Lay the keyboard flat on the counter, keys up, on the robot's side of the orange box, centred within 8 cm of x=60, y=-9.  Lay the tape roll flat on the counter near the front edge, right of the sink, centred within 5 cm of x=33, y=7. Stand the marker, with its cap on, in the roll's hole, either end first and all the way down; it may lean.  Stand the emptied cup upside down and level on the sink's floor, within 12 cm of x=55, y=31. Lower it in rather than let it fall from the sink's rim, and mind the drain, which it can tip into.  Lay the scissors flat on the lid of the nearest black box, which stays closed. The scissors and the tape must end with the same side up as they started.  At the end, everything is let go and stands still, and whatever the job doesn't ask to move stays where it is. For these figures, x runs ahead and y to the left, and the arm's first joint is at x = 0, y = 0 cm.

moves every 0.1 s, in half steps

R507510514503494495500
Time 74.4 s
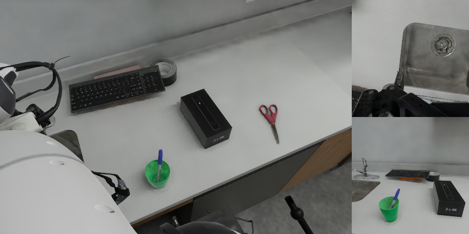C554 R411637331500600509416505446082e498561243

R513522531508490488500
R523536552514482483500
R526546568517478478500
R529552575518474476494
R530552581520474475494
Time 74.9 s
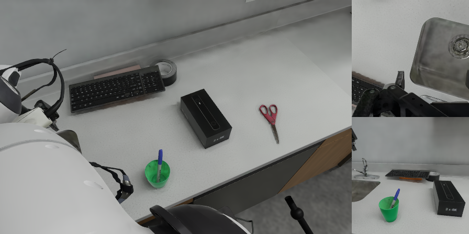C554 R416644340511598519423520439079e496561247

R532552582520472475493
R532550582520472475500
R533550580520472475500
R533548580520472475500
R531548579518472473495
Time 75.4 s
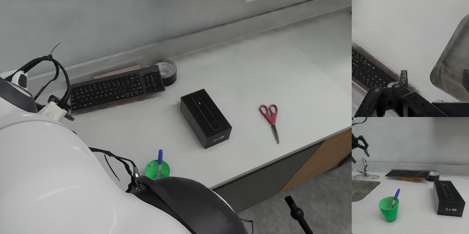C554 R422653353522592532437538432074e492561253

R531548579518472473495
R531548579518472473494
R531548579518472476500
R530548578518472476500
R530548578518474476500
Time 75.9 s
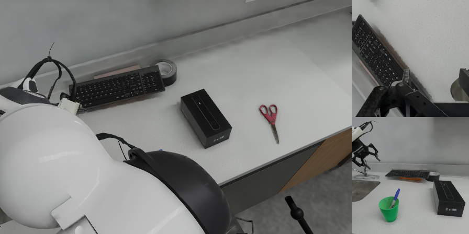C554 R429663369531582549461558428066e488562261

R528550577518476476495
R528550577520476477495
R527552578520476477494
R529552579519476479500
R529552579519476479500
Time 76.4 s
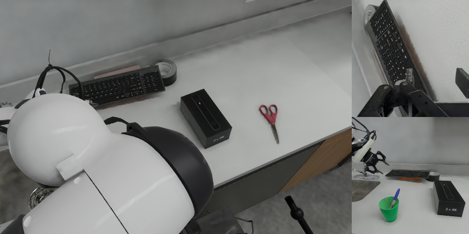C554 R435672382535568564484572432059e484565271

R529550579519476479500
R527550578519476479496
R524548579518478481500
R515536561512484486500
R510530557509486489500
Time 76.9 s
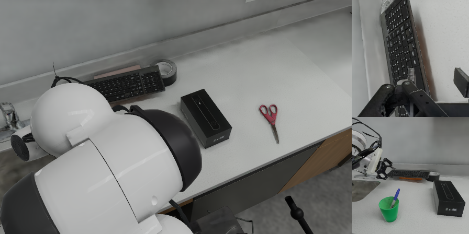C554 R440681393534556575503579439054e482568281

R506522555511488491500
R508518553511488491500
R511518548511490491500
R511514544510492492495
R510510538509494494495
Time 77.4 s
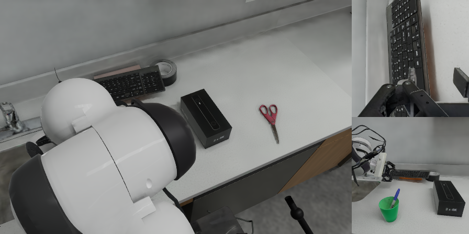C554 R442686400531550581515581444051e480571287

R508506534509496494500
R508504534508496496500
R508502532508496496500
R509504533508498496500
R508502527508498496500
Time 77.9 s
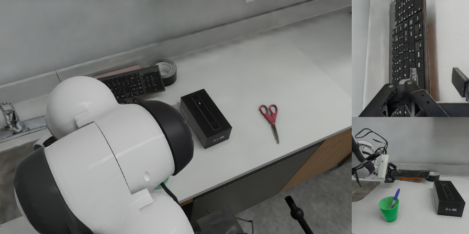C554 R443688403530548583519582446049e480573289

R506498523507500497500
R504496519507500500500
R503492517506502502500
R503492517
R504492515
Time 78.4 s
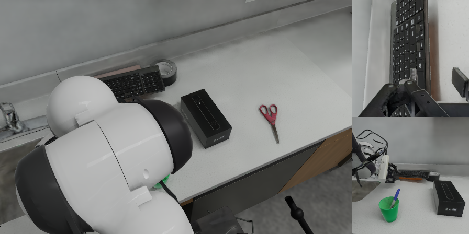C554 R443688404530546584520583448049e479574291

R503494514
R503498509
R501500506
hold
hold
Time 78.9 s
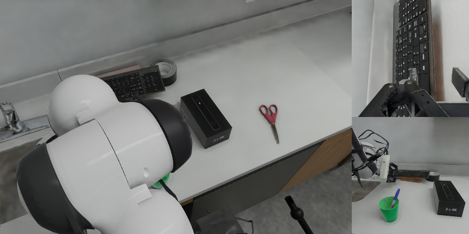C554 R444688406530545584520584449049e479574292

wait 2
R506508516
R510518536
R516526552
R516530559
R510528557
R504524551
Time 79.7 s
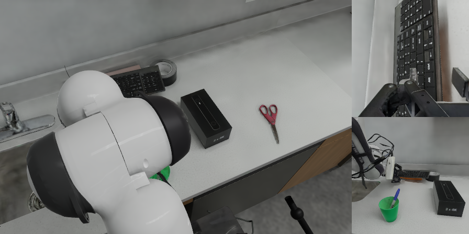C554 R447690414532543585520584450049e479577296

R500520546495496504500
R499516545495494504500
R498512532496494502500
R497510519494496501500
R491496506494496501500
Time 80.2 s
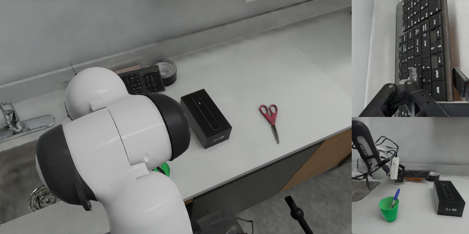C554 R449692421531543585520585450049e479581301

R488482499494496501500
R487470498494496501490
R488460497494496501490
R489450495493496500487
R488440497493496500494
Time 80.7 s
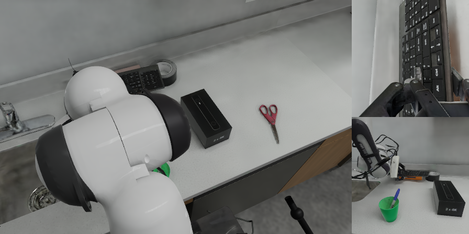C554 R448689422531543585519585450036e479580300

R487434501494496501491
R488432504496498499495
R488434507496498499493
R487438508494498501500
R491452503494496501473
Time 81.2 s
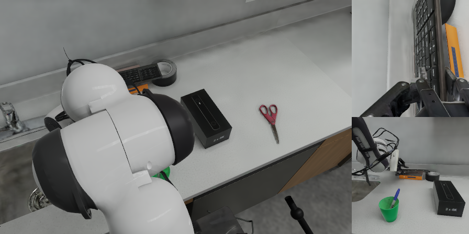C554 R446680424531543585519585451023e480578297

R491466499493496500475
R494478494493496500479
R496484492493496500487
R497488491493496500487
R498490489493496500487
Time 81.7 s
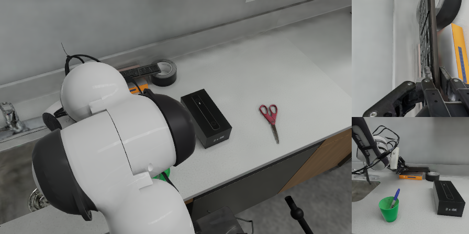C554 R446678425530543585519584450013e481577297

R498490489494498501490
R498494489
R498494489
R498496492
R500496493
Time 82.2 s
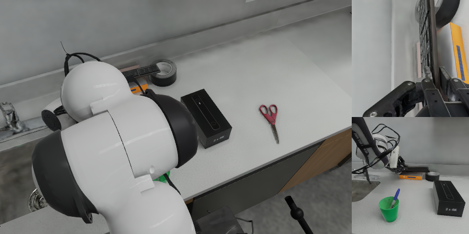C554 R445677424529545584520583448013e481576296

R502496497
R503496499
R502496501
R502496504
R502496504
R502496504
R502496504
R502496504
R502496504
R502496504
R502496504
R501496503
R501496503
hold
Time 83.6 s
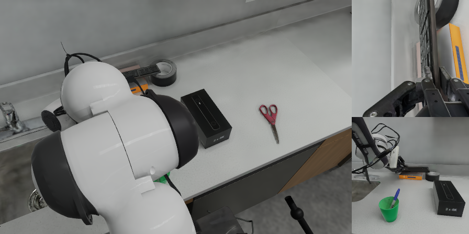C554 R445677424529545584519583448013e481576295

hold
hold
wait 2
R497478501
R497454501
R497430501
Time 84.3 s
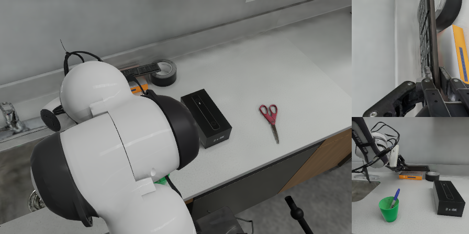C554 R446674424530544585518584449013e482575294

R498416499
R499412487
R501418477495496497490
R507448450494496498490
R516478422492496497490
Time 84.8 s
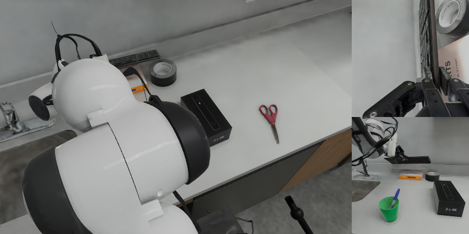C554 R446658423531542585518585451013e484570287

R523502402492496497490
R526514392491496499490
R527516388494496501490
R527514388
R525528399497496505490
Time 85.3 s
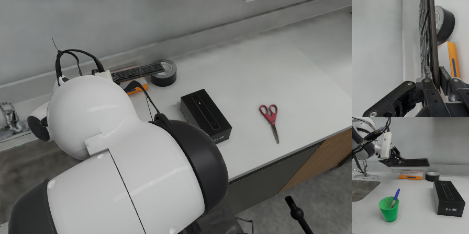C554 R451660406531544584519584449013e488565275

R523542409497494505490
R519564436497492508490
R515580457495490511490
R508592474495490511490
R506598487495492511490
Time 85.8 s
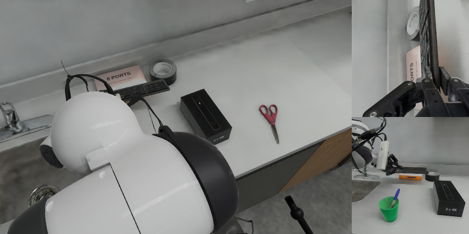C554 R454670395527545585518584449013e489563270

R501596498494494508490
R498592503493496507490
R496576507494498506490
R496560509
R494538513
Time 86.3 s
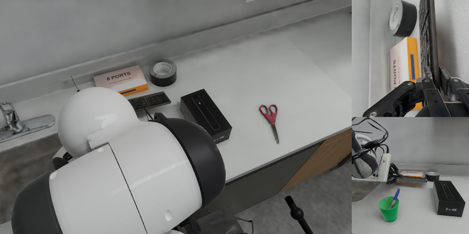C554 R455684393524548584516584448013e487566278

R494522516
R494512516
R496510514
R496510514500498500518
R498510511500498500518
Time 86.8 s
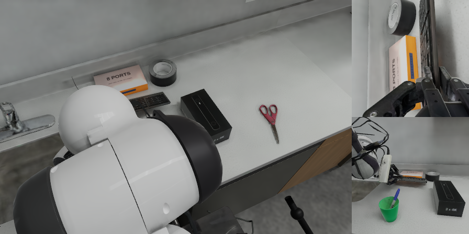C554 R455685395523548585516584448017e486567279

R499510509498500499517
R501512503497500501508
R501514498
R502512497
R501510498
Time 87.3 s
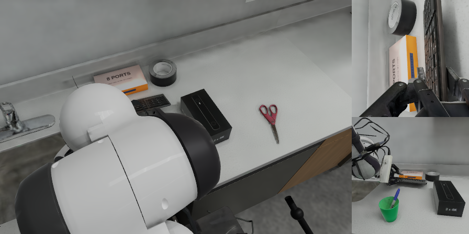C554 R455686395523548585516584448030e486567281

R501504498
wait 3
R501512491496498499500
R501524484494498498500
R503534478492498497505
R503542473491500496505
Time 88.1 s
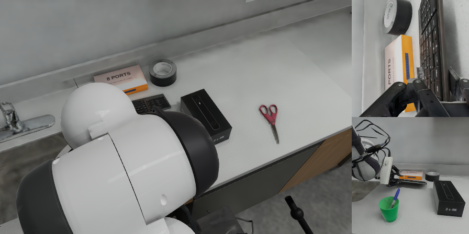C554 R455688395524549584516583447032e486568282

R503544473491500496500
R503542473491500496500
R501534469491500496500
R498524463492500497500
R497514457492500497500
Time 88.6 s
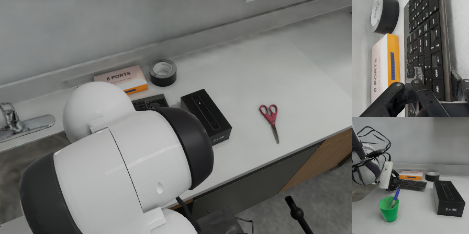C554 R456696392524553581517580443035e485569285

R498506453492500497500
R498500453492500497500
R498494460494500498500
R498490460495498497500
R498486460495498497500
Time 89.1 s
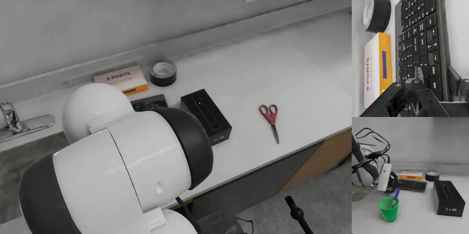C554 R456698388524555580517578440035e485569284

R499484456494498494500
R499482456494498494500
R500482461496498495500
R499482466
R500484471
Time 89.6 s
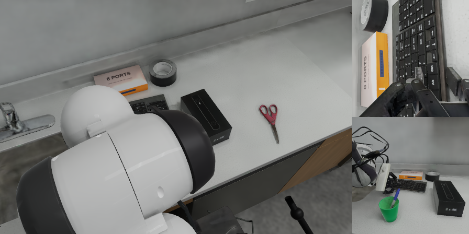C554 R456698386524557579517577439035e485568283

R499484473
R500484476
R500484476
R500484478
R501488484
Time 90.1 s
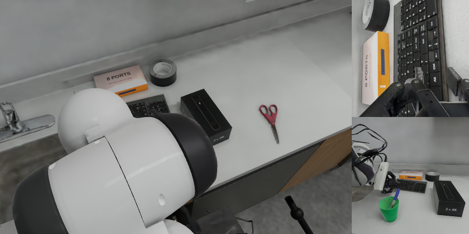C554 R455696384524556579519577439035e486567280

R503498488
R504504493
R503508499
R501508503
R499506504
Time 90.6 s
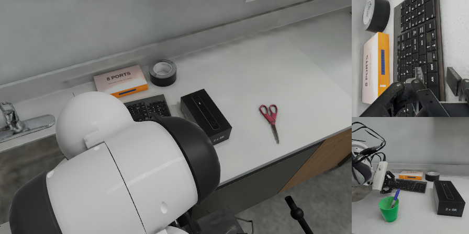C554 R456695382525557579519577439035e486566278

R499506504
R499506504
R499506504
R499506504
R499506504
R499506504
R498504506
R498502506
R498500506
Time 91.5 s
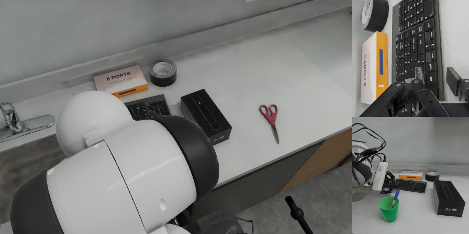C554 R455696382525557578519576438035e486567279

R499500504
hold
hold
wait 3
R503484485498502499500
R502468472
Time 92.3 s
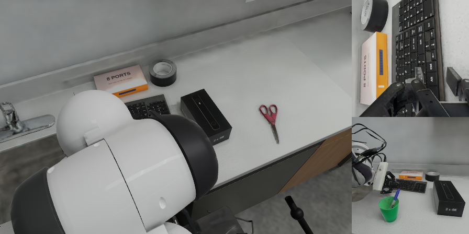C554 R456697382526557578519576438035e486566279

R504436469488500497500
R502406468480498494500
R525398473477504499500
R551402481479510505500
R579430486485516512500
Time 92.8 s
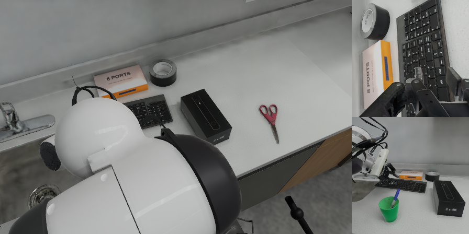C554 R459684381531566569515568428035e490563269

R593456488488520514500
R598474487491524518500
R595482487491526518500
R592482489492526519500
R590480491494526520500
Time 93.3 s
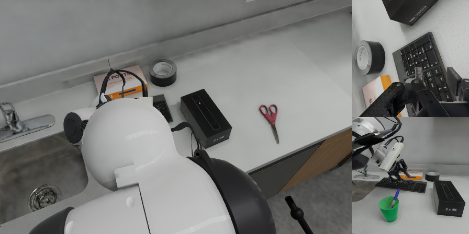C554 R477679383536573558494564423035e495562263

R589480493494524520500
R589480493494524520500
R588480491494526520500
R587478493494526520500
R585478495495526518500
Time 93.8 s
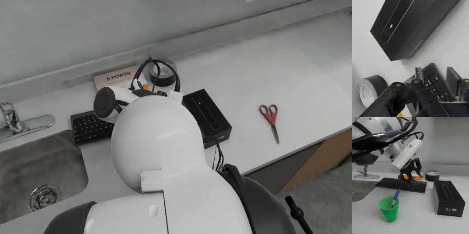C554 R496677384537580547471558424035e499561261

R583476498495524518500
R583476503497524519500
R583476505497524519500
R584476508497526519500
R584478508495526518500
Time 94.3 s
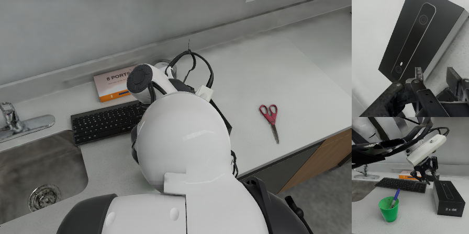C554 R512674385535586538452551429035e501561260

R585478509495526518500
R587482510494526516500
R587484510493528514500
R589488511490528515500
R588488513490528515500
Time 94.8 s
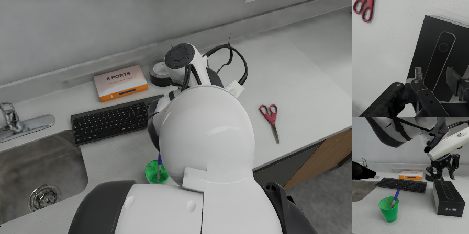C554 R529670386531591530433542439035e504561262

R589490514490528515500
R589494514490528515500
R591498515487528515500
R590504517487528515500
R589508519489528517500
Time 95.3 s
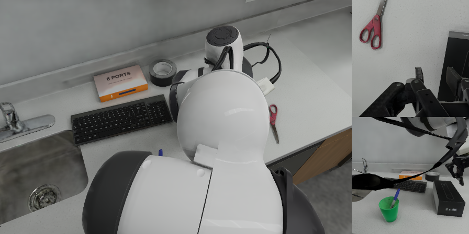C554 R547669388525595520418531452035e505563268

R589514519489528517500
R589520519489528517500
R589526519487528515506
R588530520487526515506
R585536521488526514507
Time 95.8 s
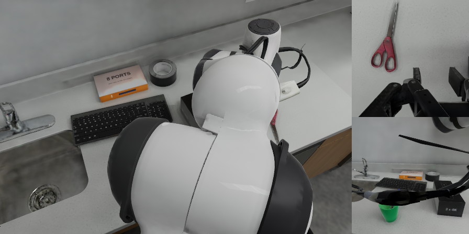C554 R564672390517598511407519468041e508566280

R584540523490526515500
R582544521489524517500
R579546519489524517500
R555532518492516512500
R548530518493514510505
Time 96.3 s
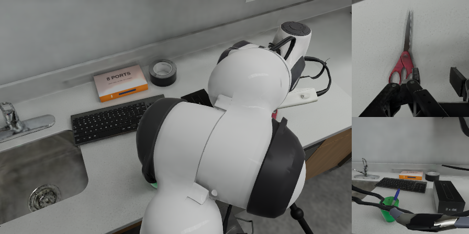C554 R579680392509599505402510484044e513574294

R539526517493512510505
R536522515493512510500
R533518512493510510500
R527516511494508508500
R522514510494506508500
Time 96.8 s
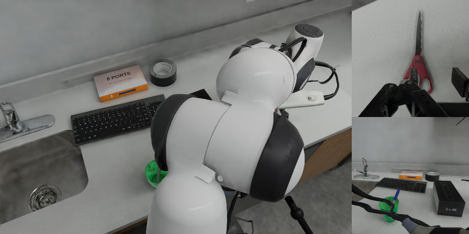C554 R587685393505600502400505493049e517580301

R516512508496504507500
R513510509496504507500
R512508508497504508500
R510508507497504508500
R511508505497504508500
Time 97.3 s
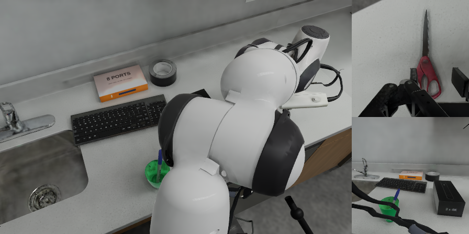C554 R591687394503600501400503496049e519583304

R506504506498502506500
R501502506
R495498504
R493496503
R493496503
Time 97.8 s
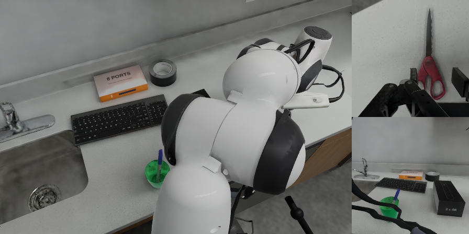C554 R592688394502600501400502497049e520584305

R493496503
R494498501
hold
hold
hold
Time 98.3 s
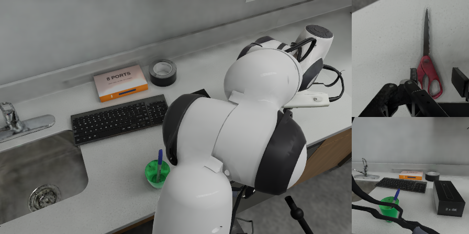C554 R591688395500600500400500497049e520584305

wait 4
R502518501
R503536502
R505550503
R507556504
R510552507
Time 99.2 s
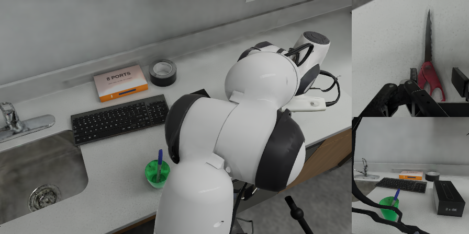C554 R591694394499600499400498497049e521586307

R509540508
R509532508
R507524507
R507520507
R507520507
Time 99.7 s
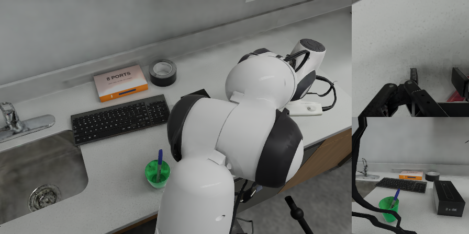C554 R591700394499600498400498497049e522589309

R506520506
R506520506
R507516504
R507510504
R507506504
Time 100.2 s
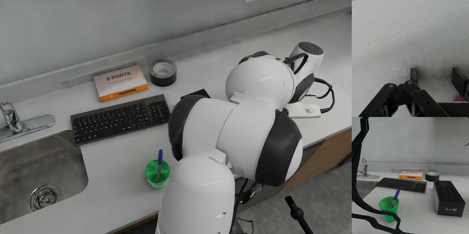C554 R591702394499600498400498497049e523590310

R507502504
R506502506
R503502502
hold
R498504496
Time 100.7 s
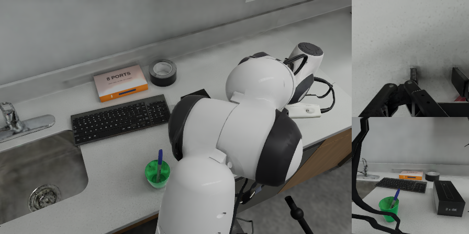C554 R592703395500600500400500497049e523590310

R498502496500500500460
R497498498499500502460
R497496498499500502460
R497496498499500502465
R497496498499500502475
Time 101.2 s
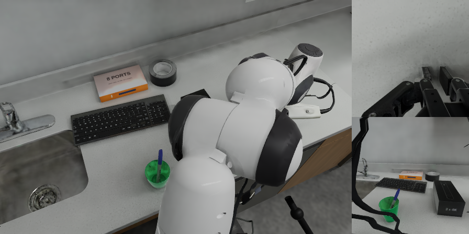C554 R592703395500600500400500497016e523590310

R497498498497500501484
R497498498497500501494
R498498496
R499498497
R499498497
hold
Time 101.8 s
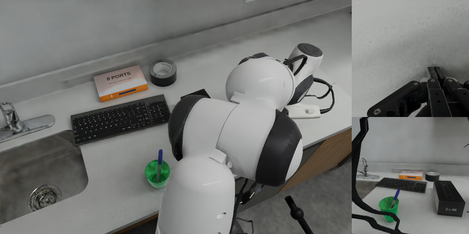C554 R592703395500600500400500497001e523590310

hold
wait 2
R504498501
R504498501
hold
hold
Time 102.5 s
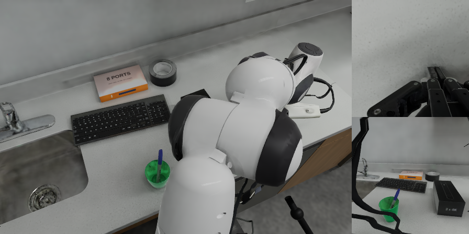C554 R591703395500600499400500496001e523590310

hold
hold
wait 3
R493480503500504500540
R488458504500506500540
R468434508500510500540
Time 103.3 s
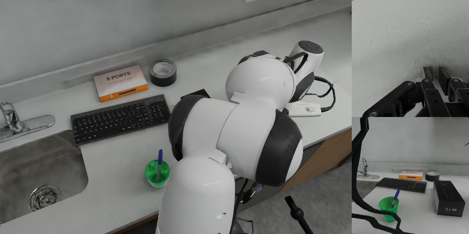C554 R592700395500600499400500498018e522589309

R450416510501514498538
R430426511503520499529
R416442511502522501520
R413478504500524500511
R416506499500524500500
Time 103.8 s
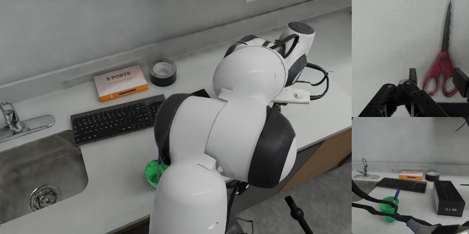C554 R582689400500600500400500509052e517584306

R441534491500516500500
R466548489500510500500
R488548489
R497544493
R499540502506502499500
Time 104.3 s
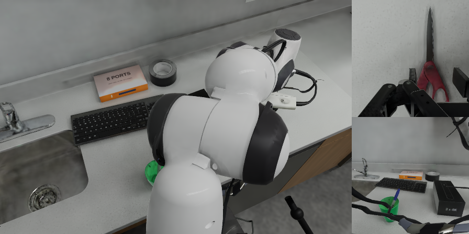C554 R575695398499600497401500516052e515584307

R499536504507500497500
R497534508506500499500
R494532508507500500500
R494532508507500500500
R493532510507500500500
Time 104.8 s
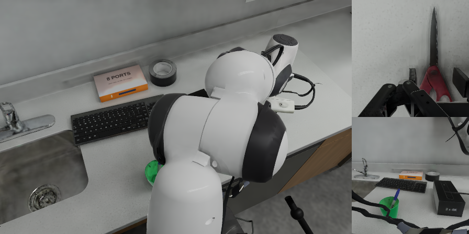C554 R575700398500600496401501516052e515586308

R493528510507500500500
R493522510507500500500
R493516510509500501500
R493512510509502501500
R492512509508502503500
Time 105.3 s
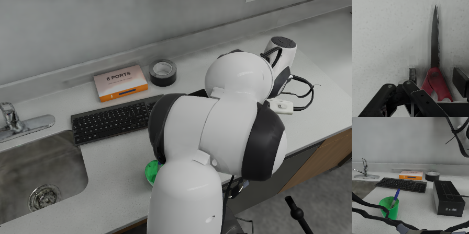C554 R575701398501600497401501516052e515586309

R493512507506500502500
R494510506
R496506502
hold
R500500500502498501460
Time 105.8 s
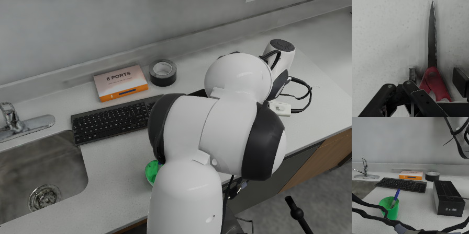C554 R574703399500600499401500517050e515586309

R500498500502498501460
R501498498500498500460
R501498498500500500462
R501498498500500500471
R501498498500500500472
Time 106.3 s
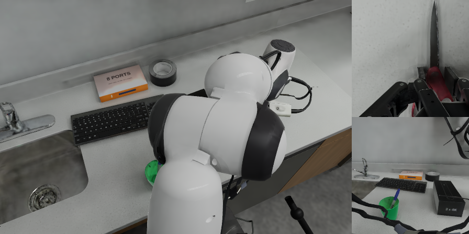C554 R574703399500600500401500516029e515586308

R501498498500500500472
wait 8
R498472499
R498446499
R498402499
R494368494
R475366488496492499490
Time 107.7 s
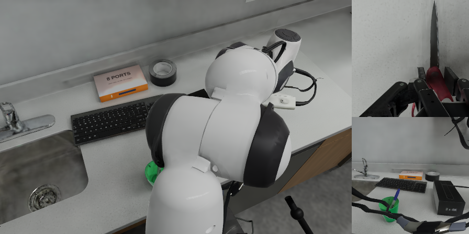C554 R574691400500600502401500514029e514582304

R454380486496486499490
R430422482494478498490
R411460481493472500490
R400490476493468500490
R400502474493466500490
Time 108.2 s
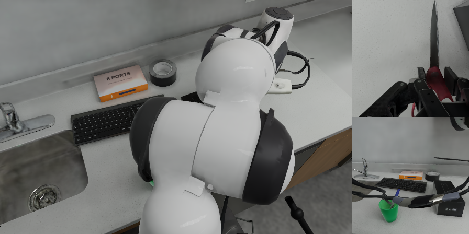C554 R560678400499600502400499499029e510575296

R404502471494464498490
R409498475497464498490
R409496477498464496490
R411496479501464496490
R411496481501466496490
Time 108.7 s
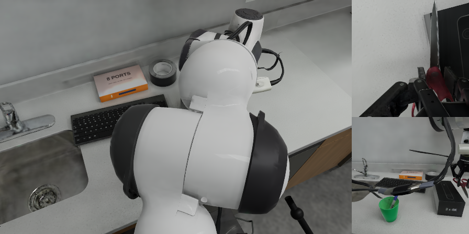C554 R541678397498600500403498476029e506571291

R419496481501468496490
R441496484499476497490
R454504486499480497490
R466510489499482497490
R472514491501484496490
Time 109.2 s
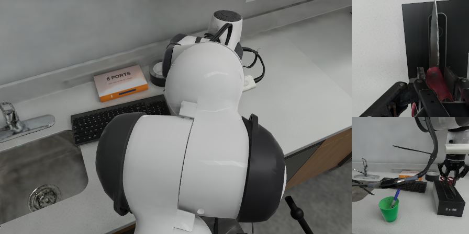C554 R529678395498600499408498461029e504569287

R476514493501488496490
R484516494501492496490
R493516496
R501518498
R504518498
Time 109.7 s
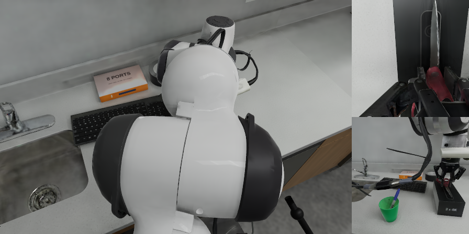C554 R526681394499600500410499457029e503569287

R504520501
R503520502
R502516504
R504512505
R506510506
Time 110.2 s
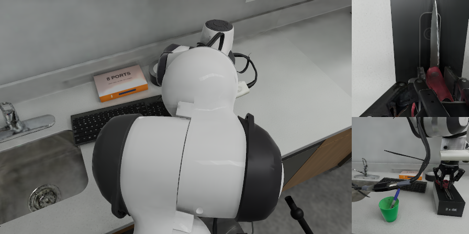C554 R525683393499600500410499457029e503569287

R506508506
R506508506
R506506506
R506504506
R504502505
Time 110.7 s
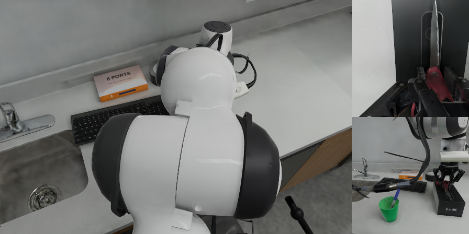C554 R526684394500600500410500456029e503569287

R504498505
R502498504
R502498504
hold
hold
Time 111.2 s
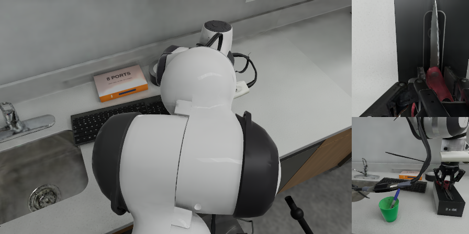C554 R526684394500600500410500456029e502569288

hold
hold
hold
hold
R499500497499500502517
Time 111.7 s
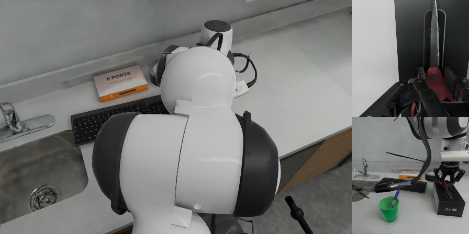C554 R526684395500600500410500457029e502569288

R499500497499498502517
R499500497499498502517
R499500497499498502509
hold
hold
hold
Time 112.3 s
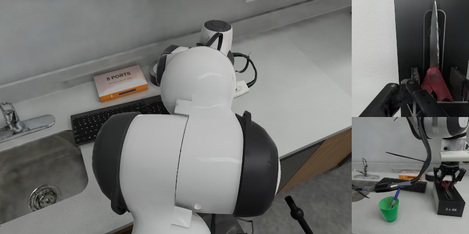C554 R526684394500600500410500457045e502569288

hold
hold
hold
hold
R496474499
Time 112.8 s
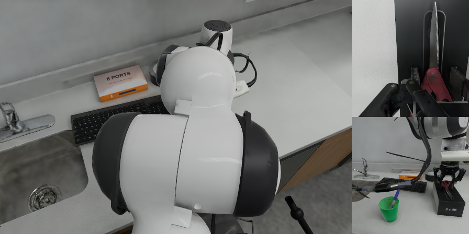C554 R526684394500600500410500456045e502569288

R493450500
R467442495500496500500
R441442487502492501500
R417458480503490499500
R404474474501488498500
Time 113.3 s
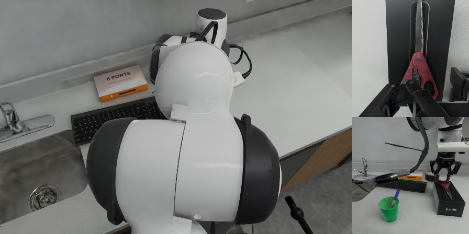C554 R519676395498600500412498452045e501568285

R400488469501488496500
R401494467501488496500
R405498480501486496500
R411500493502484497500
R421502517502482497500
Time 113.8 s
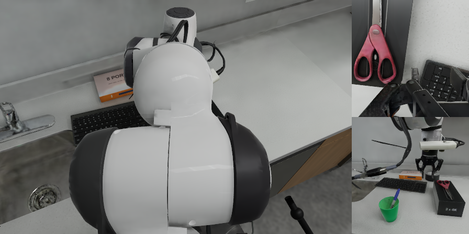C554 R500675394498600499419498442045e498567283

R432506536502480497500
R449510565502476497500
R463516584502476497500
R473520598501476496500
R475522601499476497500
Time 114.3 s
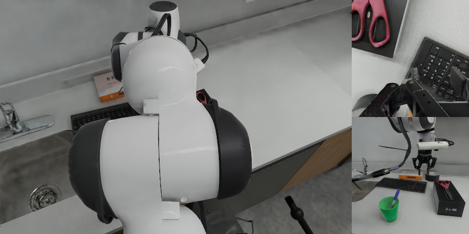C554 R491676403499600500427499432045e496570290

R475522606499476497500
R474522608498476499500
R475520609498476499500
R475520609500476500500
R476520611500476500505
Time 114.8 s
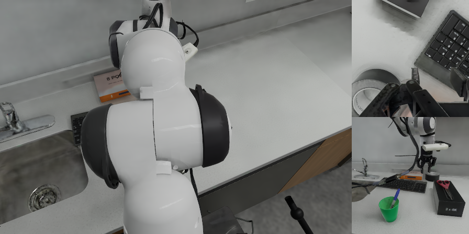C554 R486679421501600500440500420046e493582306

R476518607499478502505
R482514584501484503500
R485512576502486501500
R486510568502488501500
R484506564502488501500
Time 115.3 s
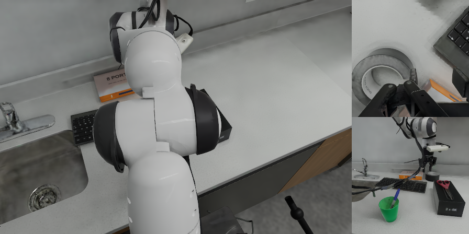C554 R484682434500600499449499414051e492594316

R485506558502490501500
R488506550502492501500
R492506545502494501500
R493506539502494501500
R493504536
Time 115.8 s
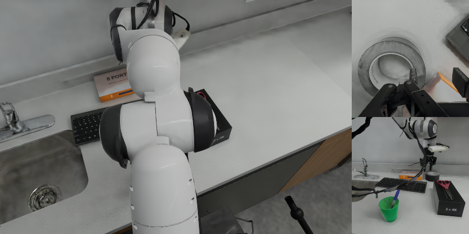C554 R482683440500600499454499411051e492602322

R493504536502496501500
R492502533503494499500
R493502529
R494502523
R498502518
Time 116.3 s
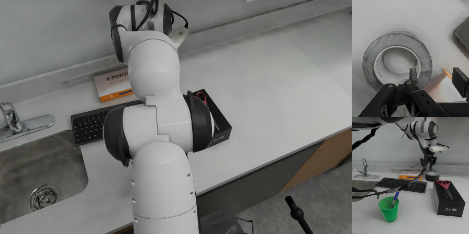C554 R481683443500600499456499410051e492608325

R498500513
R499500512
R499498509
R500500507
R501500506
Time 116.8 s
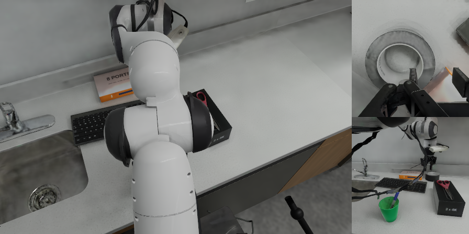C554 R481683445500600500457500410051e492609326

hold
hold
hold
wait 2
R500518500
R500536500
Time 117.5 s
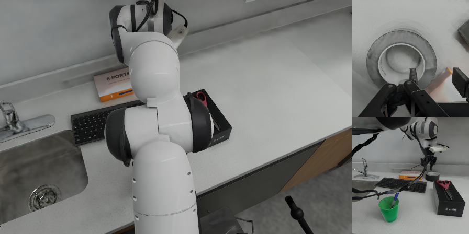C554 R481684445500600500457500410051e492610326

R500550500
R501554503
R501550506
R500540507
R499530504
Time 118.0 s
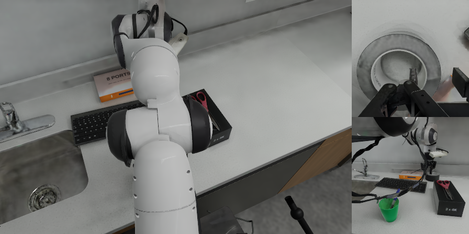C554 R482693445500600498457498410051e492613327

R499524504
R498522503
R498522503
R501524503
R501524503
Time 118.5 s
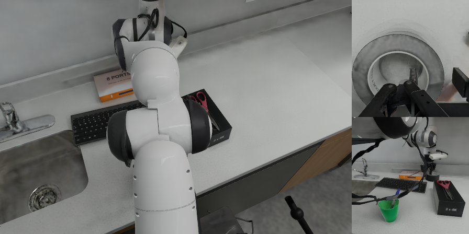C554 R481696445500600498457498410051e492614328

R501518503
R501512503
R501506503
R501504503
R500502500503502502460
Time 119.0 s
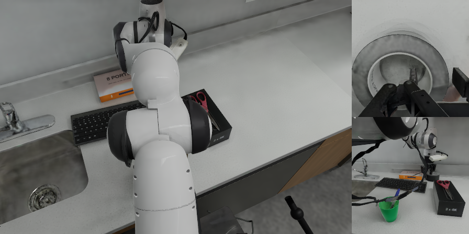C554 R481698446500600499457500410049e492615328

R499500497502502501460
R499496494500502500460
R500492493500502500463
R499492494500500500473
R499492497500500500476
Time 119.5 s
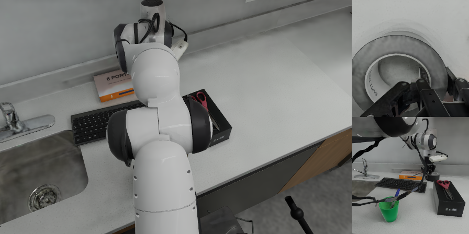C554 R481699445500600500456500410024e492613327

R498492499500500500476
R499494502500500500476
R499496502
hold
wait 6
R500474500
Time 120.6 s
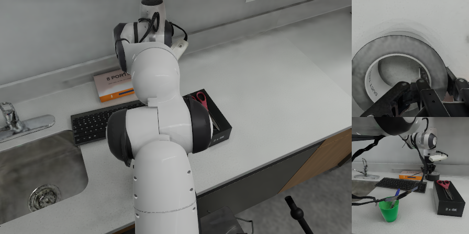C554 R481698445500600500456500410024e492613327

R500450500
R496416488
R494392477500504500490
R485408451498508499490
R480434426498512499490
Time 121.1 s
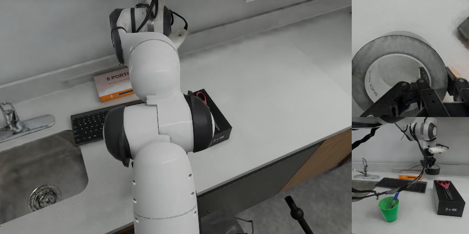C554 R480683444499600501454501411024e492606324

R474468403496514499490
R473490390496516499490
R475498387498516499490
R478500386501516498490
R479496385501516498490
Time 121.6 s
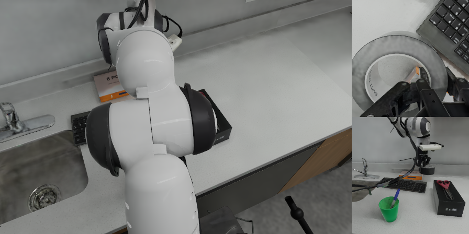C554 R474680430499600499446498416024e490591314

R480494386503516499490
R482492387504516498490
R484492388504516498490
R483492390504516498490
R482492391504516498490
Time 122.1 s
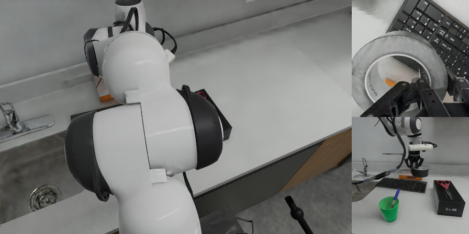C554 R468679410499600497437497422024e490577299

R482492394504516498490
R481494396506516499490
R482494398506516499490
R482494398506516499490
R482496398506516499490
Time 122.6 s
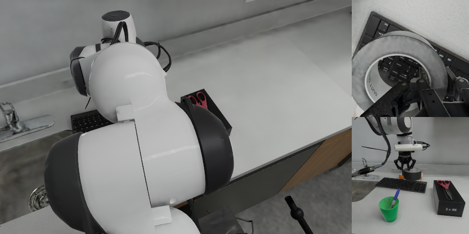C554 R463679394499600497430497429024e490569287

R480496400506516499490
R478498401506516499490
R478498403506516499490
R478498403508516498490
R480500405508516498490
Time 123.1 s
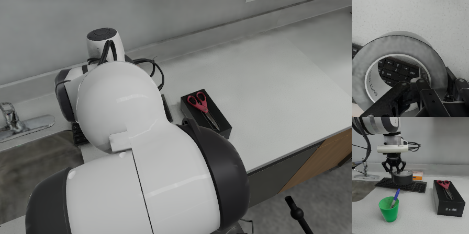C554 R457679376500600497423498437024e492564275

R478502403507516500490
R479502406507516500490
R478502408507516500490
R478504408507516500490
R478504408506516502490
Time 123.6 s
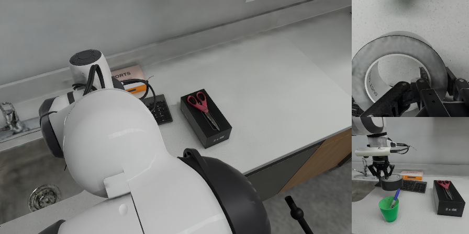C554 R452681357501600497416499446024e495561261

R475504408506516502490
R475504408506516502490
R472504409505516503490
R470504408507518504490
R469504409507518504490
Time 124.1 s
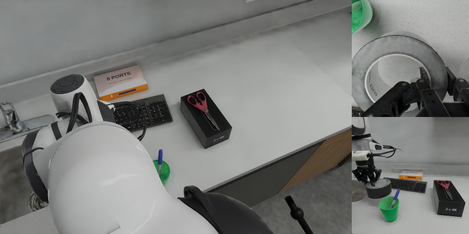C554 R447683342502600497412501453024e497561251

R471504411507518504490
R471504411506518506490
R471508411506518506490
R473510414506516506490
R481508439504512505490
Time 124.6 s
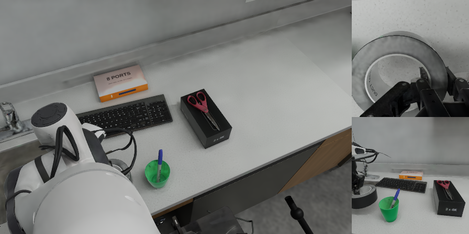C554 R441686323502600498407501463024e500561241

R486520457504510505490
R487528472504508505490
R487536479504506505490
R488532482504504505490
R488532489502504504490
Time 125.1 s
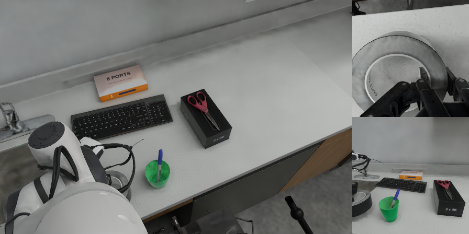C554 R441691317502600500406502467024e501562238

R486530496
R486528500
R486526503
R486526503
R486526503
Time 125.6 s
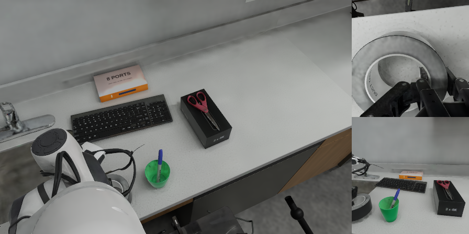C554 R441695317502600500405501467024e500561240

R486526503
R488520504
R488512504
R489508505
R489504505
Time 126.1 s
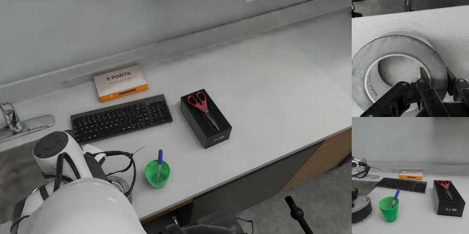C554 R440697316502600499405501467024e498561242

R489504505
R489504505
R491504503
R493504503
R494502501
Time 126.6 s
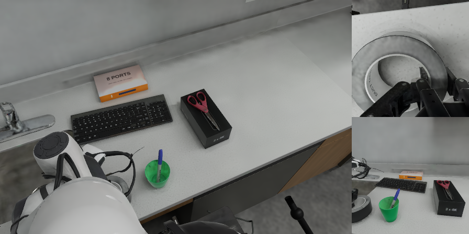C554 R439698317500600500405500468024e498561243

hold
hold
hold
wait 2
R499498502500500500524
R500498500500500500524
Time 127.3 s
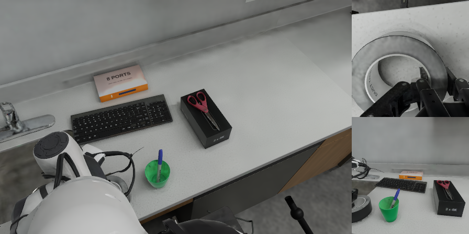C554 R439697317500600500405500468028e498561243

R500498500500500500524
R503500499500500500516
R505502496498500499507
R505502496
R505502496
R505502496
R505502496
R505502496
R505502496
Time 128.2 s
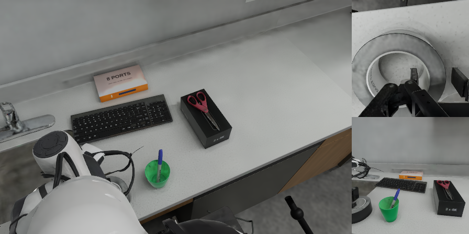C554 R439697317500600500405500468048e498561243

R504502498
R504476498
R503450499
R512414508502502501500
R519384518505506503500
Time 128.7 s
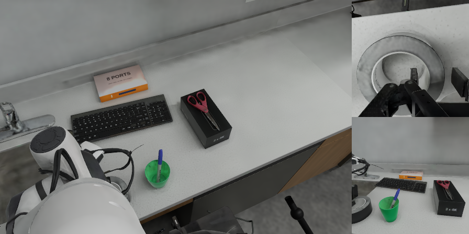C554 R439694316501600498405501469048e499561241

R542394531508512503500
R563414540509516504500
R580440546509520501500
R589456550510520499500
R594466551509520497500
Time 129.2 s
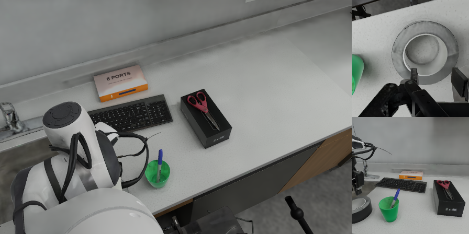C554 R448680323499600501402499480048e505564230

R594470551509520497500
R593470548509520497500
R593468548511520498500
R593468548511520498500
R591466547509522497500
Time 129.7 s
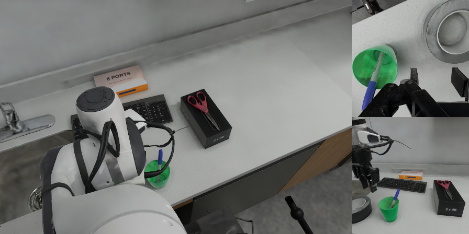C554 R465675333499600506400499496048e505565226

R591466547509522497500
R589466547509522497500
R566470537508516496500
R559472535508514496500
R553474533508512496500
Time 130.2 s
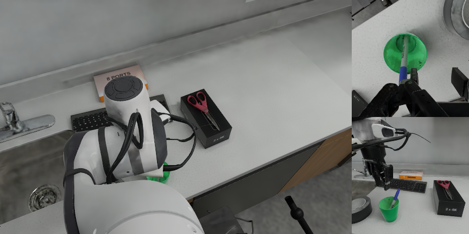C554 R476672339499600509400499507048e504565224

R553474533508512496500
R546476531505510496500
R541478528505510496500
R537480525505508496500
R533484522503508495500
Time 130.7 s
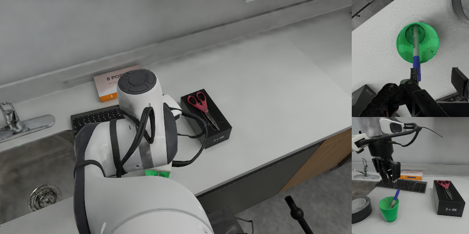C554 R483669343500599512401498514048e503565224

R532484521503506495500
R529486522503506495500
R529486522503506495500
R529486522503506495500
R525488520503506495500
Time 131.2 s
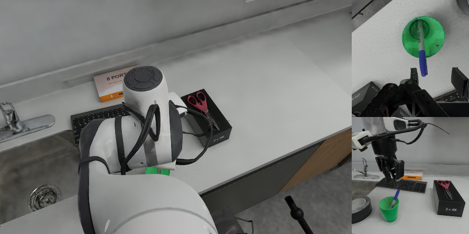C554 R486668345500599513401498517048e503565224

R520492516503504495500
R516492516
R514494514
R513494513
R513494513
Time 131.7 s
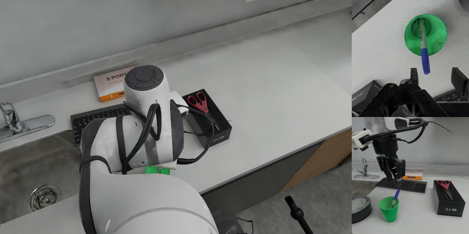C554 R487667346501599513402499518048e502565224

R511494512
R508496510
R504500508
R499502504
hold
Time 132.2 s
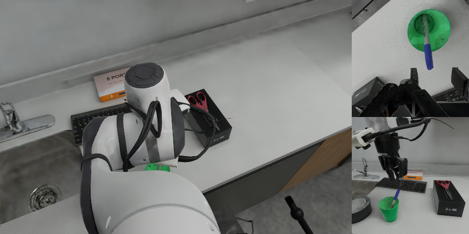C554 R488666347503599514402500519048e502565225

hold
hold
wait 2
R500516500
R498536499
R499550497
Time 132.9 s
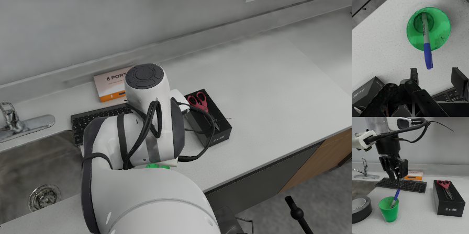C554 R488668348503599514402500519048e502564226

R501558496
R502554494
R502542494
R502534494
R502528494
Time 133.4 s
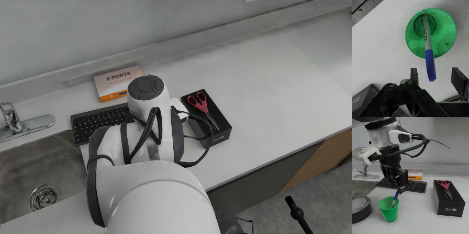C554 R488676348502599514402500518048e501563231

R503526492
R503526492
R503526492
R503524492
R503518492
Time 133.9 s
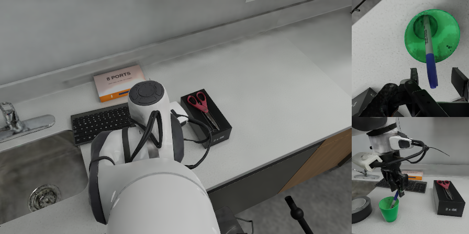C554 R488679348502599514402500518048e501563233

R503512492
R503508492
R504506493
R504504493
R503502495
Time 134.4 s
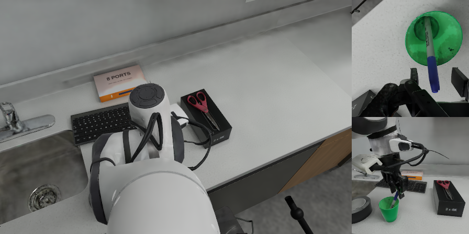C554 R488681347502599514402500518048e501562234

R502498497500500500460
R499496497500498500460
R499496497500498500460
R499496497500498500465
R499496497500498500475
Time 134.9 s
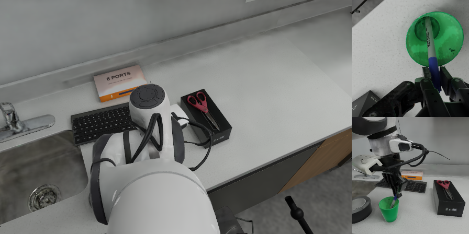C554 R488681347503599514402500519014e501562234

R499496497500498500485
R499498497500498500487
R499498497500498500487
R499500497500500500487
hold
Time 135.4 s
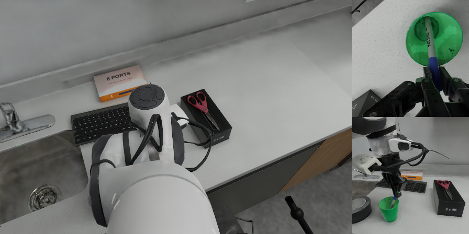C554 R488681347503599514402500518013e501563232

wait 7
R500474500
R500450500
R500404500
R497366501
R484358499496498502490
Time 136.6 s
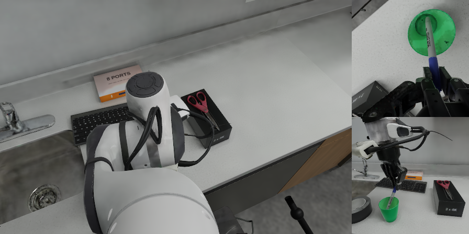C554 R489669347504599514402501519013e502564227

R468366493493498503490
R440420486488498504490
R416468482484498506490
R401506479479500505490
R395524480477502506490
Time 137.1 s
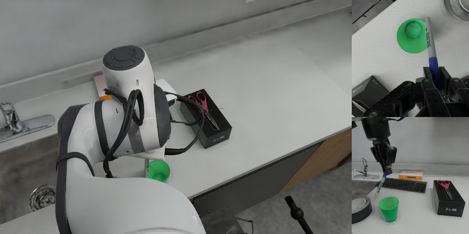C554 R480657343503599510401501517013e502566222

R395530485477504506490
R394530486476504508490
R394530489476504508490
R392528488474504507490
R400538488475504505490
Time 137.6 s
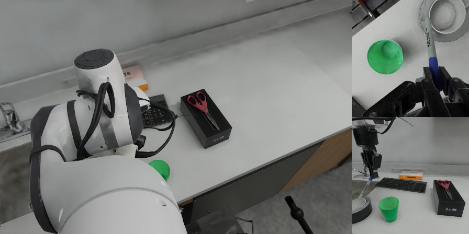C554 R463663339500600499401500516013e501563230

R407550488478504504490
R429566491483506503490
R448574494488506504490
R463564502492506504490
R473560501495506504490
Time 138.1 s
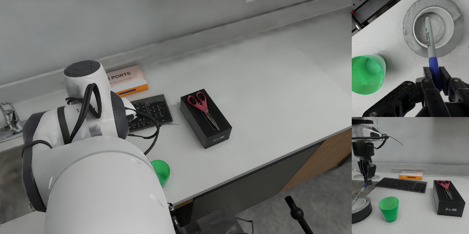C554 R455673336500600491401501516013e498561240

R477554499498506503490
R477548499
R475540498
R476534496
R478530497
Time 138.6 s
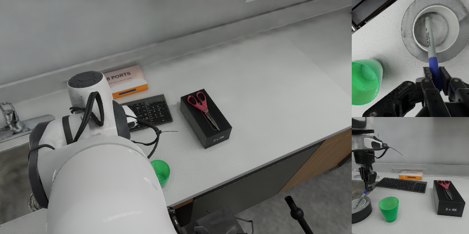C554 R455680335500600490401502516013e497561243

R478528497499504504490
R477528499499504504490
R477530499
R477530499
R477524499
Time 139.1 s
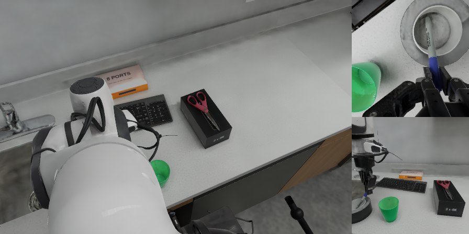C554 R455683335500600490401501516013e497561244

R478518500
R477512502
R477510502499506504490
R477510502499504504490
R479510503
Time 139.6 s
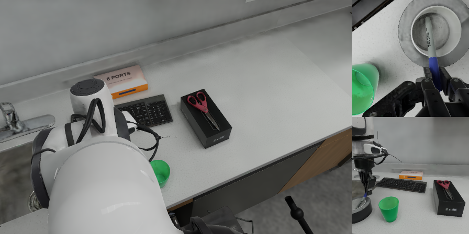C554 R454684335499600490401500516013e497561245

R483508500
R489506502
R496502502
hold
R501498503
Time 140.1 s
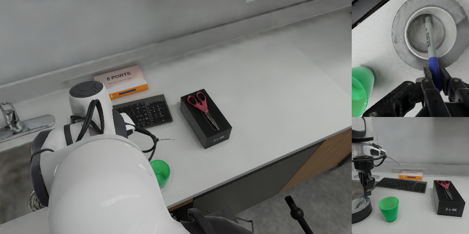C554 R452686334498599490402500518013e497561247

R501496503
hold
hold
hold
hold
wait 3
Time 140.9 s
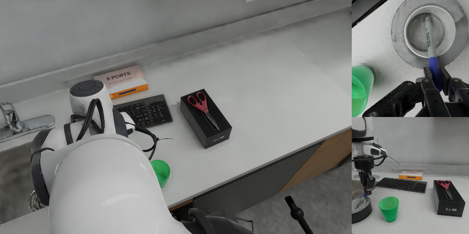C554 R452685335497599490402499518013e497561247

R501500498498500499533
R501500498498500499533
R501500498498500499531
R501500498498500499522
R501500498498500499513
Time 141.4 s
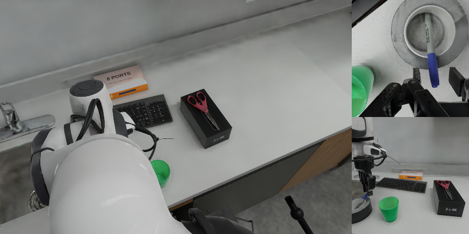C554 R452685335497599490402499518044e497561247

hold
hold
hold
hold
hold
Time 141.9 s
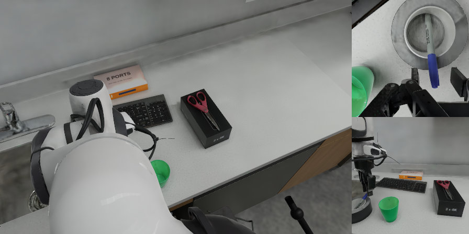C554 R452685335498599489402500518046e497561247

hold
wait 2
R502476501
R502452501
R509424504495494497500
R519404508491486496500
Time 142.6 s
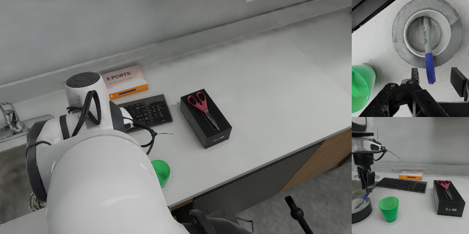C554 R451681335498599487402501517046e497561246

R533424512484476494500
R543452519477466494500
R548482522471460493500
R546502528467458492500
R543512533464458493500
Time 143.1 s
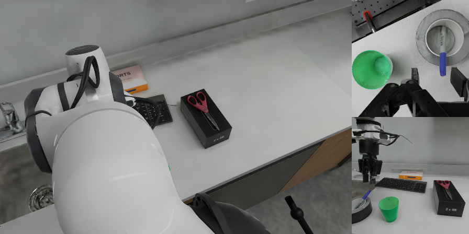C554 R458671336506596474400507499046e497561250

R541512535462458492500
R540510537462456492500
R540508537464456493500
R540510537463456494500
R540512537463458494500
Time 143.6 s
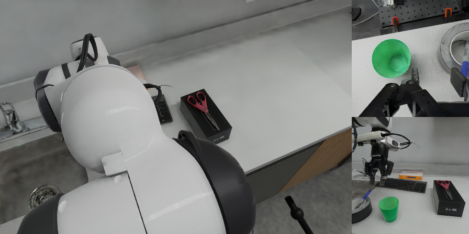C554 R466672339522587456404510472046e492563269

R540520537463458494509
R539524536465458495509
R526520530475468498506
R521522526478472497518
R519518522479476498518
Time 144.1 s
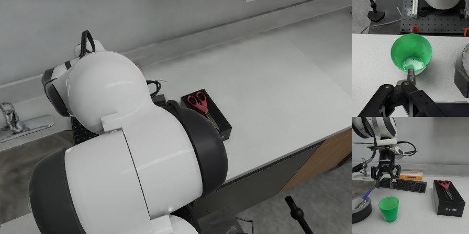C554 R473676344537575445414506450060e488568284

R518516519481476499517
R514516519484478499508
R509512516488482499500
R505512513490484501510
R505510513490484501510
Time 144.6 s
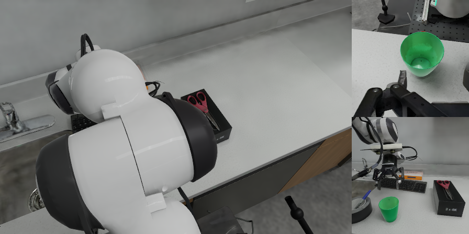C554 R476679345543570443418503442076e486572290

R507510512490484501507
R507512512490484501500
R503510509492488502500
R499506509496490502500
R497500508498492503500
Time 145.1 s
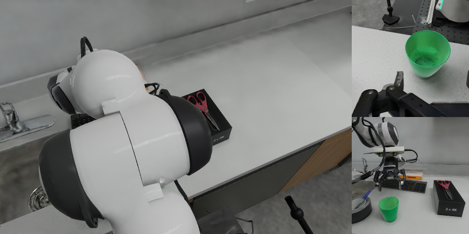C554 R478681346546567442421501438083e485574293

R497498508499492502500
R498496506499494502500
R497498505499494502500
R498498503
hold
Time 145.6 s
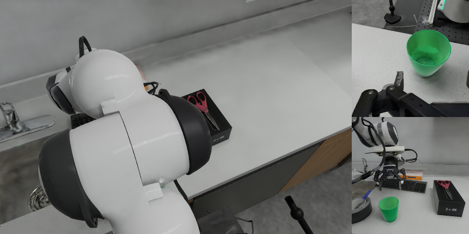C554 R477681347547567442423500437083e485574293

hold
hold
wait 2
R509514489
R520526477
R529540464
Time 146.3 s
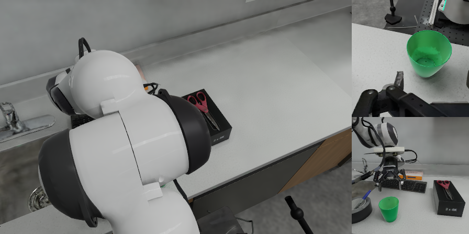C554 R478682346548566442423500436083e485574294

R537552455
R533544465
R532542466507500504500
R530536470507500504500
R528532468508502506500
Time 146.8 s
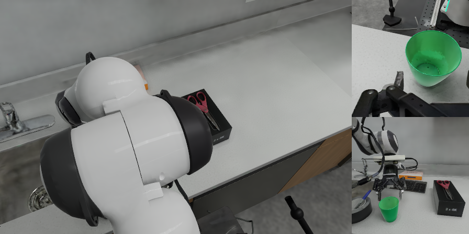C554 R482690341549564441424499435083e485574294

R526524472508502506500
R524520475509502504500
R523516477509502504500
R520514477509502504500
R519514479509502504500
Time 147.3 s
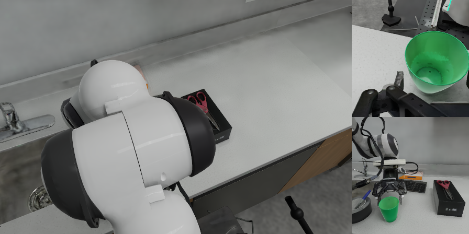C554 R485693338549564441424499435083e486573293

R519514479509502504500
R519516479509502504500
R517512482508502503500
R514508486508502503500
R511504491509504504500
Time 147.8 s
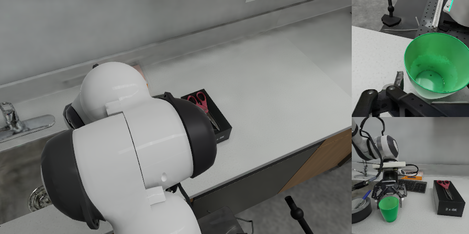C554 R487695336550564441424499435083e486573292

R510504492509504504500
R510504492509504504500
R508504491509504504500
R507502490508502503500
R504500491506502502460
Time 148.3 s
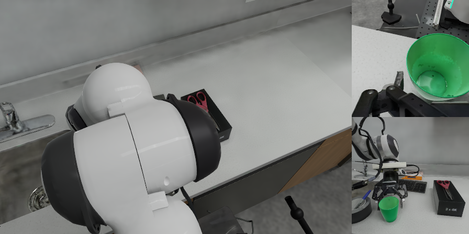C554 R488695336548566442424499435083e487572291

R500498493503502499460
R498500496500502500460
R497502501500502500460
R496504502500502500460
R496502502500500500460
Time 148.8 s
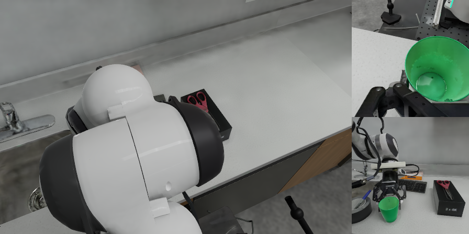C554 R488695335548567444424500435071e488571289

R496502502
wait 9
R499476502
R499450502
R495444511505496513490
R489440517514490526490
R487452523519484537490
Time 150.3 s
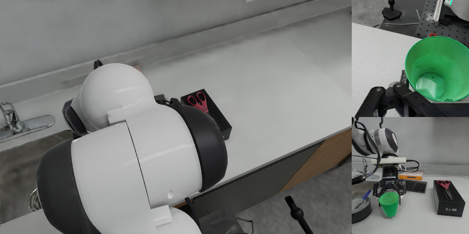C554 R485691338545572447425498434071e489569285

R488470525524480543490
R490484522528478545490
R492494519528478545490
R493498517528478545490
R493498517528478545490
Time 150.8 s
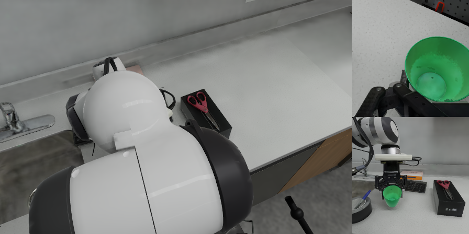C554 R481690347527590465435491425071e493564274

R493498517529478546490
R493498517530478544490
R492498519530476544490
R492496519530476544490
R492498519529476543490
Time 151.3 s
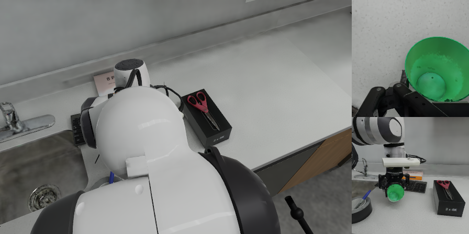C554 R477691354502599485447488416071e496562265

R492498519530476542490
R491498520530476542490
R488498521531476543490
R485498522531476543490
R483498522533474541490
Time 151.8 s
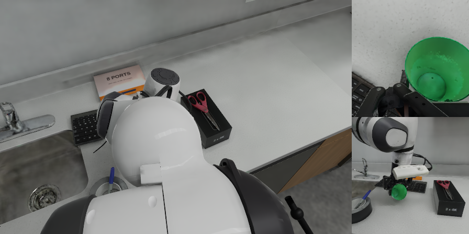C554 R474692360477597499459490410071e498561263

R480498523532476538490
R482500524532476538490
R485512519526480530490
R492522516520482521490
R494524508513486509490
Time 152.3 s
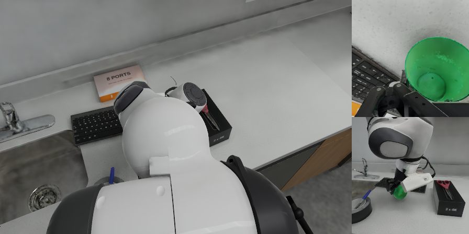C554 R471692365453588512470497405071e499562265

R497524505508490503490
R497522505506492502490
R497520505504494501490
R500520507506494499490
R500518507506494499490
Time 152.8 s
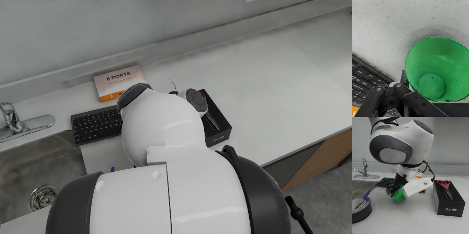C554 R470696364452587512472498404071e499562268

R500512507506496499490
R500508507504496498490
R500504507504496498490
R500502507504496498490
R501500506504496501490
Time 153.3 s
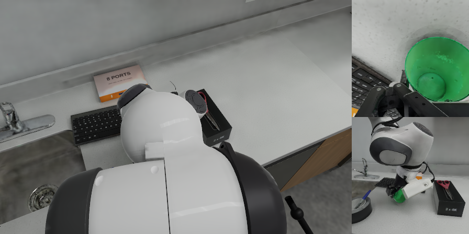C554 R470697365452587512472498404071e498563270

R499502504503496499490
R501502503503496499514
R501502503503496499512
R499500502503498499512
R500500500500498500506
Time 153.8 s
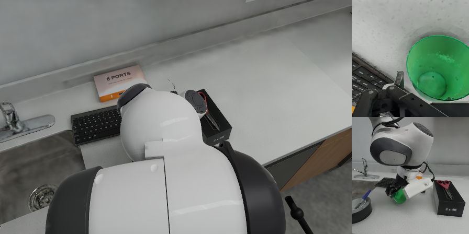C554 R470697365452587513474500403083e498563270

hold
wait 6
R501500498498500492500
R501500498494500484500
R503500499493502471500
R500498500491504463500
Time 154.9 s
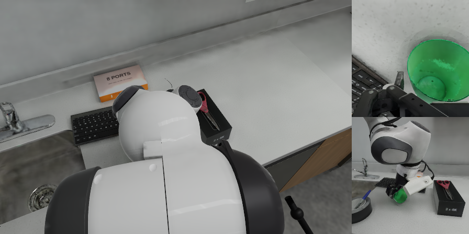C554 R472698365460591509476499403082e498563270

R496496502492504458500
R494494501492506458500
R496492502493506457500
R501492503491508456500
R499494502490506454500
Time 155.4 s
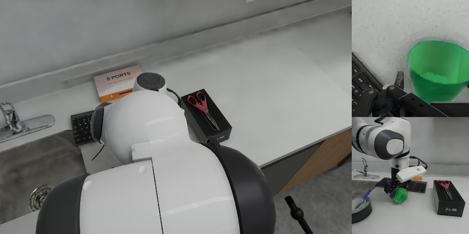C554 R472698365488599503477500403082e496563270

R498496499488506453500
R499498502487506451500
R499498502486508449500
R499498504487508448500
R498498506487506448500
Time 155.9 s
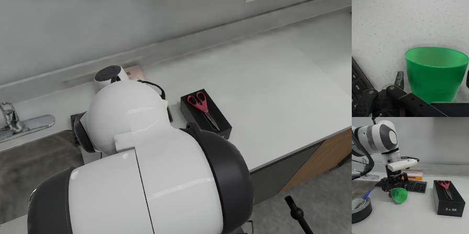C554 R474697363520598494477499403082e492565275

R497498508488506446500
R497498508488506446500
R497498508488506446500
R496498509488504446500
R498498511490504447500
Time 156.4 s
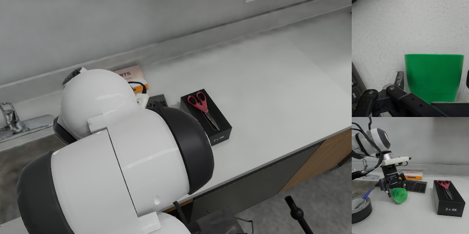C554 R475697363551585486476498403082e483570285

R495498511491504446500
R496498509491504446500
R493498510491504446500
R492498509492504454500
R491498511495504461500
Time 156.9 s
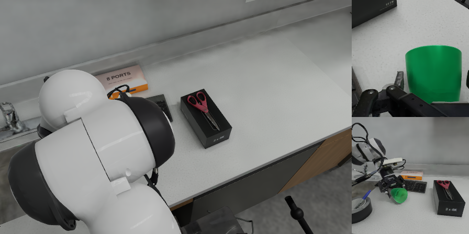C554 R476696363573565480476497403082e473578295

R492498509499504473500
R493494510501504484500
R496492507504504491500
R495488504503504495500
R496488502505502496500
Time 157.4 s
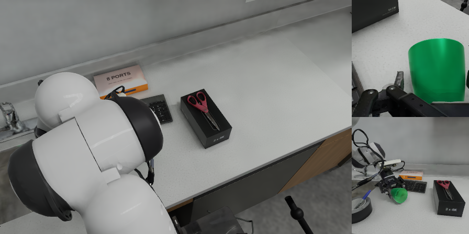C554 R475697364579557478475498403082e469584299

R496490499
R496494499
R495496497
R497498498
hold
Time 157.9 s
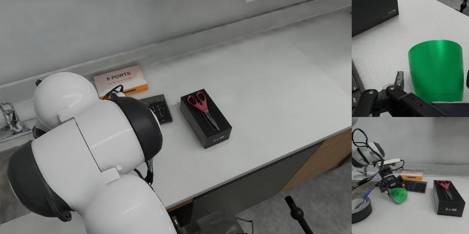C554 R475696364580556479474500403082e469584299

hold
hold
hold
R501500498500500500460
R501500498500500500460
R501500498500500500460
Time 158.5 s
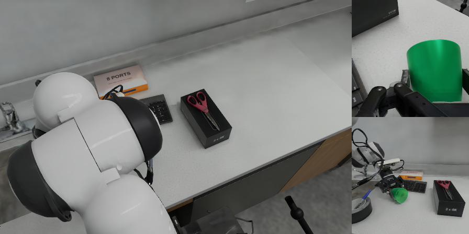C554 R475696364580556479474500403069e469584299

R501500498500500500460
R501500498499500502460
R501500498499500502460
R501500498499500502460
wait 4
R491476496
R481452497
R458420491499500504490
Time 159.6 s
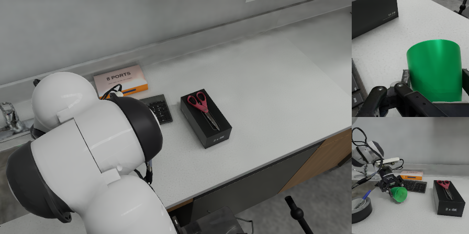C554 R474695364580556479474500403068e469583298

R437398489498498511490
R420410487497494522490
R410432483496490531490
R405462480495486540490
R404488479493482546490
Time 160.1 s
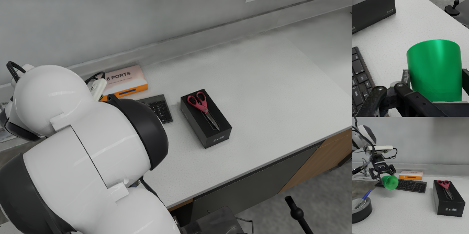C554 R459680362572567482479496402068e472576291

R401506482494480552490
R404514481493480553490
R408514479495480554490
R410514480494480556490
R410512480495480557490
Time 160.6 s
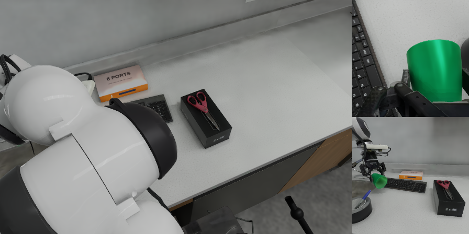C554 R441682359552584486492489401068e475572286

R410510480496480555490
R408508479496478555490
R408508479496478555490
R408508479496480555490
R410508480496480555490
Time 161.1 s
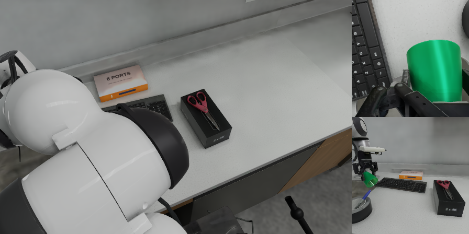C554 R421683355520597487510485402068e479569281

R409508482498480554490
R409506485498480554490
R409506485499480555490
R409506485499480555490
R411504486499480555490
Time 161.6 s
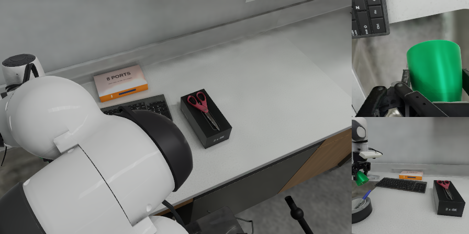C554 R402685351488598484527488405068e480568280

R411504489500482553490
R410510490500484550490
R411516493501484549490
R412534494500486543490
R414546495499490538490
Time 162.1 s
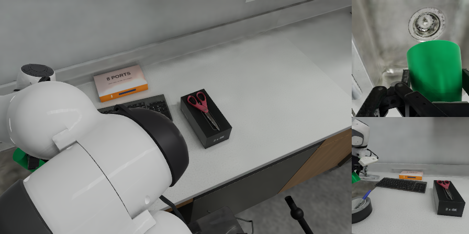C554 R385686346461589479540495408068e478569282

R418560496499494531490
R420566497498496525490
R422570498498498521490
R421572502497500519490
R423574504498502518490
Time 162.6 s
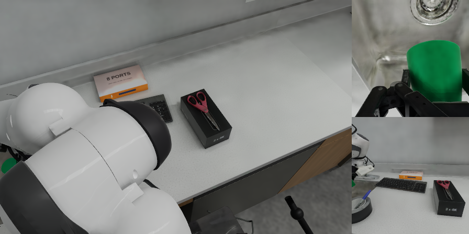C554 R374696341451583475543498410068e474574289

R423576504498502518490
R423578504498502518490
R421578502496502517490
R421580502496502517490
R423582504496502517490
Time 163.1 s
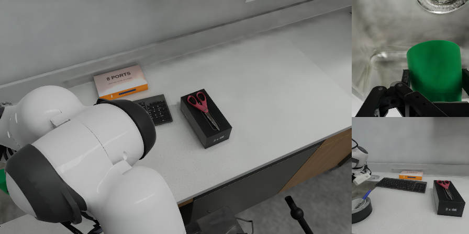C554 R362708337444578471543498410068e468584299

R431590506498504518490
R440594508498504518490
R456576511498504513490
R467572517499504512490
R477564520501504510490
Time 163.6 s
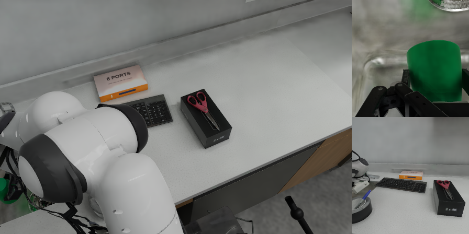C554 R353721334438572468543498410068e464596308

R479558520501504510490
R483554518502504508490
R486550517503504507490
R490546515502504504490
R491542513
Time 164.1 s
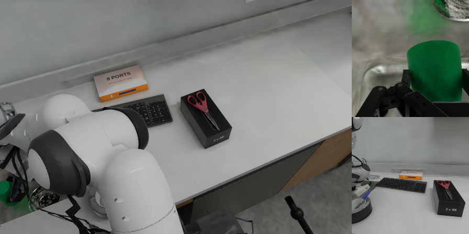C554 R351728334436570468543498410068e463602312

R493538514
R493538514
R494538513505502503490
R496536514
R497532512
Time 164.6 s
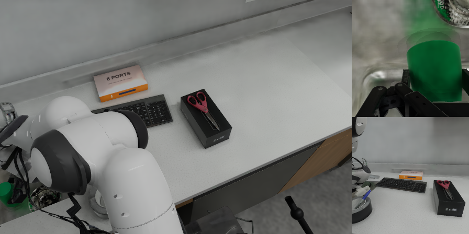C554 R351731334435569467543498410068e462605314

R497526512
R497522512
R498520513
R498518513
R498518511
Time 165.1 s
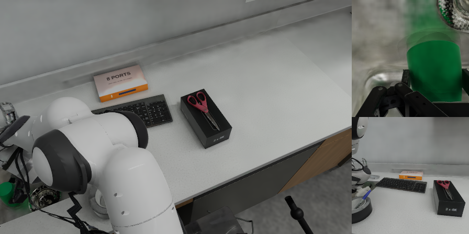C554 R350733335435569469543499410068e462607314

R498514506
R498508503
hold
hold
R498496499
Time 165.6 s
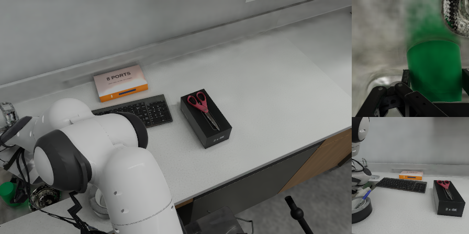C554 R350734336434569470542500409068e462608315

hold
hold
hold
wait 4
R504500498498500499515
R503500499498500499515
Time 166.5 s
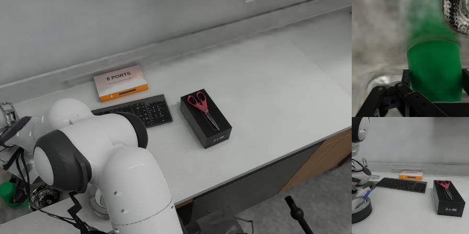C554 R350734336434569470542500409071e462608315

R503498499498500499515
R503498499498500499508
hold
hold
hold
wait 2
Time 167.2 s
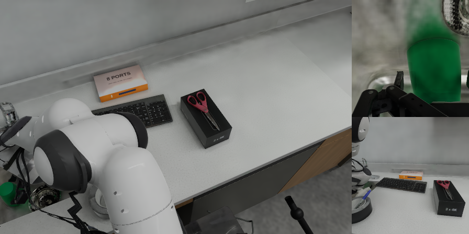C554 R350734336434569470542500409083e462608315

hold
R502498497
R507478500
R513460502
R526426508
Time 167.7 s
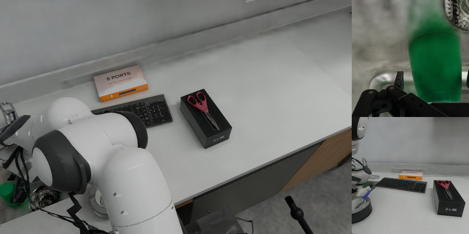C554 R350731337434569470542500409083e462606314

R539400510501498498500
R557380512502498494500
R572374512504498491500
R583376510506498484500
R589384504507498483500
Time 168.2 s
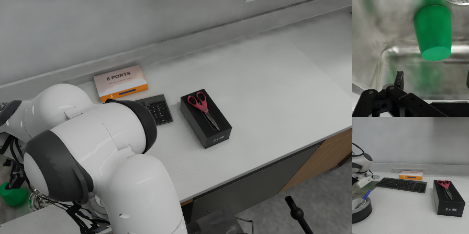C554 R356709342436571471541500409083e468590306

R582406500507498483500
R573426496506498484500
R555462494503496488500
R537488491501496491500
R524506492
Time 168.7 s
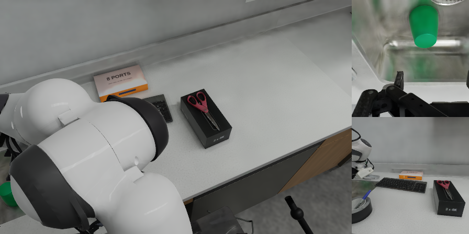C554 R364696343440576474541500409083e473579296

R519514493
R515514496
R511512498
R508508498
R503504499
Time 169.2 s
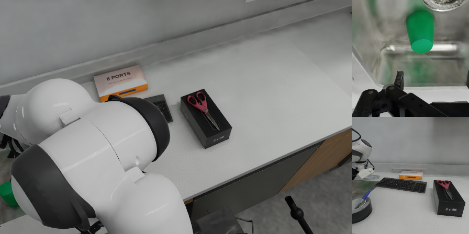C554 R367698342442577473542499409083e474579296

hold
R496500499
R496500499
R496502499
R497502501
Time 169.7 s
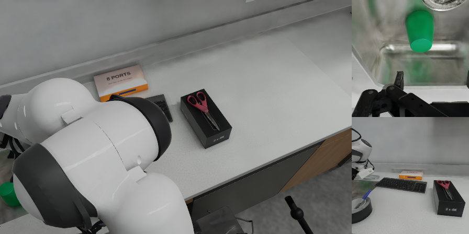C554 R366697342442577472542499409083e474579296

R497504501
R499504502
R498502503
R498500503
R498500503
R496498502
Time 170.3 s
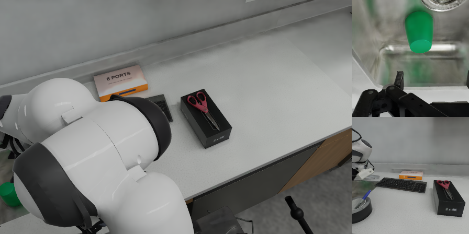C554 R367698342442577472542499409083e474579296

R496498502
R496500502
R498500503
R498500503
R498500503
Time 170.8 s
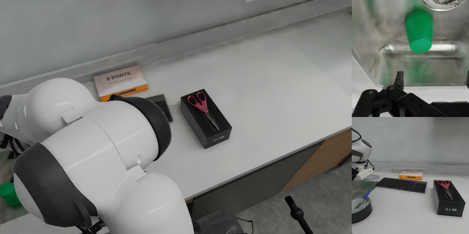C554 R366698342442577472542499409083e474579296

R498500503
hold
hold
hold
hold
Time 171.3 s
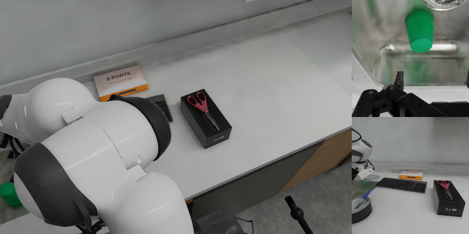C554 R366698342442577472542499409083e474579296

done
